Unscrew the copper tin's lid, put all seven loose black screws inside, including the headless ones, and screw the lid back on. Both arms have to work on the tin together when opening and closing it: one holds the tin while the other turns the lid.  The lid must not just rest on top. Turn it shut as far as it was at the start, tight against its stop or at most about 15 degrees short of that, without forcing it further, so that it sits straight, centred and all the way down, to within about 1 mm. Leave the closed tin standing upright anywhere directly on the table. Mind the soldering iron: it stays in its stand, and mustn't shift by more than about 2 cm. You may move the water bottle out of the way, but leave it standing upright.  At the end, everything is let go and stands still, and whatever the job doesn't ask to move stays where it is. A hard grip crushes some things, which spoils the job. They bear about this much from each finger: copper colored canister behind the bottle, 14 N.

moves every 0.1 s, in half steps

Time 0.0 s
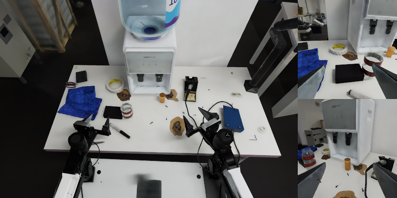C557 R549689353449503586586503551088 L441700354524515596597490477088

R493498520494502499500
R487498539487504496500
R470502556477512494490
R455510565468518492490
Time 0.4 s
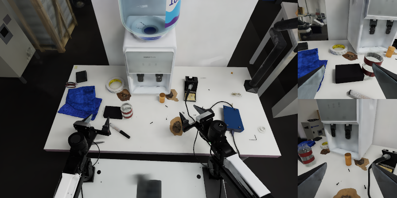C557 R543693360451520585587507549082 L441700354524515596597490477088

R443528578455528486480
R437538587446536483485
R435548589444542484481
R440556584444546482487
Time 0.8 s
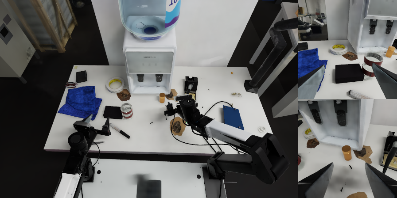C557 R529701377472555579596509528057 L441700354524515596597490477088

R448554573452544480489
R454550559458542479494
R468546549468536481500
R481544542477530486500
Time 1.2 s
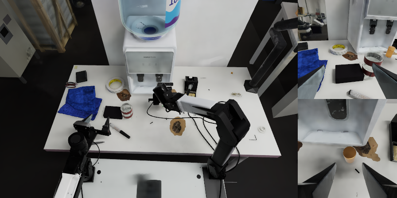C557 R519710389496576565600502505049 L441700354524515596597490477088

R498536533486520490500
R505528528495512493500
R507512517499506496500
R505500507
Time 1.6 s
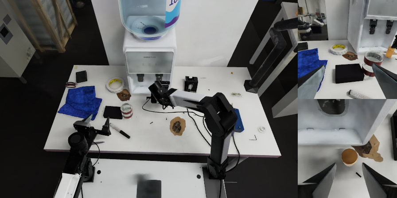C557 R518716393502579561600498499049 L441700354524515596597490477088

R503494506
R505494503
R505494503
R505494503
R505494503
R503496504
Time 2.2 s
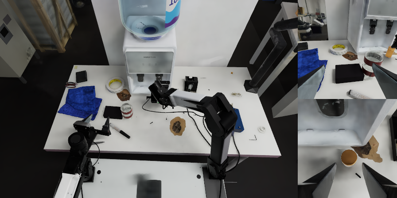C557 R518715394503579562600498498049 L441700354524515596597490477088

hold
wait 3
R501504504
R499508508
R499518516
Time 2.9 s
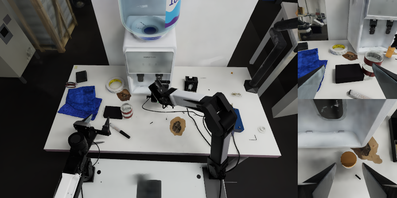C557 R519715394503578562600498497049 L441700354524515596597490477088

R498526521
R498528521
R495526519
R494520513
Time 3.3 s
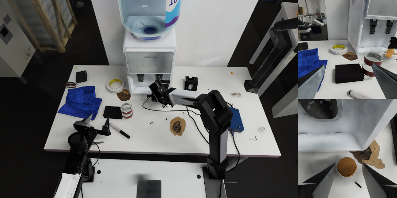C557 R520720399504578562600498496049 L441700354524515596597490477088

R493516507
R494510503
R494508501
R494506499
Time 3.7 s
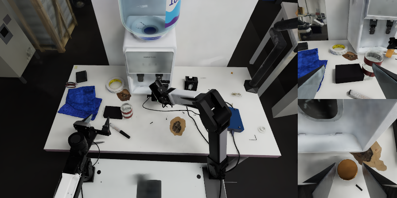C557 R519721400504578563600498496049 L441700354524515596597490477088

R493506497
R493506497
R496506499498498500495
R496504499498498500495
R498502498500498500492
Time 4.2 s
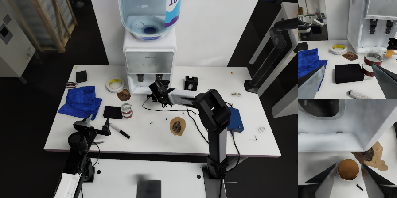C557 R519722400503578562600498497043 L441700354524515596597490477088

R500502500500500500492
R500502500500500500492
R500502498500500500492
R500502498500500500493
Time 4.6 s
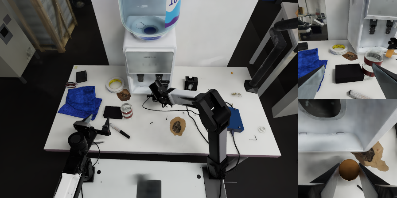C557 R519721400503578562600498497034 L441700354524515596597490477088

R502502498500500500495
R502502498500500500495
hold
R502502498498500498506
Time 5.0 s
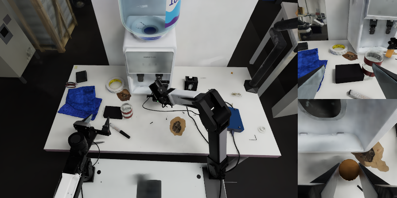C557 R519721400503578563600499497034 L441700354524515596597490477088

hold
hold
hold
hold
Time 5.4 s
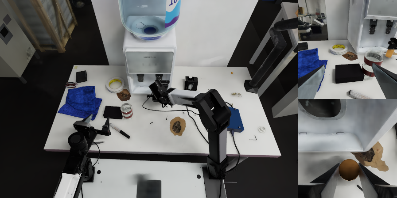C557 R519721400503578562600498497034 L441700354524515596597490477088

R503482493500502500500 L520496509498502500500
R504462489 L540494517496506503500
R511452470505508503500 L569492512497510505500
R515448461509514506500 L592488503497514505500
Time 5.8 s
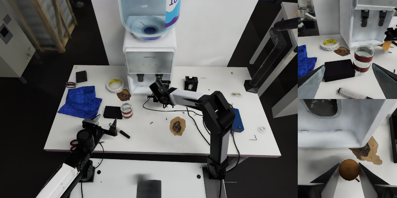C557 R520718396504579561600498497034 L449703355530523593595492471088

R532466431509528506500 L617494495496520503491
R549484410510538508500 L629498493496522501491
R556488415504548509500 L639498493500524498489
R557482433498554513500 L644496496505524495493
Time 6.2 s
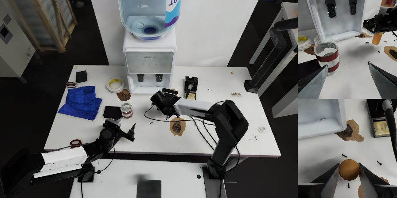C557 R528715378514580559597502474034 L478709351547533582587497451075

R566472451488566512500 L646498496507526493490
R576466460479574510500 L648500495508528490493
R590472457481578506500 L650506495508530490492
R602486445482576501500 L651510493508532490495
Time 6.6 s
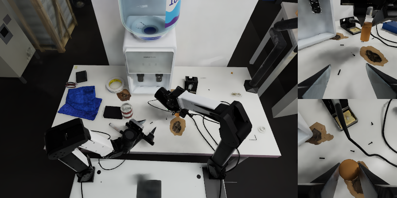C557 R543710369533587537576500434034 L505714349562532572576497436064

R592500438491576496500 L651510491510532490495
R575502442501574492500 L648510489512532490500
R549512448509572482500 L635510492512528490500
R536520455512570475500 L621510494513524492500
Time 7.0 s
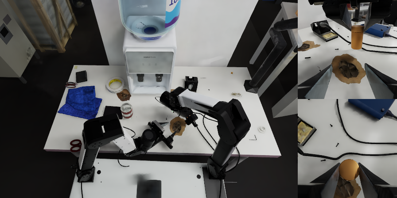C557 R555712359549585518543494410034 L530719348575526561564497423061

R523530471514554477500 L596516501511518492500
R515538483515540481500 L580520504509514492500
R509538494512522488500 L554518508505508495500
R506534499509510492500 L538512509505504495500
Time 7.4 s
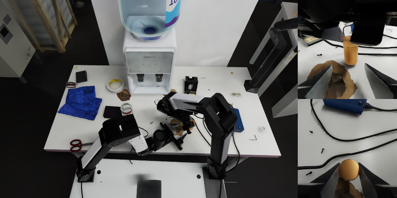C557 R557720353562579506515496401034 L546726349581522555556499417061

R505516505507502495500 L521502506
R505504505505500495500 L511492502
R503502504 L507486503
R503502504 L507486503
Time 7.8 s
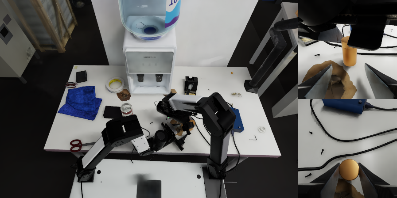C557 R558721354563577507515497401034 L547727349581522555556499417061

R503502504 L506486501
R500502502 L506488501
R500502502 L504490501
L502492502
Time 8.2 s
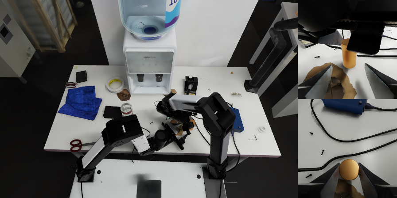C557 R558721354564577508515498401034 L547726349581520555556499417061

L500496500
hold
hold
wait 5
R500500498500500502514 L511500504503500495500
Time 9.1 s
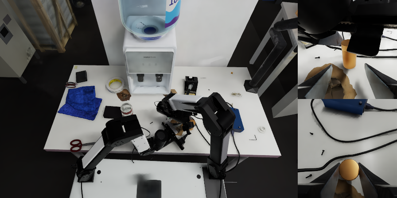C557 R558722354563577508515498401037 L548725349581519555556499417061

R500498498501502504514 L520498507506500491500
R500494498503510526508 L532506517505500493500
R500490498507520548500 L539512523
R494492499506530568500 L539514525
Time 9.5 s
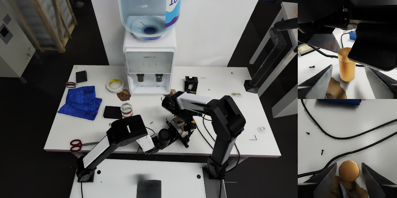C557 R558721354547588505503504400047 L555725352582513555556499417061

R489496498503534581500 L533522526
R487496498499530573500 L524520518
R484496501499526561500 L514518512
R486496501497514539500 L507514505498500502495
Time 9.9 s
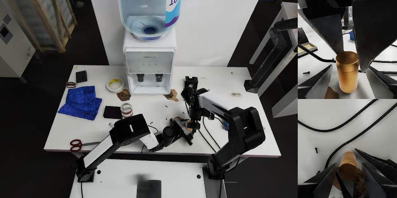C557 R557721353507600499480500402047 L559726356582513555556499417059

R490496500498506523500 L503514504498500502495
R494496499500500510500 L500512502498500502492
R496496501 L500508502500500502492
R498496500 L500510502498500502492
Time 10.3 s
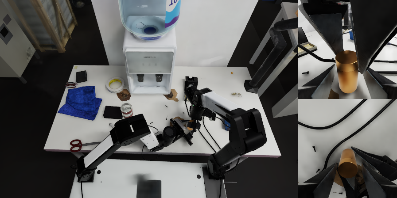C557 R556721353500600498478498402047 L559727356582513555556499417049

R498496500 L500508502498500502492
R498496500 L498508500498500502492
L500504500500500502492
L500504500500500500492
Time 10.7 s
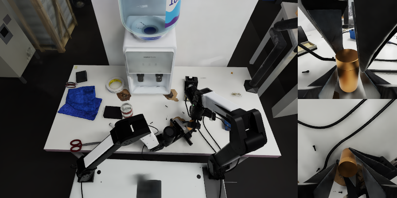C557 R556721353500600498479498402047 L559728356582514555556499417037

L500502500500500500492
L500500500500500500494
hold
hold
R498500502500500500495
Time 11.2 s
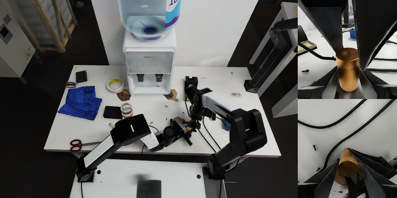C557 R556721353499600499479499402047 L559728356582515555556499417034

R499500504500500500495 L500498500500500500506
R499500504500500500492
R500502502500500500492
R500502500500500500492
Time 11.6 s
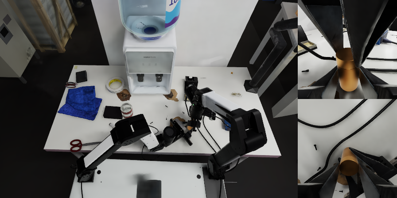C557 R556721353499600499479499402037 L559728356582515555556499417034

R500502500500500500493
R500502500500500500495
R500502500500500500495
hold
R500502500500480500506
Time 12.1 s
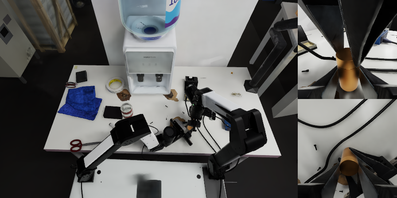C557 R556721353499600499480499402034 L559728356582515555556499417034

R500502500500460500500
R500502500500432500500
R500500500500412500500
R500500500500394500500
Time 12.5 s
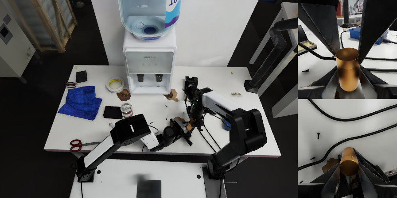C557 R556721354499600499515499401034 L559728356582515555556499417034

R500500500500384500500
R500500500500378500500
R500500502500378500500
R500498502500378500500
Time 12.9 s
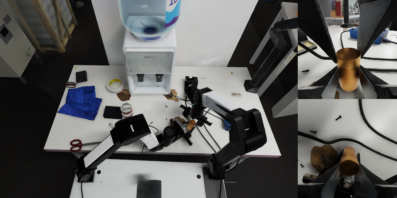C557 R556721354500600498583499444034 L559728356582515555556499417034

R498496502500376500500
R498494502500376500500
R498492502500376500500
R498494502500390502500
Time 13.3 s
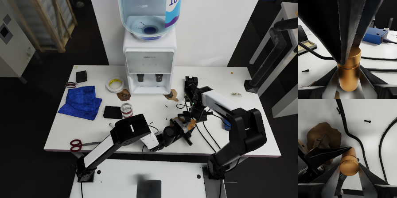C557 R556719354501600497599500516034 L559728356582515555556499417034

R498498502502404502500
R498494500500434502500
R498492500500460502500
R498486500500480500500
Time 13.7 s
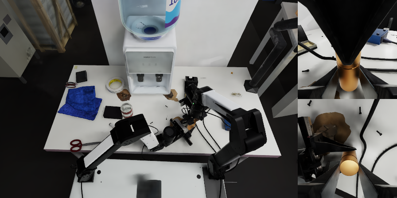C557 R556719354501600497586501552034 L559728356582515555556499417034

R498482500502492500500
R498486500
R498492500
R500496502
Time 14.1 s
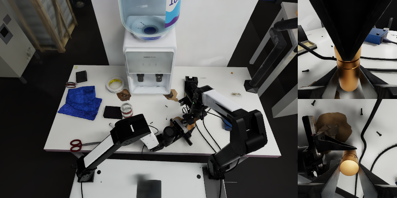C557 R555717354501600497584501554034 L559728356582515555556499417034

R500496502
R500496502
R500496502
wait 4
R509488492500490502500
R518478485501480504500
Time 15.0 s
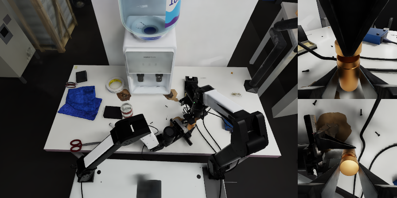C557 R556716354501600498583500555034 L559728356582515555556499417034

R530478466499456506500
R538484450499438506500
R535496435501416506500
R529508428503400504500
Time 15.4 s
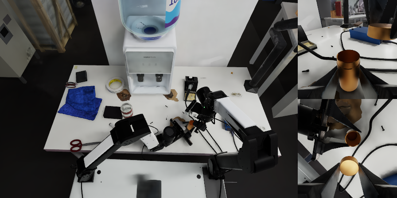C557 R564712344498600501553500585034 L559728356582515555556499417034

R529522426507396503500
R532532429509398504500
R515530446504414501500
R496526466502426498500
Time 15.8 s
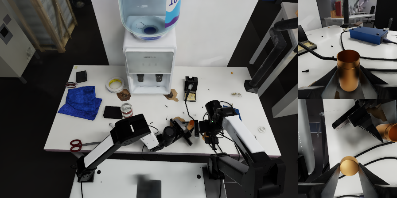C557 R568717332496600504498496600034 L559728356582515555556499417034

R480536481497442494500
R474546493494456491500
R478560500495474493500
R484568503497486494500
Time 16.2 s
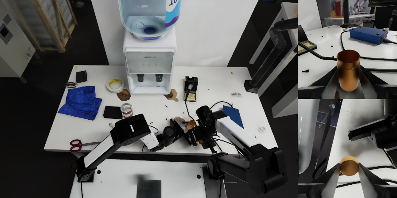C557 R565727329500600499472501596034 L559728356582515555556499417034

R491558504500494498500
R493546505
R497526505
R498512500
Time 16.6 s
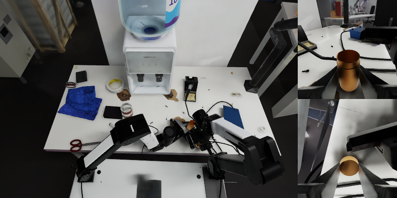C557 R564733330501600499469501595034 L559728356582515555556499417034

R498504500500500500514
R498504500500500500514
R500504498498500500509
R499504496
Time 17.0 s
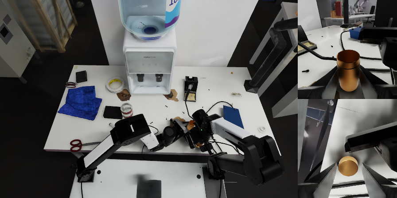C557 R564734330501600500469501595047 L559728356582515555556499417034

R499502496
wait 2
R502478500
R506456499500500502500
R517450505505500507500
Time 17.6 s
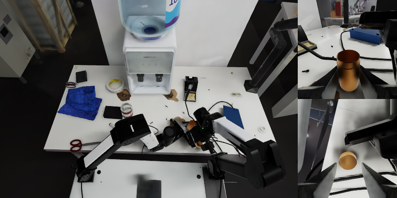C557 R564730331501600500470500595047 L559728356582515555556499417034

R527458505504498511500
R530474519505500515495
R526486532505500517495
R507492560503508514492
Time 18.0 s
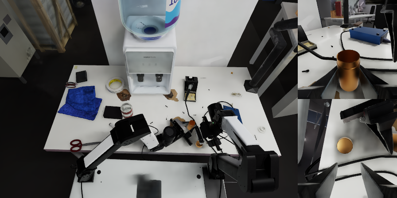C557 R571725335492600503474495597042 L559728356582515555556499417034

R491490583500516512492
R482492611496528511492
R480494626494534509492
R479498620494536509492
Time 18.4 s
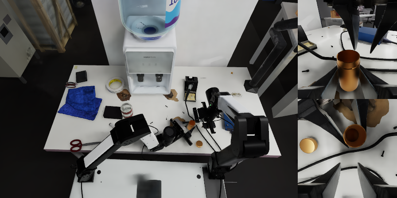C557 R568724356488599501491498600030 L559728356582515555556499417034

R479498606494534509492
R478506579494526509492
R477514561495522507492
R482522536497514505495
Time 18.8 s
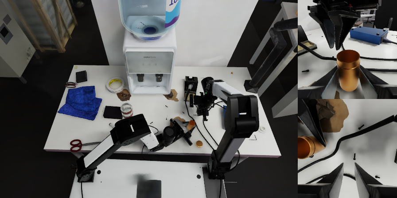C557 R565726371484599499507502600020 L559728356582515555556499417034

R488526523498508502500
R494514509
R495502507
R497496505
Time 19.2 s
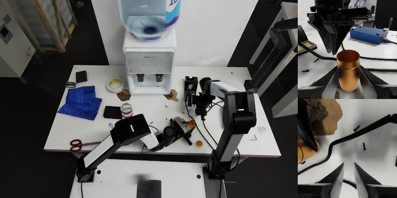C557 R564729372484599498509504600019 L559728356582515555556499417034

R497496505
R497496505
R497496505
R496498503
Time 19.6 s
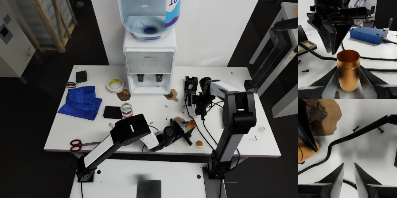C557 R564729372484599498509503600019 L559728356582515555556499417034

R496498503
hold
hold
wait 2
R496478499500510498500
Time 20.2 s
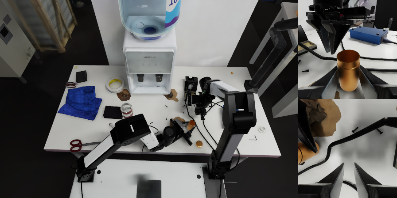C557 R564728373483599499510503599019 L559728356582515555556499417034

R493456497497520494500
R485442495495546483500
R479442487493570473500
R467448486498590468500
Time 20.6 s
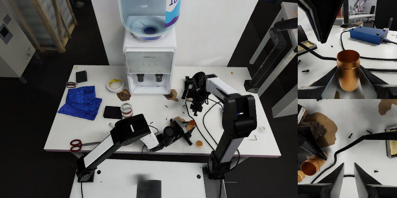C557 R559718372494600500539502592019 L559728356582515555556499417034

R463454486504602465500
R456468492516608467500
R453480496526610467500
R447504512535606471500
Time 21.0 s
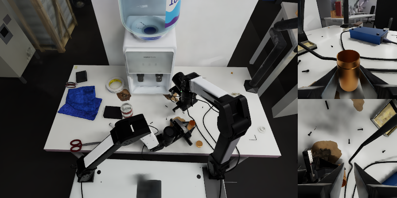C557 R547713371516598507584482551019 L559728356582515555556499417034

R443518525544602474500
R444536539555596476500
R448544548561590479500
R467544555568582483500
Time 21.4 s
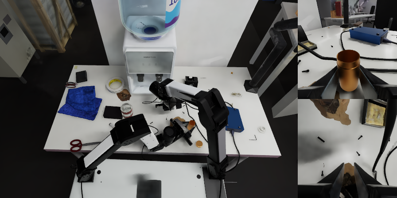C557 R535721377538590520592463491019 L559728356582515555556499417034

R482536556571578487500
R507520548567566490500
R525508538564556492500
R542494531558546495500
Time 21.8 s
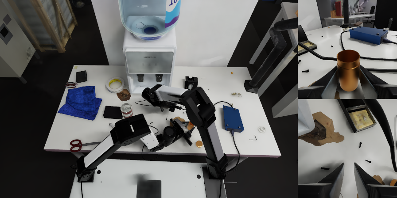C557 R535726384552579532579469447019 L559728356582515555556499417034

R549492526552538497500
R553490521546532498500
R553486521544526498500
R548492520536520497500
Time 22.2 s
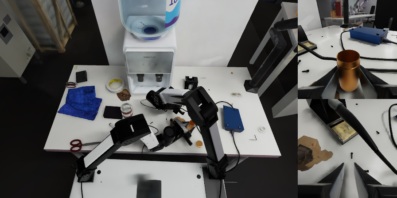C557 R544727386560569540564488424019 L559728356582515555556499417034

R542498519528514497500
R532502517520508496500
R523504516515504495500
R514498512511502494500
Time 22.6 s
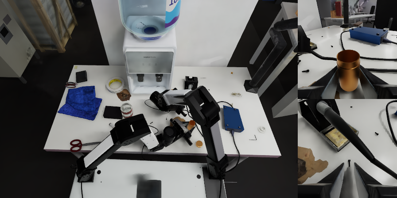C557 R549729388561567543560496420019 L559728356582515555556499417034

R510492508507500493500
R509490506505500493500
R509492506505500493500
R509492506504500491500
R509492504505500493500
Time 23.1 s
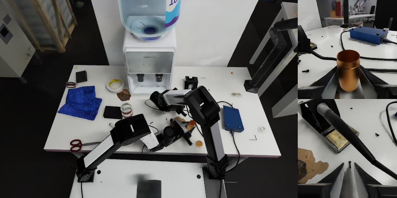C557 R549729388562565543560496420019 L559728356582515555556499417034

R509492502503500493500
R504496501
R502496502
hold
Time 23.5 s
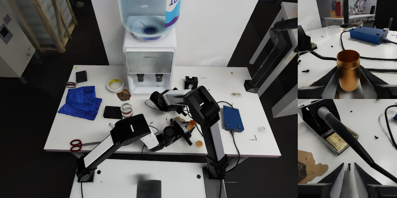C557 R550728388564563544560496420019 L559728356582515555556499417034

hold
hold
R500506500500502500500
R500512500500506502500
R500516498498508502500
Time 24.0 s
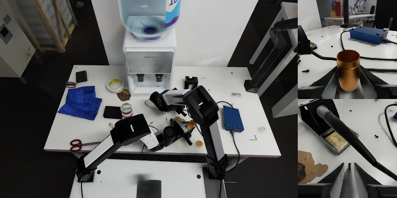C557 R550729389565563543558496419019 L559728356582515555556499417034

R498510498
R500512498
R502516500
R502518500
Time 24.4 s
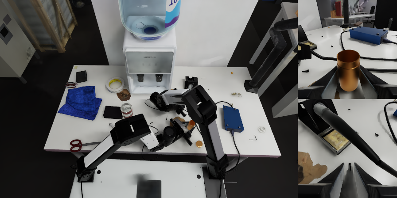C557 R550731389565563542556496417019 L559728356582515555556499417034

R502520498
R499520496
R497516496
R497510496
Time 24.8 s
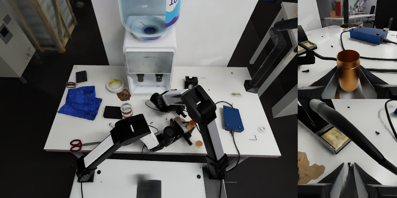C557 R551733389566563542556497417019 L559728356582515555556499417034

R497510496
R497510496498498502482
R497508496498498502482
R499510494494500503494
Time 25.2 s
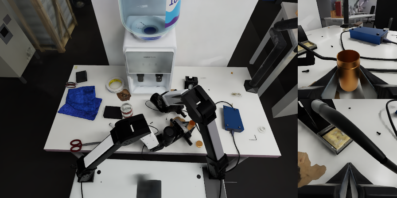C557 R551733389566562543557498418002 L559728356582515555556499417034

R499508494494500503500
R497508494
R497508494
R497508494
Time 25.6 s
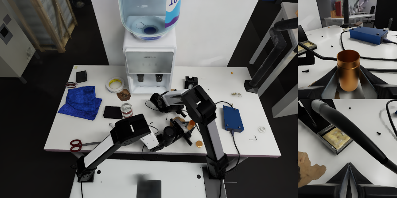C557 R551733389565562543557497418002 L559728356582515555556499417034

R497508494
R497508494
R497506496
R489488494492500503499
R478468490487498504499
R462454491471494509499
R453440500463488511499
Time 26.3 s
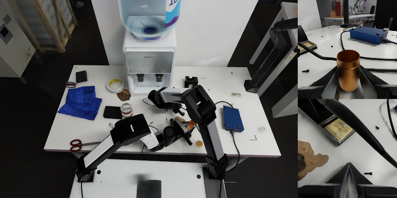C557 R544730387560573533559488420002 L559728356582515555556499417034

R464444494462486515499
R480454479462486517499
R504452455471490528499
R517442440480494536499
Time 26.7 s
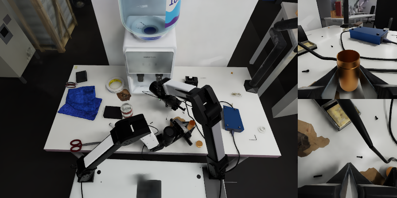C557 R541723379542589515567480428002 L559728356582515555556499417034

R535440426488502543499
R546448420490508545499
R550460430493514542499
R548470442495518538499
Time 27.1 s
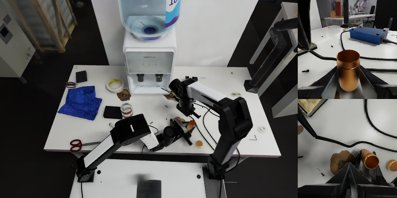C557 R548715363517599503565491425002 L559728356582515555556499417034

R542482454495516527499
R538488461498514521499
R528502477500510510499
R521512492503506504499
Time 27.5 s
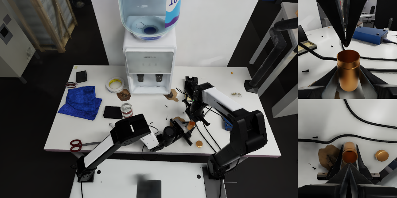C557 R555715353498600495557497418002 L559728356582515555556499417034

R511508504
R508498513508500497499
R509494515509500494499
R508496513507500493499
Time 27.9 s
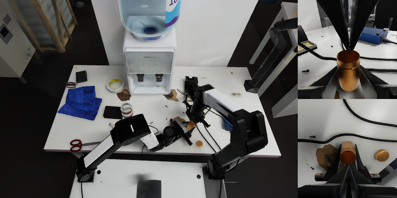C557 R555716352496600495557498418002 L559728356582515555556499417034

R510496512507500493499
R510496512507500493499
R508496513507500495499
R506496509506500497499
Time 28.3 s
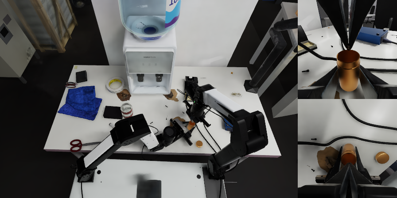C557 R556715353498600497557498418002 L559728356582515555556499417034

R503496506
hold
hold
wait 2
R502514500
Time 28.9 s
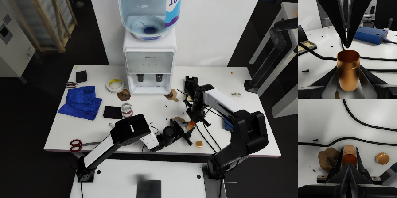C557 R556715354499600498557499418002 L559728356582515555556499417034

R502530500
R502536500
R500534500
R500522500500500500514
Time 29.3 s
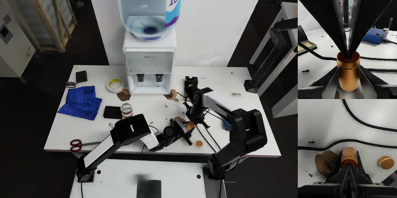C557 R556721354499600499557500418004 L559728356582515555556499417034

R500512500500500498509
R496484503498500498505
R497462505
R482454515495500497500
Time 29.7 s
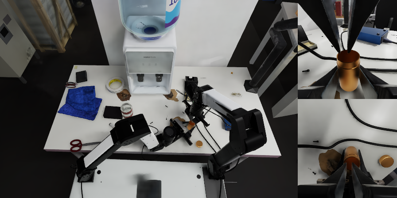C557 R555718355499600499557500418010 L559728356582515555556499417034

R469458522491500496500
R441476535489500494500
R421490545488502492500
R391506538492502489505
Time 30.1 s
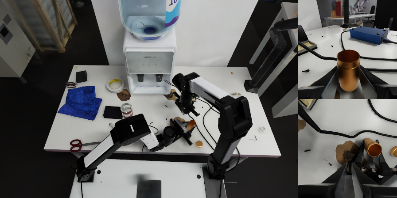C557 R541712365503600494558494419011 L559728356582515555556499417034

R375514529496504487505
R366528514497504484505
R371538507501506484500
R394542487508506488500
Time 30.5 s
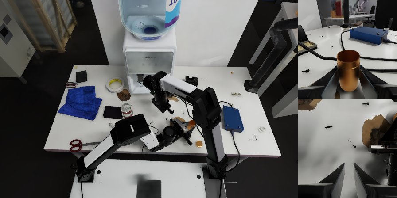C557 R515717368511599495558489419017 L559728356582515555556499417034

R416540475513504492500
R441540468518504499500
R459546465521502504500
R480542477515502503500
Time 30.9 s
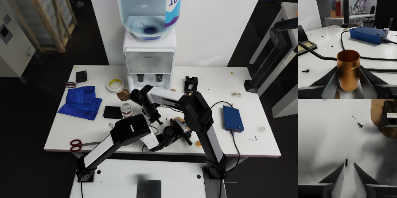C557 R506725361514599503558494419017 L559728356582515555556499417034

R487532494511502504500
R496518503505502503500
R500506502
hold
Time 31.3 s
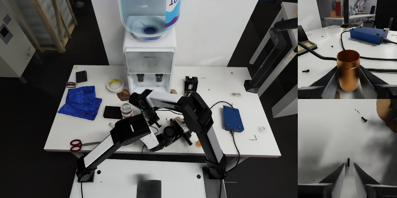C557 R504729361511599507558499419017 L559728356582515555556499417034

hold
hold
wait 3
R498506498
R496512499
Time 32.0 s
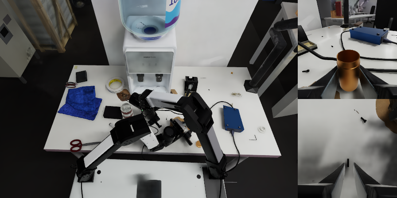C557 R504729361511599507558500418017 L559728356582515555556499417034

R492516499
R494514499
R498514498
R498516498
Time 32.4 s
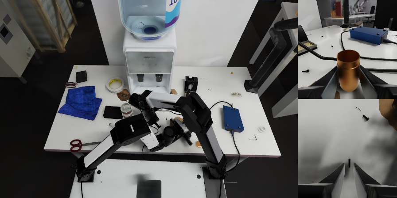C557 R503731361511599508558500418017 L559728356582515555556499417034

R500520498
R500522498
R502522498
R502516498
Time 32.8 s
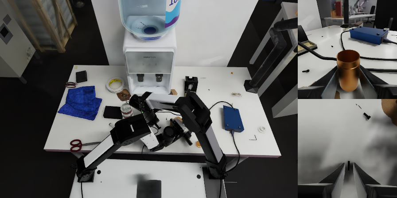C557 R503734361511599508558500418017 L559728356582515555556499417034

R500510498
R500506500500500498484
R500506500500500498484
R500506500
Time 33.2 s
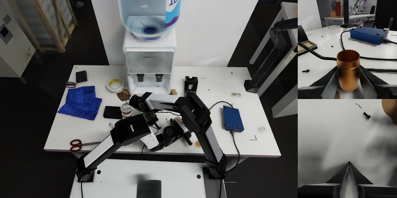C557 R503734361511599508558500418003 L559728356582515555556499417034

R500504500
R500504500
R500504500
R500504500
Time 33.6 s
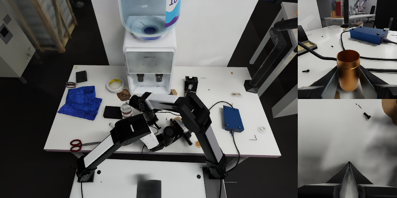C557 R503734361512599508558500418003 L559728356582515555556499417034

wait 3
R501480504498500500498
R503458508496500499498
R520440521485500497498
R538438532477500494498
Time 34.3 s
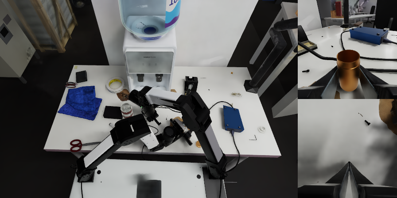C557 R503728363512599505557497418003 L559728356582515555556499417034

R566446529475500496498
R582454515473498499498
R603450495481498506498
R617444485490498514498
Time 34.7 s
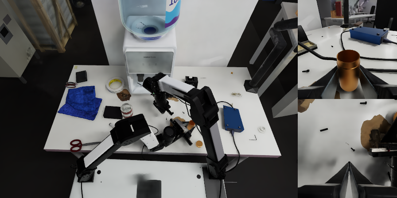C557 R522719368513599491555485418003 L559728356582515555556499417034

R626454475497498517498
R625470473501496518498
R605484463507496515498
R587488456509496515498
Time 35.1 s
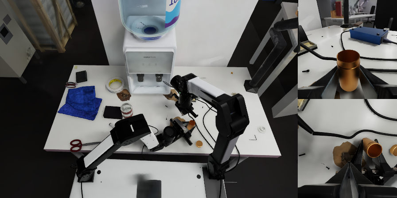C557 R546714361505600492555491417003 L559728356582515555556499417034

R563498456510496512498
R552504460510496510498
R528510473507496507498
R513514483505496505498
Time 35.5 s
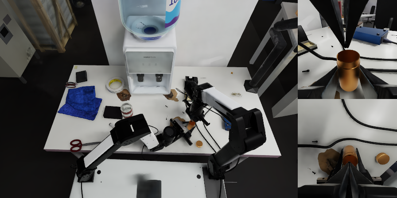C557 R556715355501600496556496417003 L559728356582515555556499417034

R503510493503498506498
hold
R496496501
R496496499
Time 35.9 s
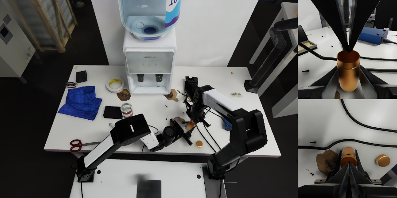C557 R556717354500600498556498417003 L559728356582515555556499417034

R495496497
R498498498
hold
hold
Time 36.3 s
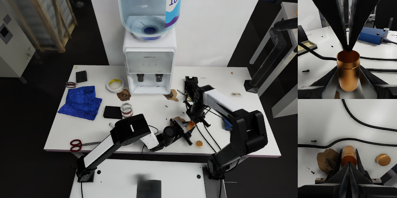C557 R556717354499600498557499418003 L559728356582515555556499417034

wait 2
R500510500
R500520500
R498524502
R498524502
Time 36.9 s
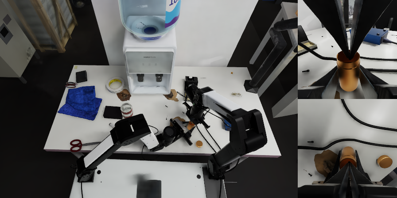C557 R556720353499600497557499418003 L559728356582515555556499417034

R498516502502500500514
R498508502502500500508
R501480506
R503460506500498498500
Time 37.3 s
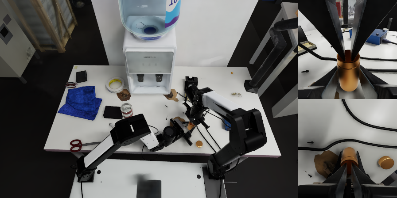C557 R556719354499600498557499418009 L559728356583514555555499417034

R509456515500492500500
R518468519500488498500
R530492539500480500500
R538512554500472500500
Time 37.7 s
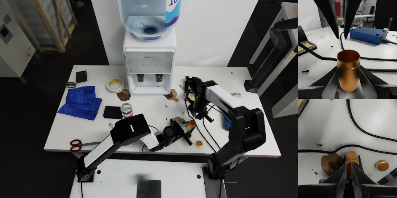C557 R559714358499600498562500421009 L559728356582514555555499417034

R553526580502460500507
R561528599504450501507
R561530599504448501505
R555530590505452503500
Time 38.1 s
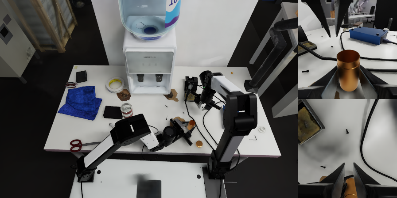C557 R570720375498600498579500439016 L559728356582514555556499417034

R541532570502460502500
R532534555502468502500
R516534534502480502500
R508532519502490502500
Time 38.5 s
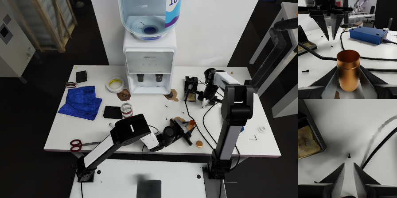C557 R577727385497600498590502456017 L559728356582515555556499417034

R500518510
R499508504
R499502504
hold
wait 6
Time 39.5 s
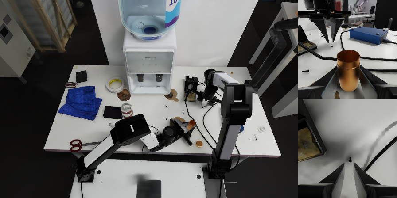C557 R577729386497600499590503457017 L559728356582515555556499417034

R502506500500496500500
R504512499
R504514497500494500500
R502516498
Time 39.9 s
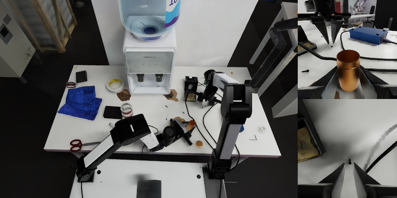C557 R577731386497600499592503460017 L559728356582515555556499417034

R502516498
R502518498
R502518498
R501518496
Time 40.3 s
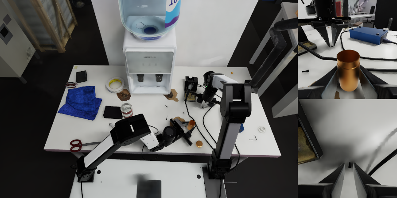C557 R577733386497600499592503461017 L559728356582515555556499417034

R501510496
R502504498
R500506498
R502506498500500500484
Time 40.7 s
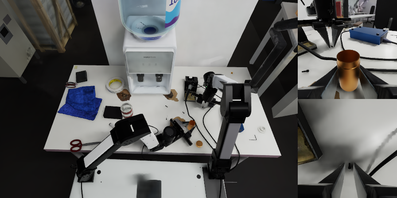C557 R578734386498600499592502460011 L559728356582515555556499417034

R502504498500500500484
R494504501503500504495
R492504501
R492504501
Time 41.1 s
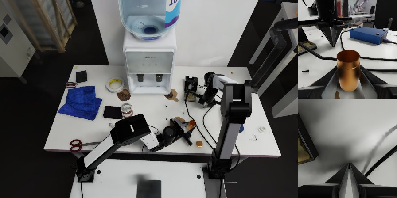C557 R579734386498600499592501460004 L559728356582515555556499417034

R492504501
R492504501
R492504501
R492504501
R492504501
R489480498
R486454492
R476442470
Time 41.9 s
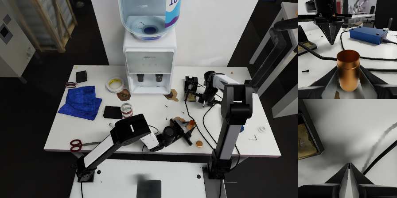C557 R577729385497600500592503461004 L559728356582515555556499417034

R469444451498500498497
R451444422
R442438405495502497497
R439444401497504494497
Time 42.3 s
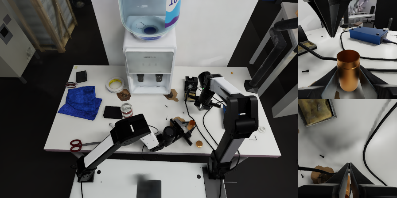C557 R566718371497600500593503463004 L559728356582515555556499417034

R444458405497506494497
R455484419495506495497
R463500432497506496497
R478516455499504496497
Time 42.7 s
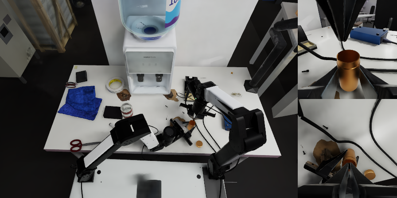C557 R556715356498600497593501462004 L559728356582515555556499417034

R489522476
R499516494
R502504500
R504500501
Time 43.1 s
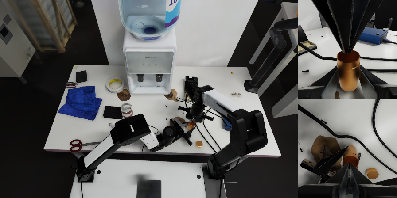C557 R555717354498600498592501461004 L559728356582515555556499417034

R506500499
R506500499
R506500499
R504500499
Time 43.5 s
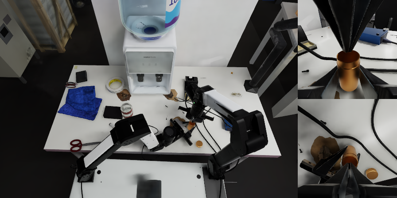C557 R556717354499600498592500461004 L559728356582515555556499417034

hold
hold
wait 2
R500510500
R502520498
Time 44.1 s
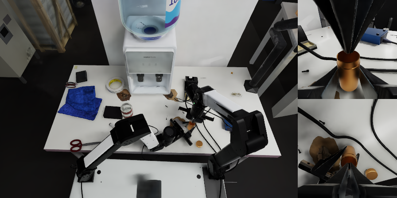C557 R556718354500600498592500461004 L559728356582515555556499417034

R500524500
R500522502
R499514504500500500514
R499506504500500500507
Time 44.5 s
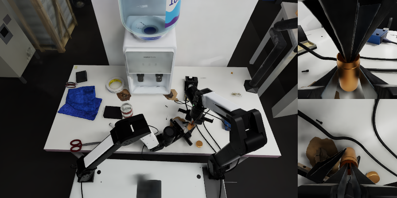C557 R556721354499600498592500461008 L559728356582515555555499417034

R499482504
R497462505500496500500
R490456512502486502500
R482460515503478504500
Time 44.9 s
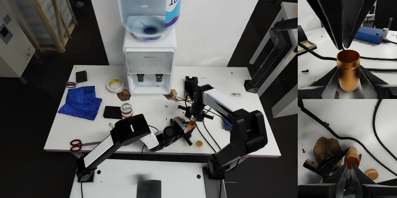C557 R555715356499600500593501465010 L559728356582515555555499417034

R467478530507460507500
R453494541510446508500
R433506557516428511500
R421508569523416512500
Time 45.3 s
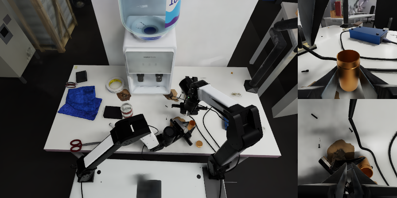C557 R545714364494600506600506500010 L559728356582515555555499417034

R415510568530410507505
R412512563533410502506
R426518560531420502500
R442522563529430503500
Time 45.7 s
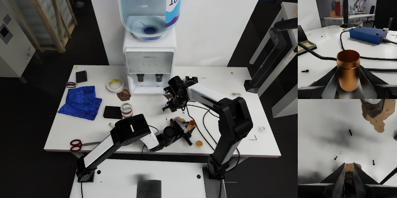C557 R531718375486597518586503551015 L559728356582515555555499417034

R461526562521442506500
R469530563516448509500
R477534551510462510500
R479536540508472509500
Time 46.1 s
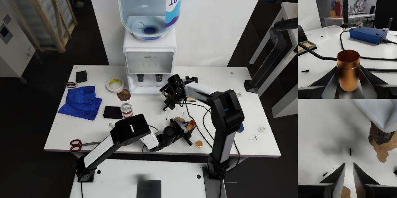C557 R528724384478595520570501571015 L559728356582515555555499417034

R482528526503484508500
R485522517503490508500
R488510510503494506500
R489504506501496504500
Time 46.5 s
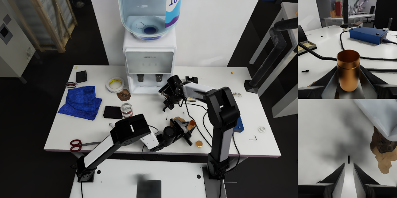C557 R526729387475595520565501576015 L559728356582515555555499417034

R492500503
R494498503
R494498501
R494498501
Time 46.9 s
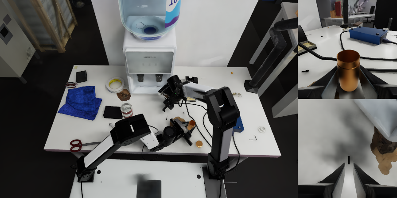C557 R526729387475595520565501576015 L559728356582515555555499417034

R494498501
R496498503
hold
hold
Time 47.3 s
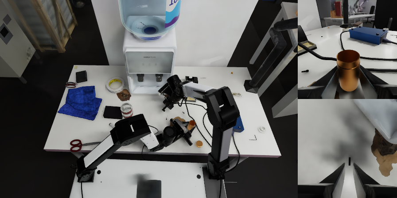C557 R525729387474594520564502577015 L559728356582515555555499417034

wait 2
R498506502
R499512504
R499512504
R497512505
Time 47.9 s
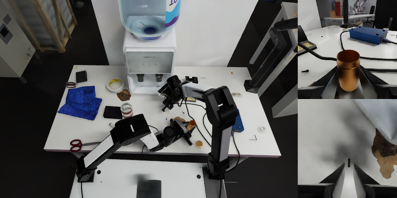C557 R525731388474594520564502577015 L559728356582515555555499417034

R496514503
R496516501
R500516498
R500516498
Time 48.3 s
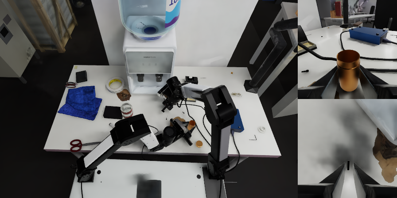C557 R525733388474594520564502577015 L559728356582515555555499417034

R500512498
R500506498
R500506498502500502485
R500504498502500502485
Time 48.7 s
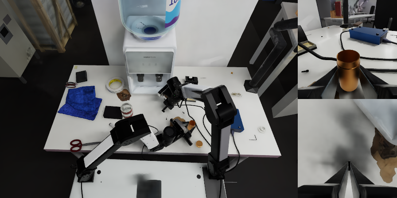C557 R525734389474594522565501576004 L559728356582515555555499417034

R495504493
R498506490
R501506492
R501504492
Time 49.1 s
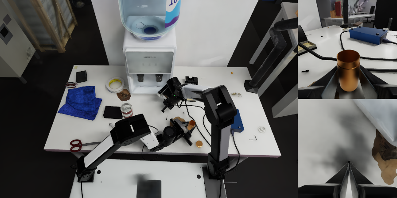C557 R524734389473594522564501577003 L559728356582515555555499417034

R501504492
R501504494
R501504494
R503504493
R503504495
R503504495
R503504495
R504480489
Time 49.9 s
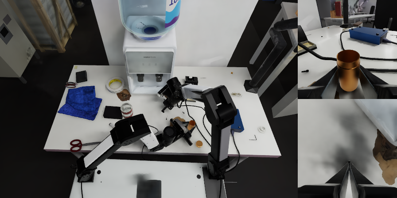C557 R524734389472594522564501577003 L559728356582515555555499417034

R507456482499498496498
R506420468509492492498
R503394463519486491498
R510398455518482485498
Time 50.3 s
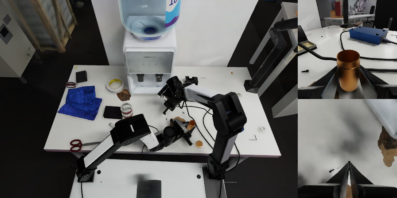C557 R525720378475595520558498582003 L559728356582515555555499417034

R520416452511482480498
R539446460498482478498
R550462471490482477498
R573484466487476476498
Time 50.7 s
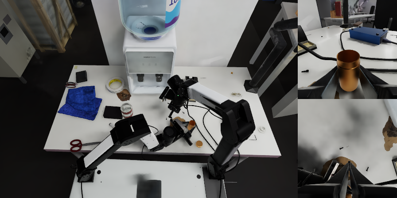C557 R532712368486598511546496589003 L559728356582515555555499417034

R590496457487466476498
R591500453492458479498
R585500452499454482498
R570500463499460486498
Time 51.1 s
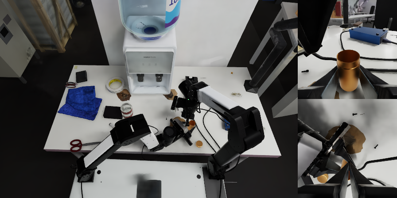C557 R546714357496600501525500597003 L559728356582515555555499417034

R560502475498468488498
R539508491499478492498
R524514500501486496498
R512508508506494497498
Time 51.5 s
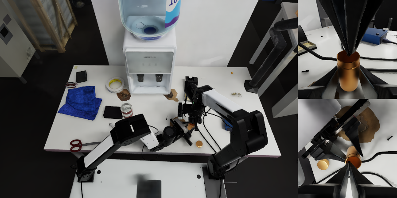C557 R555716351501600495510505599003 L559728356582515555555499417034

R505498515508498499498
R501494518508500499498
R503492516508500499498
R503492516508500499498
R503492516508500499498
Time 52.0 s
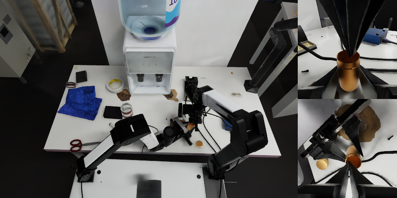C557 R555717351501600496509504599003 L559728356582515555555499417034

R501494514506500501498
R499496508
R501498506
hold
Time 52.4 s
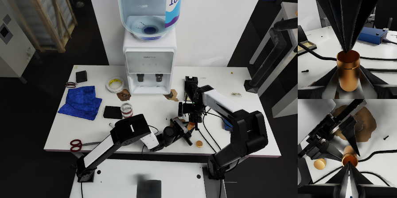C557 R555716353501600498509502600003 L559728356582515555555499417034

hold
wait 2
R502512500
R504524501
R504530499
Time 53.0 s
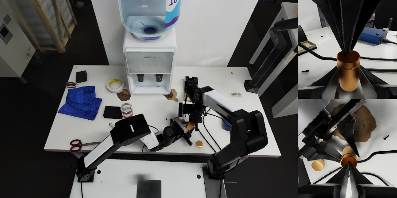C557 R556719354501600499509501600003 L559728356582515555555499417034

R502528500
R500518500500500500514
R500510498500500500508
R502486502
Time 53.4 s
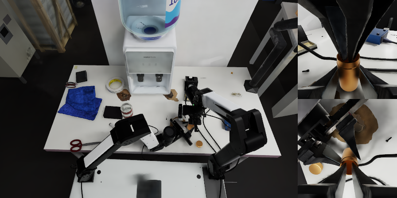C557 R555721354500600499509501600010 L559728356582515555556500417034

R507466505
R513460518
R521468525496496499500
R533490549496492499500
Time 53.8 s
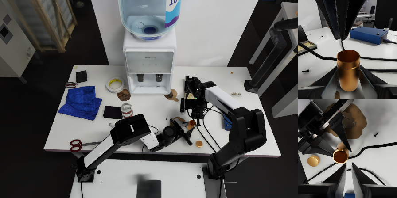C557 R558714359501600500509500600010 L559728356582515555556499417034

R543504567496488499500
R556516594498486500500
R563518610498482502500
R567522620498482502506
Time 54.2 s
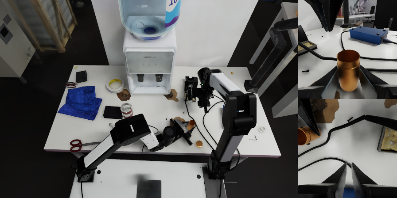C557 R570716379501600499502501600011 L559728356582515555556499417034

R564522618499480504506
R561524613497480505505
R561526609497482505500
R554524596494484503500
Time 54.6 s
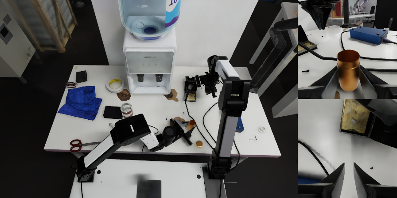C557 R583721404500600500492500600017 L559728356582515555556499417034

R548522583494484503500
R534524563494486503500
R527530548494490503500
R515532526496494503500
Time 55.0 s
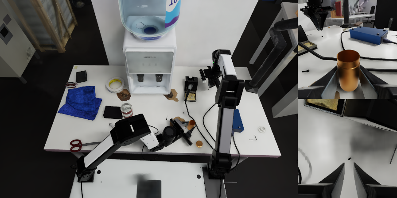C557 R591726417500600499485501599017 L559728356582515555556499417034

R505534507496496503500
R498520500
R496510501
R496504499
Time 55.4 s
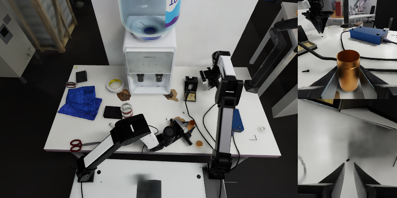C557 R592729418500600498483502599017 L559728356582515555556499417034

R495504497
R495502497
R495502497
hold
hold
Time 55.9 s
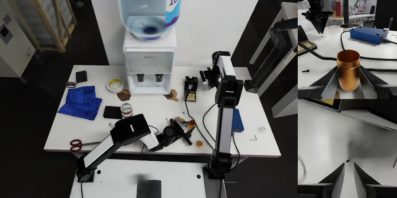C557 R591729418499600498483502599017 L559728356582515555556499417034

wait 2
R500488500501514504500
R502474500501528506500
R504476499503550508500
R506486497504568509500
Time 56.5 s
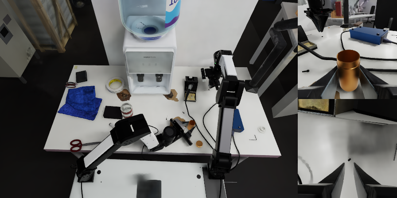C557 R591727417495600498503502600017 L559728356582515555556499417034

R504490501504574511500
R503488506506576513500
R503498506504566513500
R503504508506558511500
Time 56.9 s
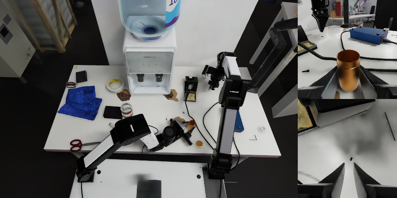C557 R592727416488599502545503589017 L559728356582515555556499417034

R501512506503540508500
R501512508505528505500
R501504508505516503500
R504494509504508501500
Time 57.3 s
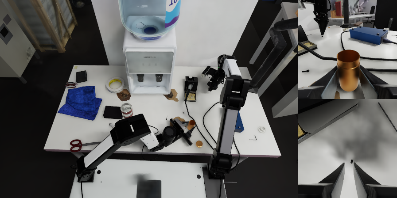C557 R592731416486599504558505582017 L559728356582515555556499417034

R502490510
R501492506
R501494504
R501494504
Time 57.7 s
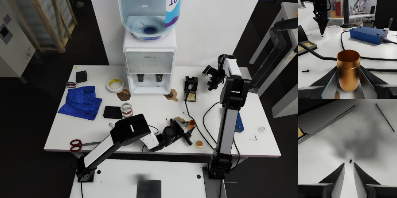C557 R592730417486599505558504581017 L559728356582515555556499417034

R501494504
R501494504
R501496504
R500498502
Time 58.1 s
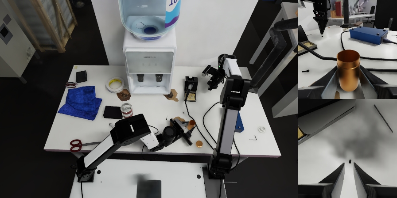C557 R592730417486599506559504581017 L559728356582515555556499417034

R502498502
hold
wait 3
R500506500
R500512500500502500500
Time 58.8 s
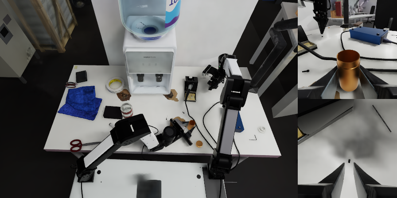C557 R592729418486599506559503581017 L559728356582515555556499417034

R500516500
R500518500
R500518500
R498520500
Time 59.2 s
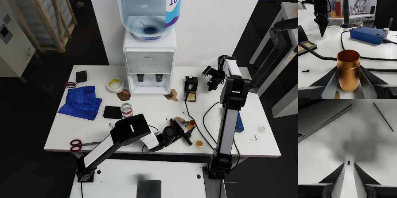C557 R592732418486599507560503580017 L559728356582515555556499417034

R500520498
R499522496
R499518496
R500512500
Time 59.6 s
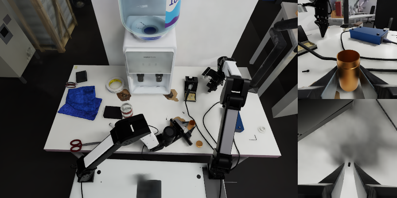C557 R592734417486599507560503580017 L559728356582515555556499417034

R500510500500502500484
R498508500500502500484
R497508494496500501495
R497508492
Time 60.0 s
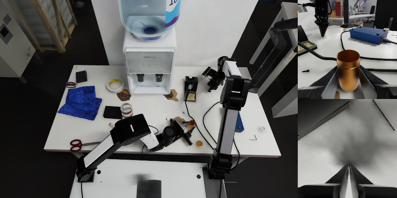C557 R593734418486599508560502580003 L559728356582515555556499417034

R497508492
R497508496
R497506496
R497506496
R497506496
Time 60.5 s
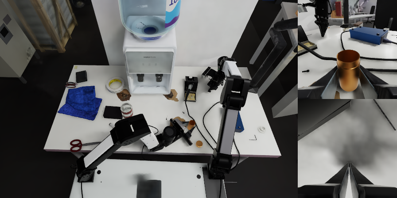C557 R592734418486599508560502580003 L559728356582515555556499417034

R497506496
R496484491
R493462483498498498498
R476450456499490496498
R469442443505486493498
R455446423506480489498
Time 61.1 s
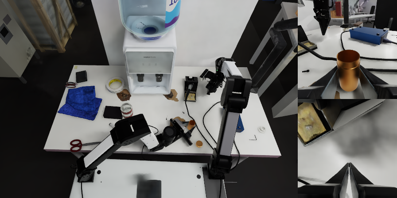C557 R586728406487599502555506583003 L559728356582515555556499417034

R444454405506474487498
R435454392506472487498
R435454392508472488498
R437458391506472489498
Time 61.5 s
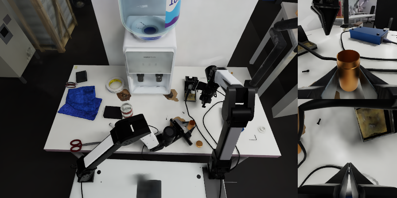C557 R574721385492600499541504591003 L559728356582515555556499417034

R437462391504472489498
R443468401502474489498
R449472410502478491498
R460482426503486493498
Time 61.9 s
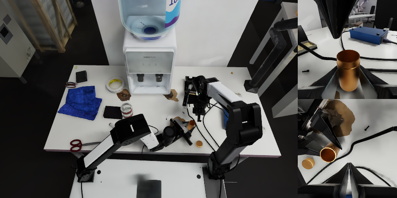C557 R560716361498600497521503598003 L559728356582515555556499417034

R466490439503488493498
R479502463503494495499
R488510480504498497499
R498506498
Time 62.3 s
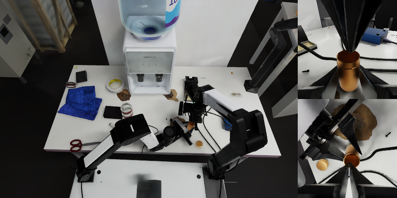C557 R556717352501600495516505599003 L559728356582515555556499417034

R501500508506500499499
R502496512508502499499
R502494510506502499499
R502494510506502499499
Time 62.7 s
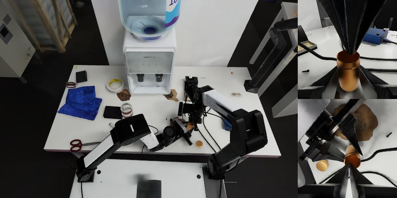C557 R556717352501600496516504599003 L559728356582515555556499417034

R502494510
R502494510
R501496508
R501498504
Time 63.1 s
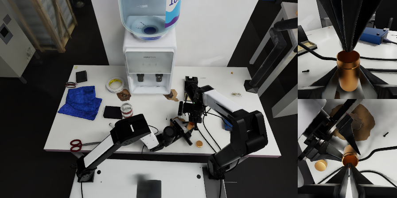C557 R556717353501600498516502599003 L559728356582515555556499417034

hold
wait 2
R500510502
R498522502
R500528500
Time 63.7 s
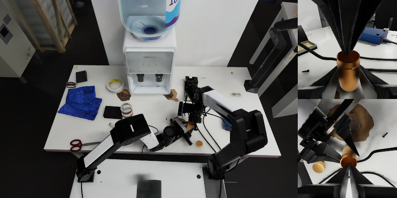C557 R556718354501600499516501599003 L559728356582515555556499417034

R500526498
R500516498500498500514
R500510498500498500508
R498484500498502500500
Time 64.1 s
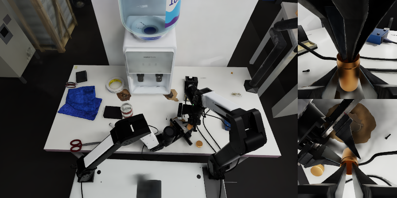C557 R555721354500600499516501599011 L559728356582515555556500417034

R498462502
R490456510498514498500
R482462511495524497500
R464484525493544497500
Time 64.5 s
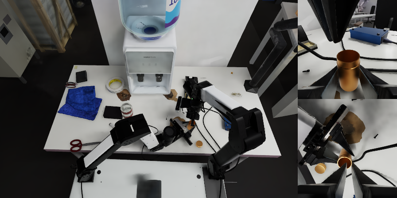C557 R552713358501600499527501596010 L559728356582515555556499417034

R452498535493558495500
R431506545495578493507
R417508548496592491507
R406520533502596489508
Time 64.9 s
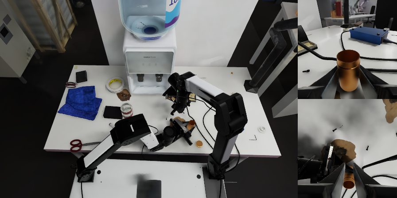C557 R538714368504600496568500573017 L559728356582515555556499417034

R404528522506594489500
R426534507500586490500
R451538501494580491500
R478544492489566494500
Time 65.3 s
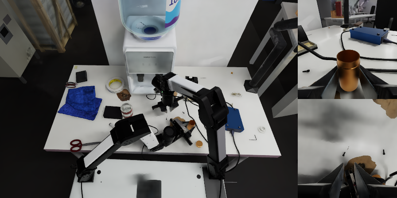C557 R525721370508599492595494530020 L559728356582515555556499417034

R487550486485552497500
R496546487487532498500
R500542490494516499500
R501524494498506500500
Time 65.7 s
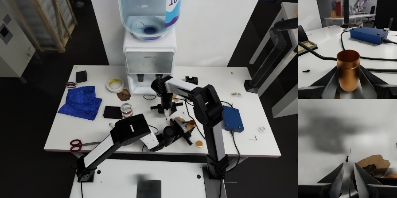C557 R524728368508599485599494512020 L559728356582515555556499417034

R499510496
R499504496
R499504496
R501504496
R501502496
R501502496
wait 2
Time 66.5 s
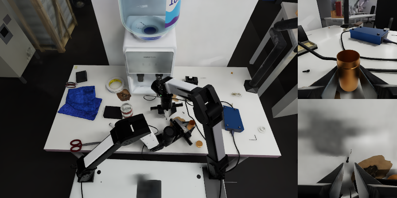C557 R524729368507599485599494512020 L559728356582515555556499417034

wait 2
R500506498
R497512496498498502500
R495514497
R496514499
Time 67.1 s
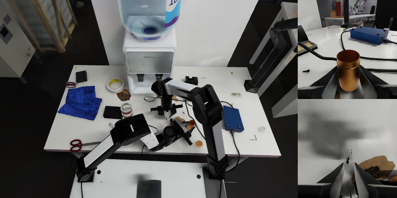C557 R524731367507598484599495512020 L559728356582515555556499417034

R498514500
R498514500
R498514500
R498514500
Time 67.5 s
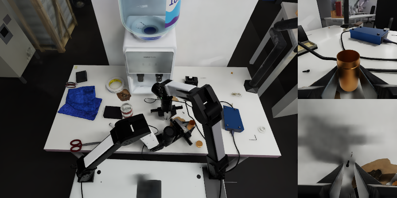C557 R524734367507598484599495511020 L559728356582515555556499417034

R498510500
R498506502
R498506502
R498506502502498502481
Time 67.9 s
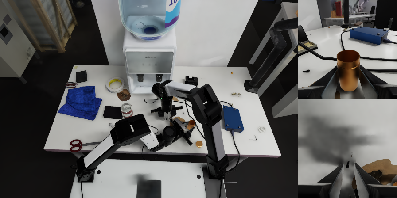C557 R524734366506598484599496512014 L559728356582515555556499417034

R498504502502498502481
R507504503501498496493
R511504502
R511504502
R511504502
R511504504
R509504504
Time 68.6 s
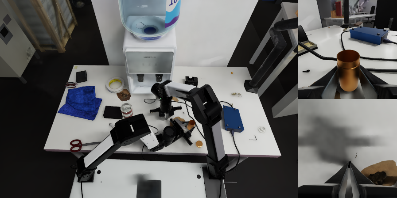C557 R523734366504599484599498513005 L559728356582515555556499417034

R509504502
R511504502
R509478506503502493497
R508454511505504493497
R505430515509510496497
R499418516516516501497
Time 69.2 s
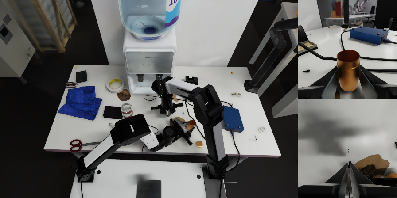C557 R526727369509599487599492509005 L559728356582515555556499417034

R521428506514520501497
R542442496511520504497
R573454478507524507497
R591460465508526511497
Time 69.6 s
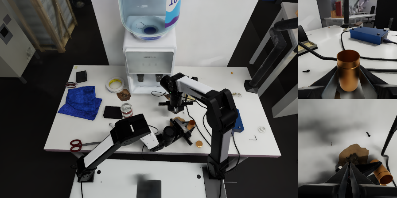C557 R535718367509599492600491497005 L559728356582515555556499417034

R585470456508528513497
R573480452508528513497
R551492456506522513497
R538498463506518513497
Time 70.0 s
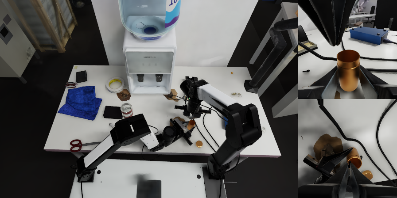C557 R553714357505600495598494479005 L559728356582515555556499417034

R518508478506512511497
R502516491504506509497
R492510499503502508497
R487498504503500508497
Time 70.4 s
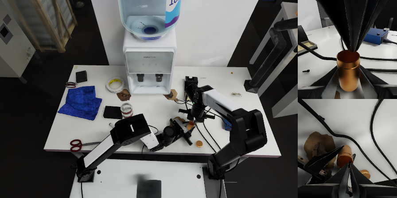C557 R557718353503600496597496474005 L559728356582515555556499417034

R487494506503500508497
R487494504503500508497
R487494504503500508497
R487494504501500508497
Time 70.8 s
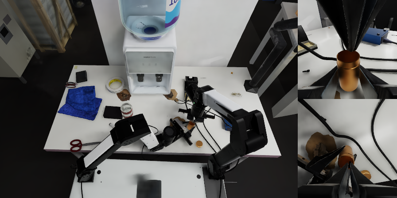C557 R557717354502600497597498474005 L559728356582515555556499417034

R491496504
R494496503
hold
hold
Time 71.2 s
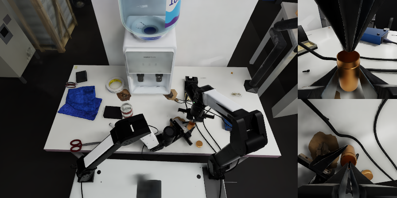C557 R556717354500600497597499474005 L559728356582515555556499417034

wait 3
R498510500
R498522502
R500528500
R500526498
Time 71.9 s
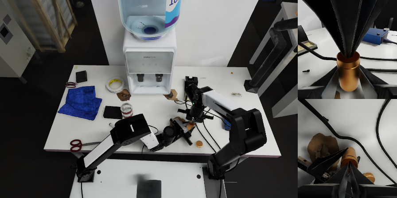C557 R556720354499600498597500474005 L559728356582515555556499417034

R500516498500500500514
R500508498500500500507
R498484500
R499464504500502498500
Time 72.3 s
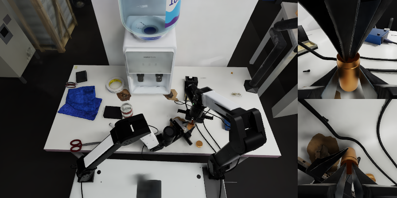C557 R555719355499600498596500474011 L559728356582515555556499417034

R490460514502508498500
R485470517501512496500
R474492537504522491500
R467510555510530486500
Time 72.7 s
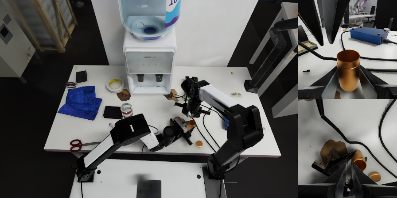C557 R551714361501600501594499465011 L559728356582515555556499417034

R453524567515538483510
R443528576521542480510
R436540573521538484508
R437550568518532489500
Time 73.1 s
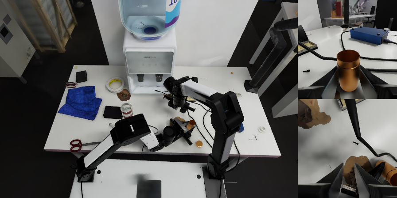C557 R540720373511599509585495448021 L559728356582515555556499417034

R459542552516528489500
R479530538516526487500
R508510519517528483500
R528500507518528478500
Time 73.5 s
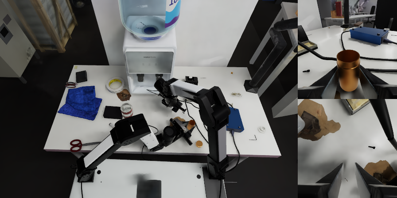C557 R535726380521596516574495433022 L559728356582515555556499417034

R552492493520530474500
R566490484521532470500
R564496484520526474500
R555504488518520478500
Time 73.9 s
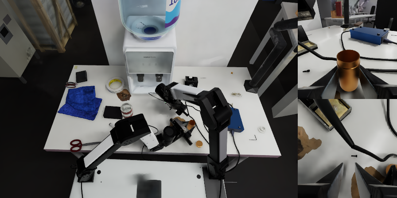C557 R545726377538590520560492421022 L559728356582515555556499417034

R536514497512512488500
R525518504509508492500
R515512505507504495500
R511504502503502493500
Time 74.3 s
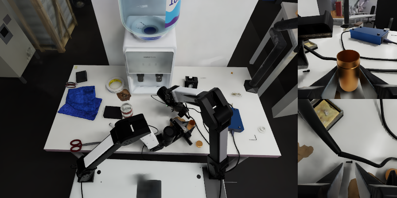C557 R548729377541588522557494418022 L559728356582515555556499417034

R509500502503500493500
R508498501503500493500
R508498501501500494500
R508498501
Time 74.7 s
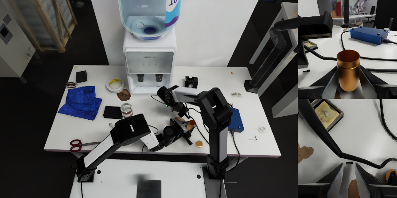C557 R548729377543588522556494418022 L559728356582515555556499417034

R506500499
hold
hold
hold
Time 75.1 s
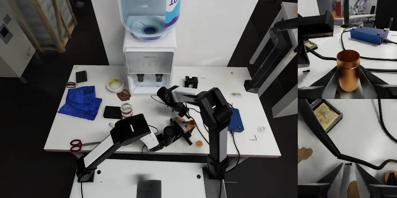C557 R549729377544587523556493418022 L559728356582515555556499417034

hold
R500506500
R500512500500500502500
R500514502
R500514502
R500516502
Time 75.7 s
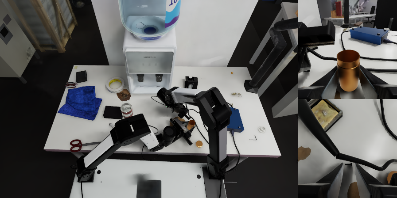C557 R549731377544587523556493418022 L559728356582515555556499417034

R502516502
R500516500
R500518500
R500512500
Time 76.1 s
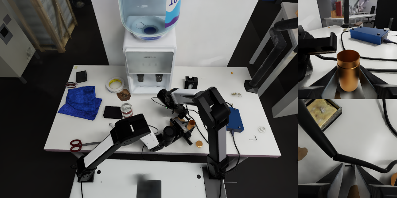C557 R549733377544587523556494417022 L559728356582515555556499417034

R500508500
R498508498
R498508498499500504478
R498508498499500504478
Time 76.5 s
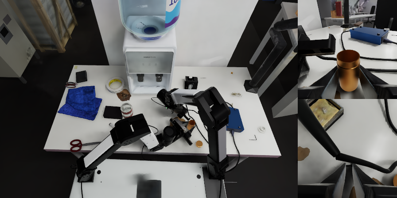C557 R549733378543587524556495417013 L559728356582515555556499417034

R501506496496500503488
R501506494496500503488
R501506494496500503488
R501506494
R501506494
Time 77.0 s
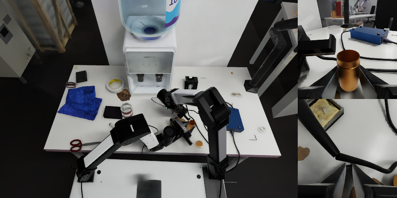C557 R549733378543587525557495418013 L559728356582515555556499417034

R501506494
R501506494
R501506494
R493486493492498501490
R484466493488494502490
R463452497475484509490
R441450499466474514490
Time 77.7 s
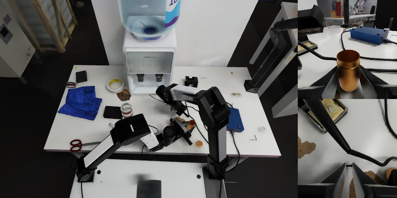C557 R546729377541589519559490420013 L559728356582515555556499417034

R446460492462470517490
R458474481462470517490
R487474472473484519490
R510472468483494519490
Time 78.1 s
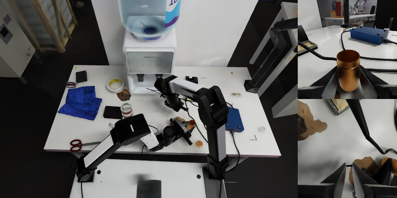C557 R538723376528596505573482434013 L559728356582515555556499417034

R540462454496510521490
R555456445502518524490
R552456438501524528490
R541462436499524531490
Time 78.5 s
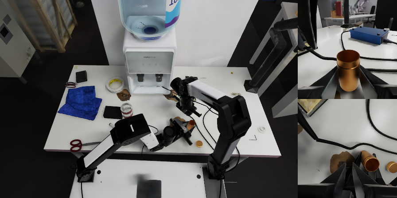C557 R550715363513599500566491425013 L559728356582515555556499417034

R534478441499522527490
R531492450498520523490
R519508470499512514490
R508516486502506510490
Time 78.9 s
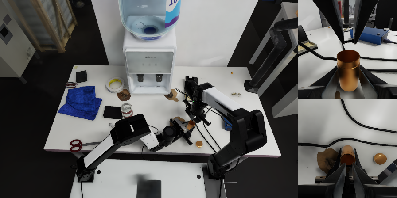C557 R556715354502600497557496418013 L559728356582515555556499417034

R498512500503502508490
R495500505503500506490
R493496505
R494496503
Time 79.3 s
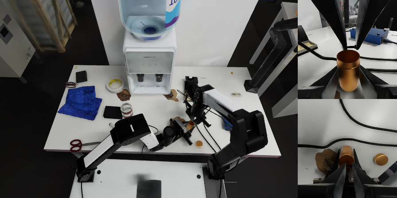C557 R557716353501600497557497418013 L559728356582515555556499417034

R495496505
R495496505
R494496503
R496496503
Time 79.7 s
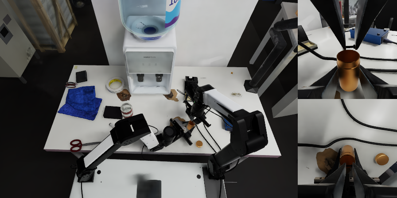C557 R556716354499600497557498418013 L559728356582515555556499417034

hold
hold
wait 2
R498506502
R498514502
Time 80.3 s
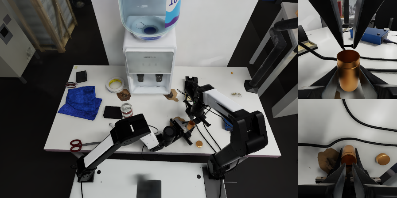C557 R556716354499600498557499418013 L559728356582515555556499417034

R498518500
R500518498
R500512498500500500514
R500508498500500498506
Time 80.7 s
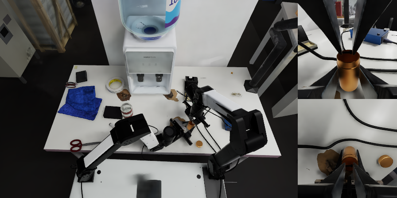C557 R556718354499600499557500418018 L559728356582515555556499417034

R501488496498494500500
R505470493500486500500
R509468484500462500500
R514478475500444500500
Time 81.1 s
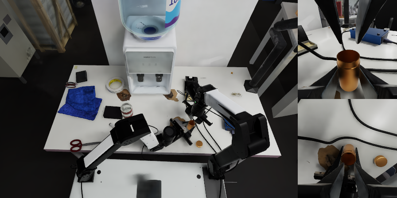C557 R556713353498600500569501427019 L559728356582515555556499417034

R519492468500418500506
R521504462500398502506
R521508460502386502508
R519508462504380501506
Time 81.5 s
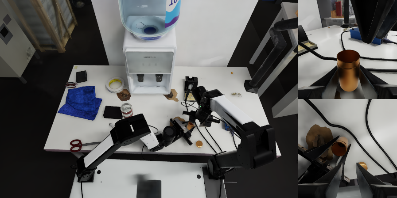C557 R560713347496600500598504481027 L559728356582515555556499417034

R520508464504378501508
R520510464506378501506
R521510462508378501508
R523510459508378501506
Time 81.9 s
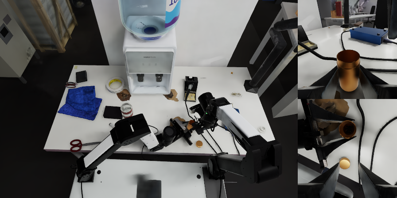C557 R564714340495600503584503554037 L559728356582515555556499417034

R523512457508378499507
R522514455508378499505
R513520461508380497505
R504524469505382493500
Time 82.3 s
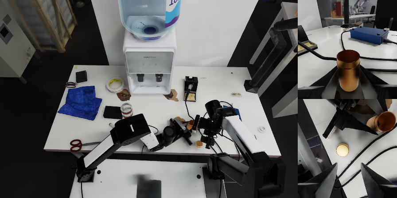C557 R567717333494600504534498594044 L559728356582515555556499417034

R494528479500392490500
R488528490500404488500
R485532497498422488500
R486536501496436489500
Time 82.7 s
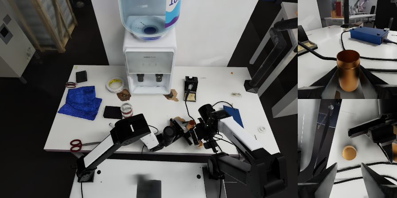C557 R565723330498600501468499595045 L559728356582515555556499417034

R490536502497458492500
R496534501497476494500
R498522500498488498500
R500510498
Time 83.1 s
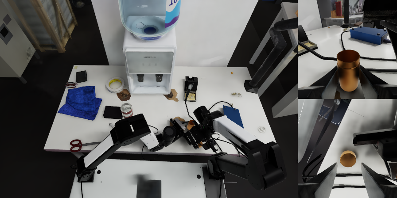C557 R564727330500600500454500589045 L559728356582515555556499417034

R502504498
R503504495
R503504495
R501504496
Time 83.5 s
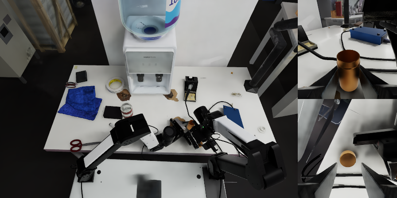C557 R564727330501600500453500588045 L559728356582515555556499417034

R501502496
hold
hold
R499508496
R499516496
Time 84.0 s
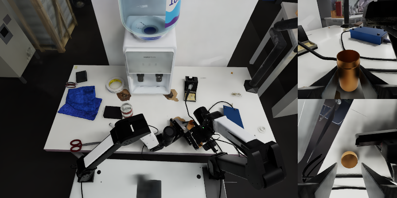C557 R564729330501600499453502588045 L559728356582515555556499417034

R498522500
R498526502
R498522502
R499516504
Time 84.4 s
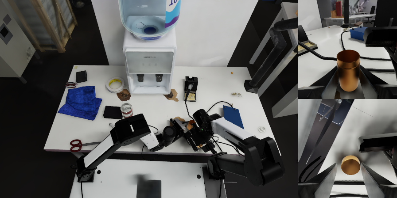C557 R564733329501600498453502588045 L559728356582515555556499417034

R499508504502500500495
R498502502502500500495
R498500502502502500492
R500500502502502500492
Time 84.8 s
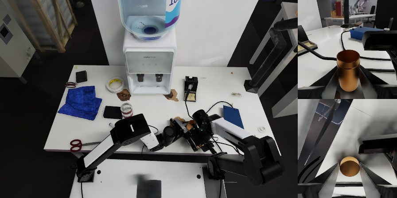C557 R564734329501600499453501588037 L559728356582515555556499417034

R500500502500500500492
R500500502500500500494
hold
hold
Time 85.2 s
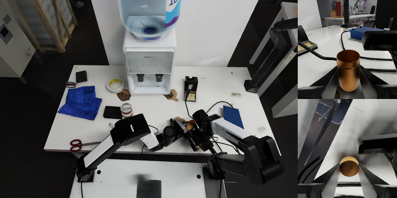C557 R564734329501600499453501588034 L559728356582515555556499417034

hold
R498500500500500500506
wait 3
R505474503502506502500
R511450504503510504500
R526438509501530508500
R536440510498546513500
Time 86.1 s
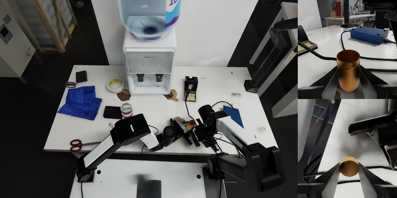C557 R568725333498600503467497594034 L559728356582515555556499417034

R516450519496556511500
R493458526496562509500
R465460541495580505500
R447456552494596501500
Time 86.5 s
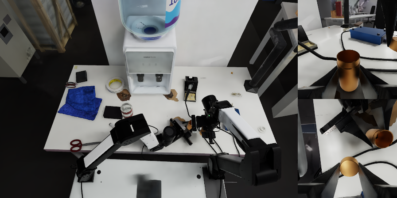C557 R566717339496600502501498600033 L559728356582515555556499417034

R451468556493600497500
R465480553493598497500
R473498543493582495500
R474510537495568495500
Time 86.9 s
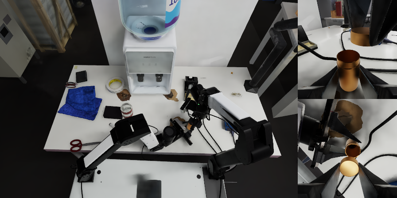C557 R558714351499600499559501581033 L559728356582515555556499417034

R481518528497548496500
R486518521500532498500
R494510511500516498500
R497500507502506500500
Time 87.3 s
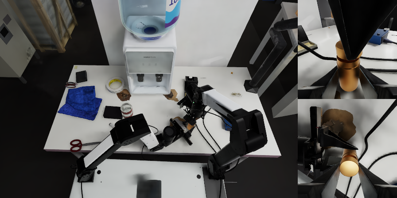C557 R555717354501600497573501568033 L559728356582515555556499417034

R501496504
R500496502
hold
hold
hold
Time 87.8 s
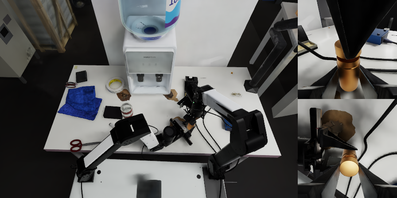C557 R555717354501600498573501568033 L559728356582515555556499417034

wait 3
R500506500
R500512500
R500516500500502500500
R500518500498504500500
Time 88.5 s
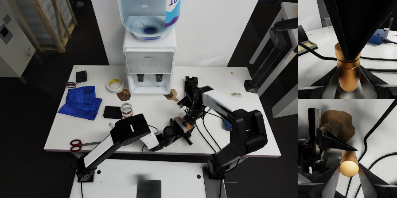C557 R555718354501600498574501568033 L559728356582515555556499417034

R500516500498520500500
R498512500500534500500
R498508500500562500500
R500506500500584500500
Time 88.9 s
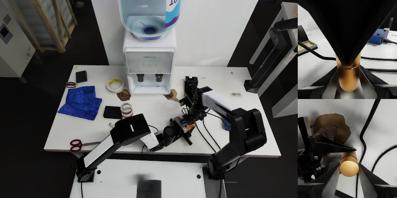C557 R555720354500600498589501545033 L559728356582515555556499417034

R500508500500600500500
R500510500500608500500
R500510500498614500500
R498508500498620500500
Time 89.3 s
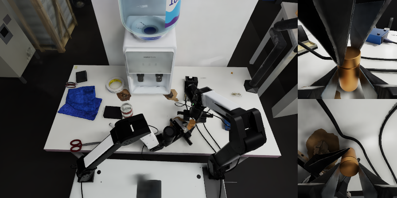C557 R556720354500600498598500479033 L559728356582515555556499417034

R498506500500622500500
R498504500500622500500
R500504500500622500500
R500502500500620500500
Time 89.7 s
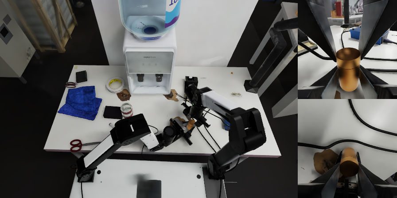C557 R556721354499600498557499418033 L559728356582515555556499417034

R500502498500606500500
R500502498500592500500
R500504498500574500500
R500504498500562500500
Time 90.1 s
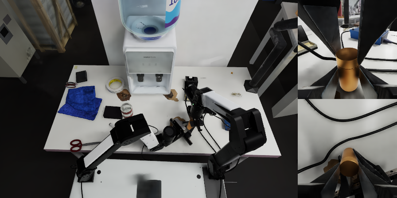C557 R556721354499600499511499401033 L559728356582515555556499417034

R500502498500552500500
R500502498500546500500
R500500500500500500500
R500500500500500500500 L496500503
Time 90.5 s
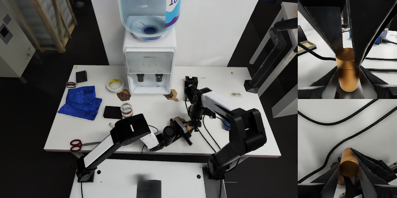C557 R556721354500600499490499401034 L559728356583515554555499416034

hold
hold
hold
R502500498500502498517
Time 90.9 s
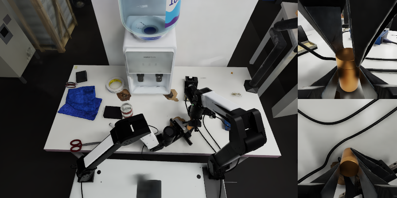C557 R556721354500600499490499400037 L559728356582515555556500417034

R502500498500502498517
R502490500500500500511 L500500500500500500523
R502482500 L500500500500500500523
R500458500 L488496492500500500514
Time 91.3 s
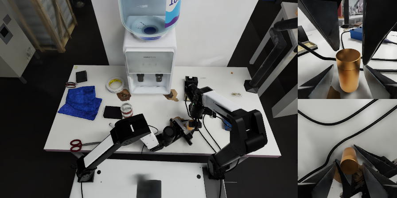C557 R556718354500600499489499401050 L558728356582514555556500417055

R500442498 L474492482
R501438496 L458480469
R501440494 L444472459
R501454494 L451474466
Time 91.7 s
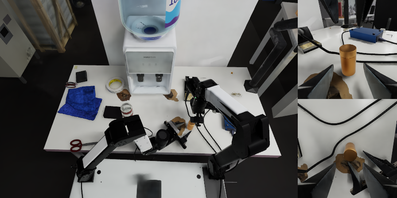C557 R556706354500600500489500401050 L550724350582515555556500417056

R501468496 L463480474
R501486496 L479492487
R500496498 L493498495
hold
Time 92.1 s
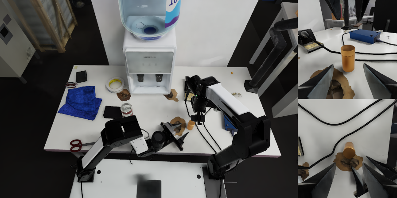C557 R556703354500600499489499401050 L546722348582514555556500417056

hold
hold
hold
hold
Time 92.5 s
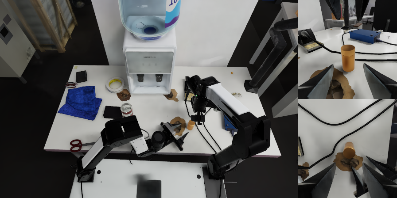C557 R556703354500600499489499401050 L546722348582514555556500417056

hold
hold
hold
hold
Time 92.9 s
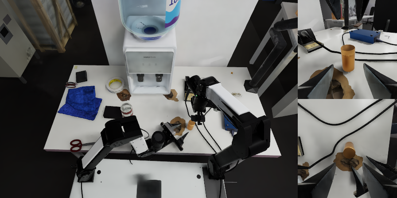C557 R556703354500600499489499401050 L546722348582514555556500417056

hold
hold
hold
hold
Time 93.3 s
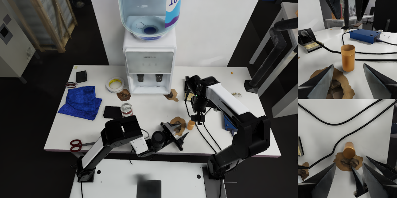C557 R556703354500600499489499401050 L546722348582514555556500417056

done
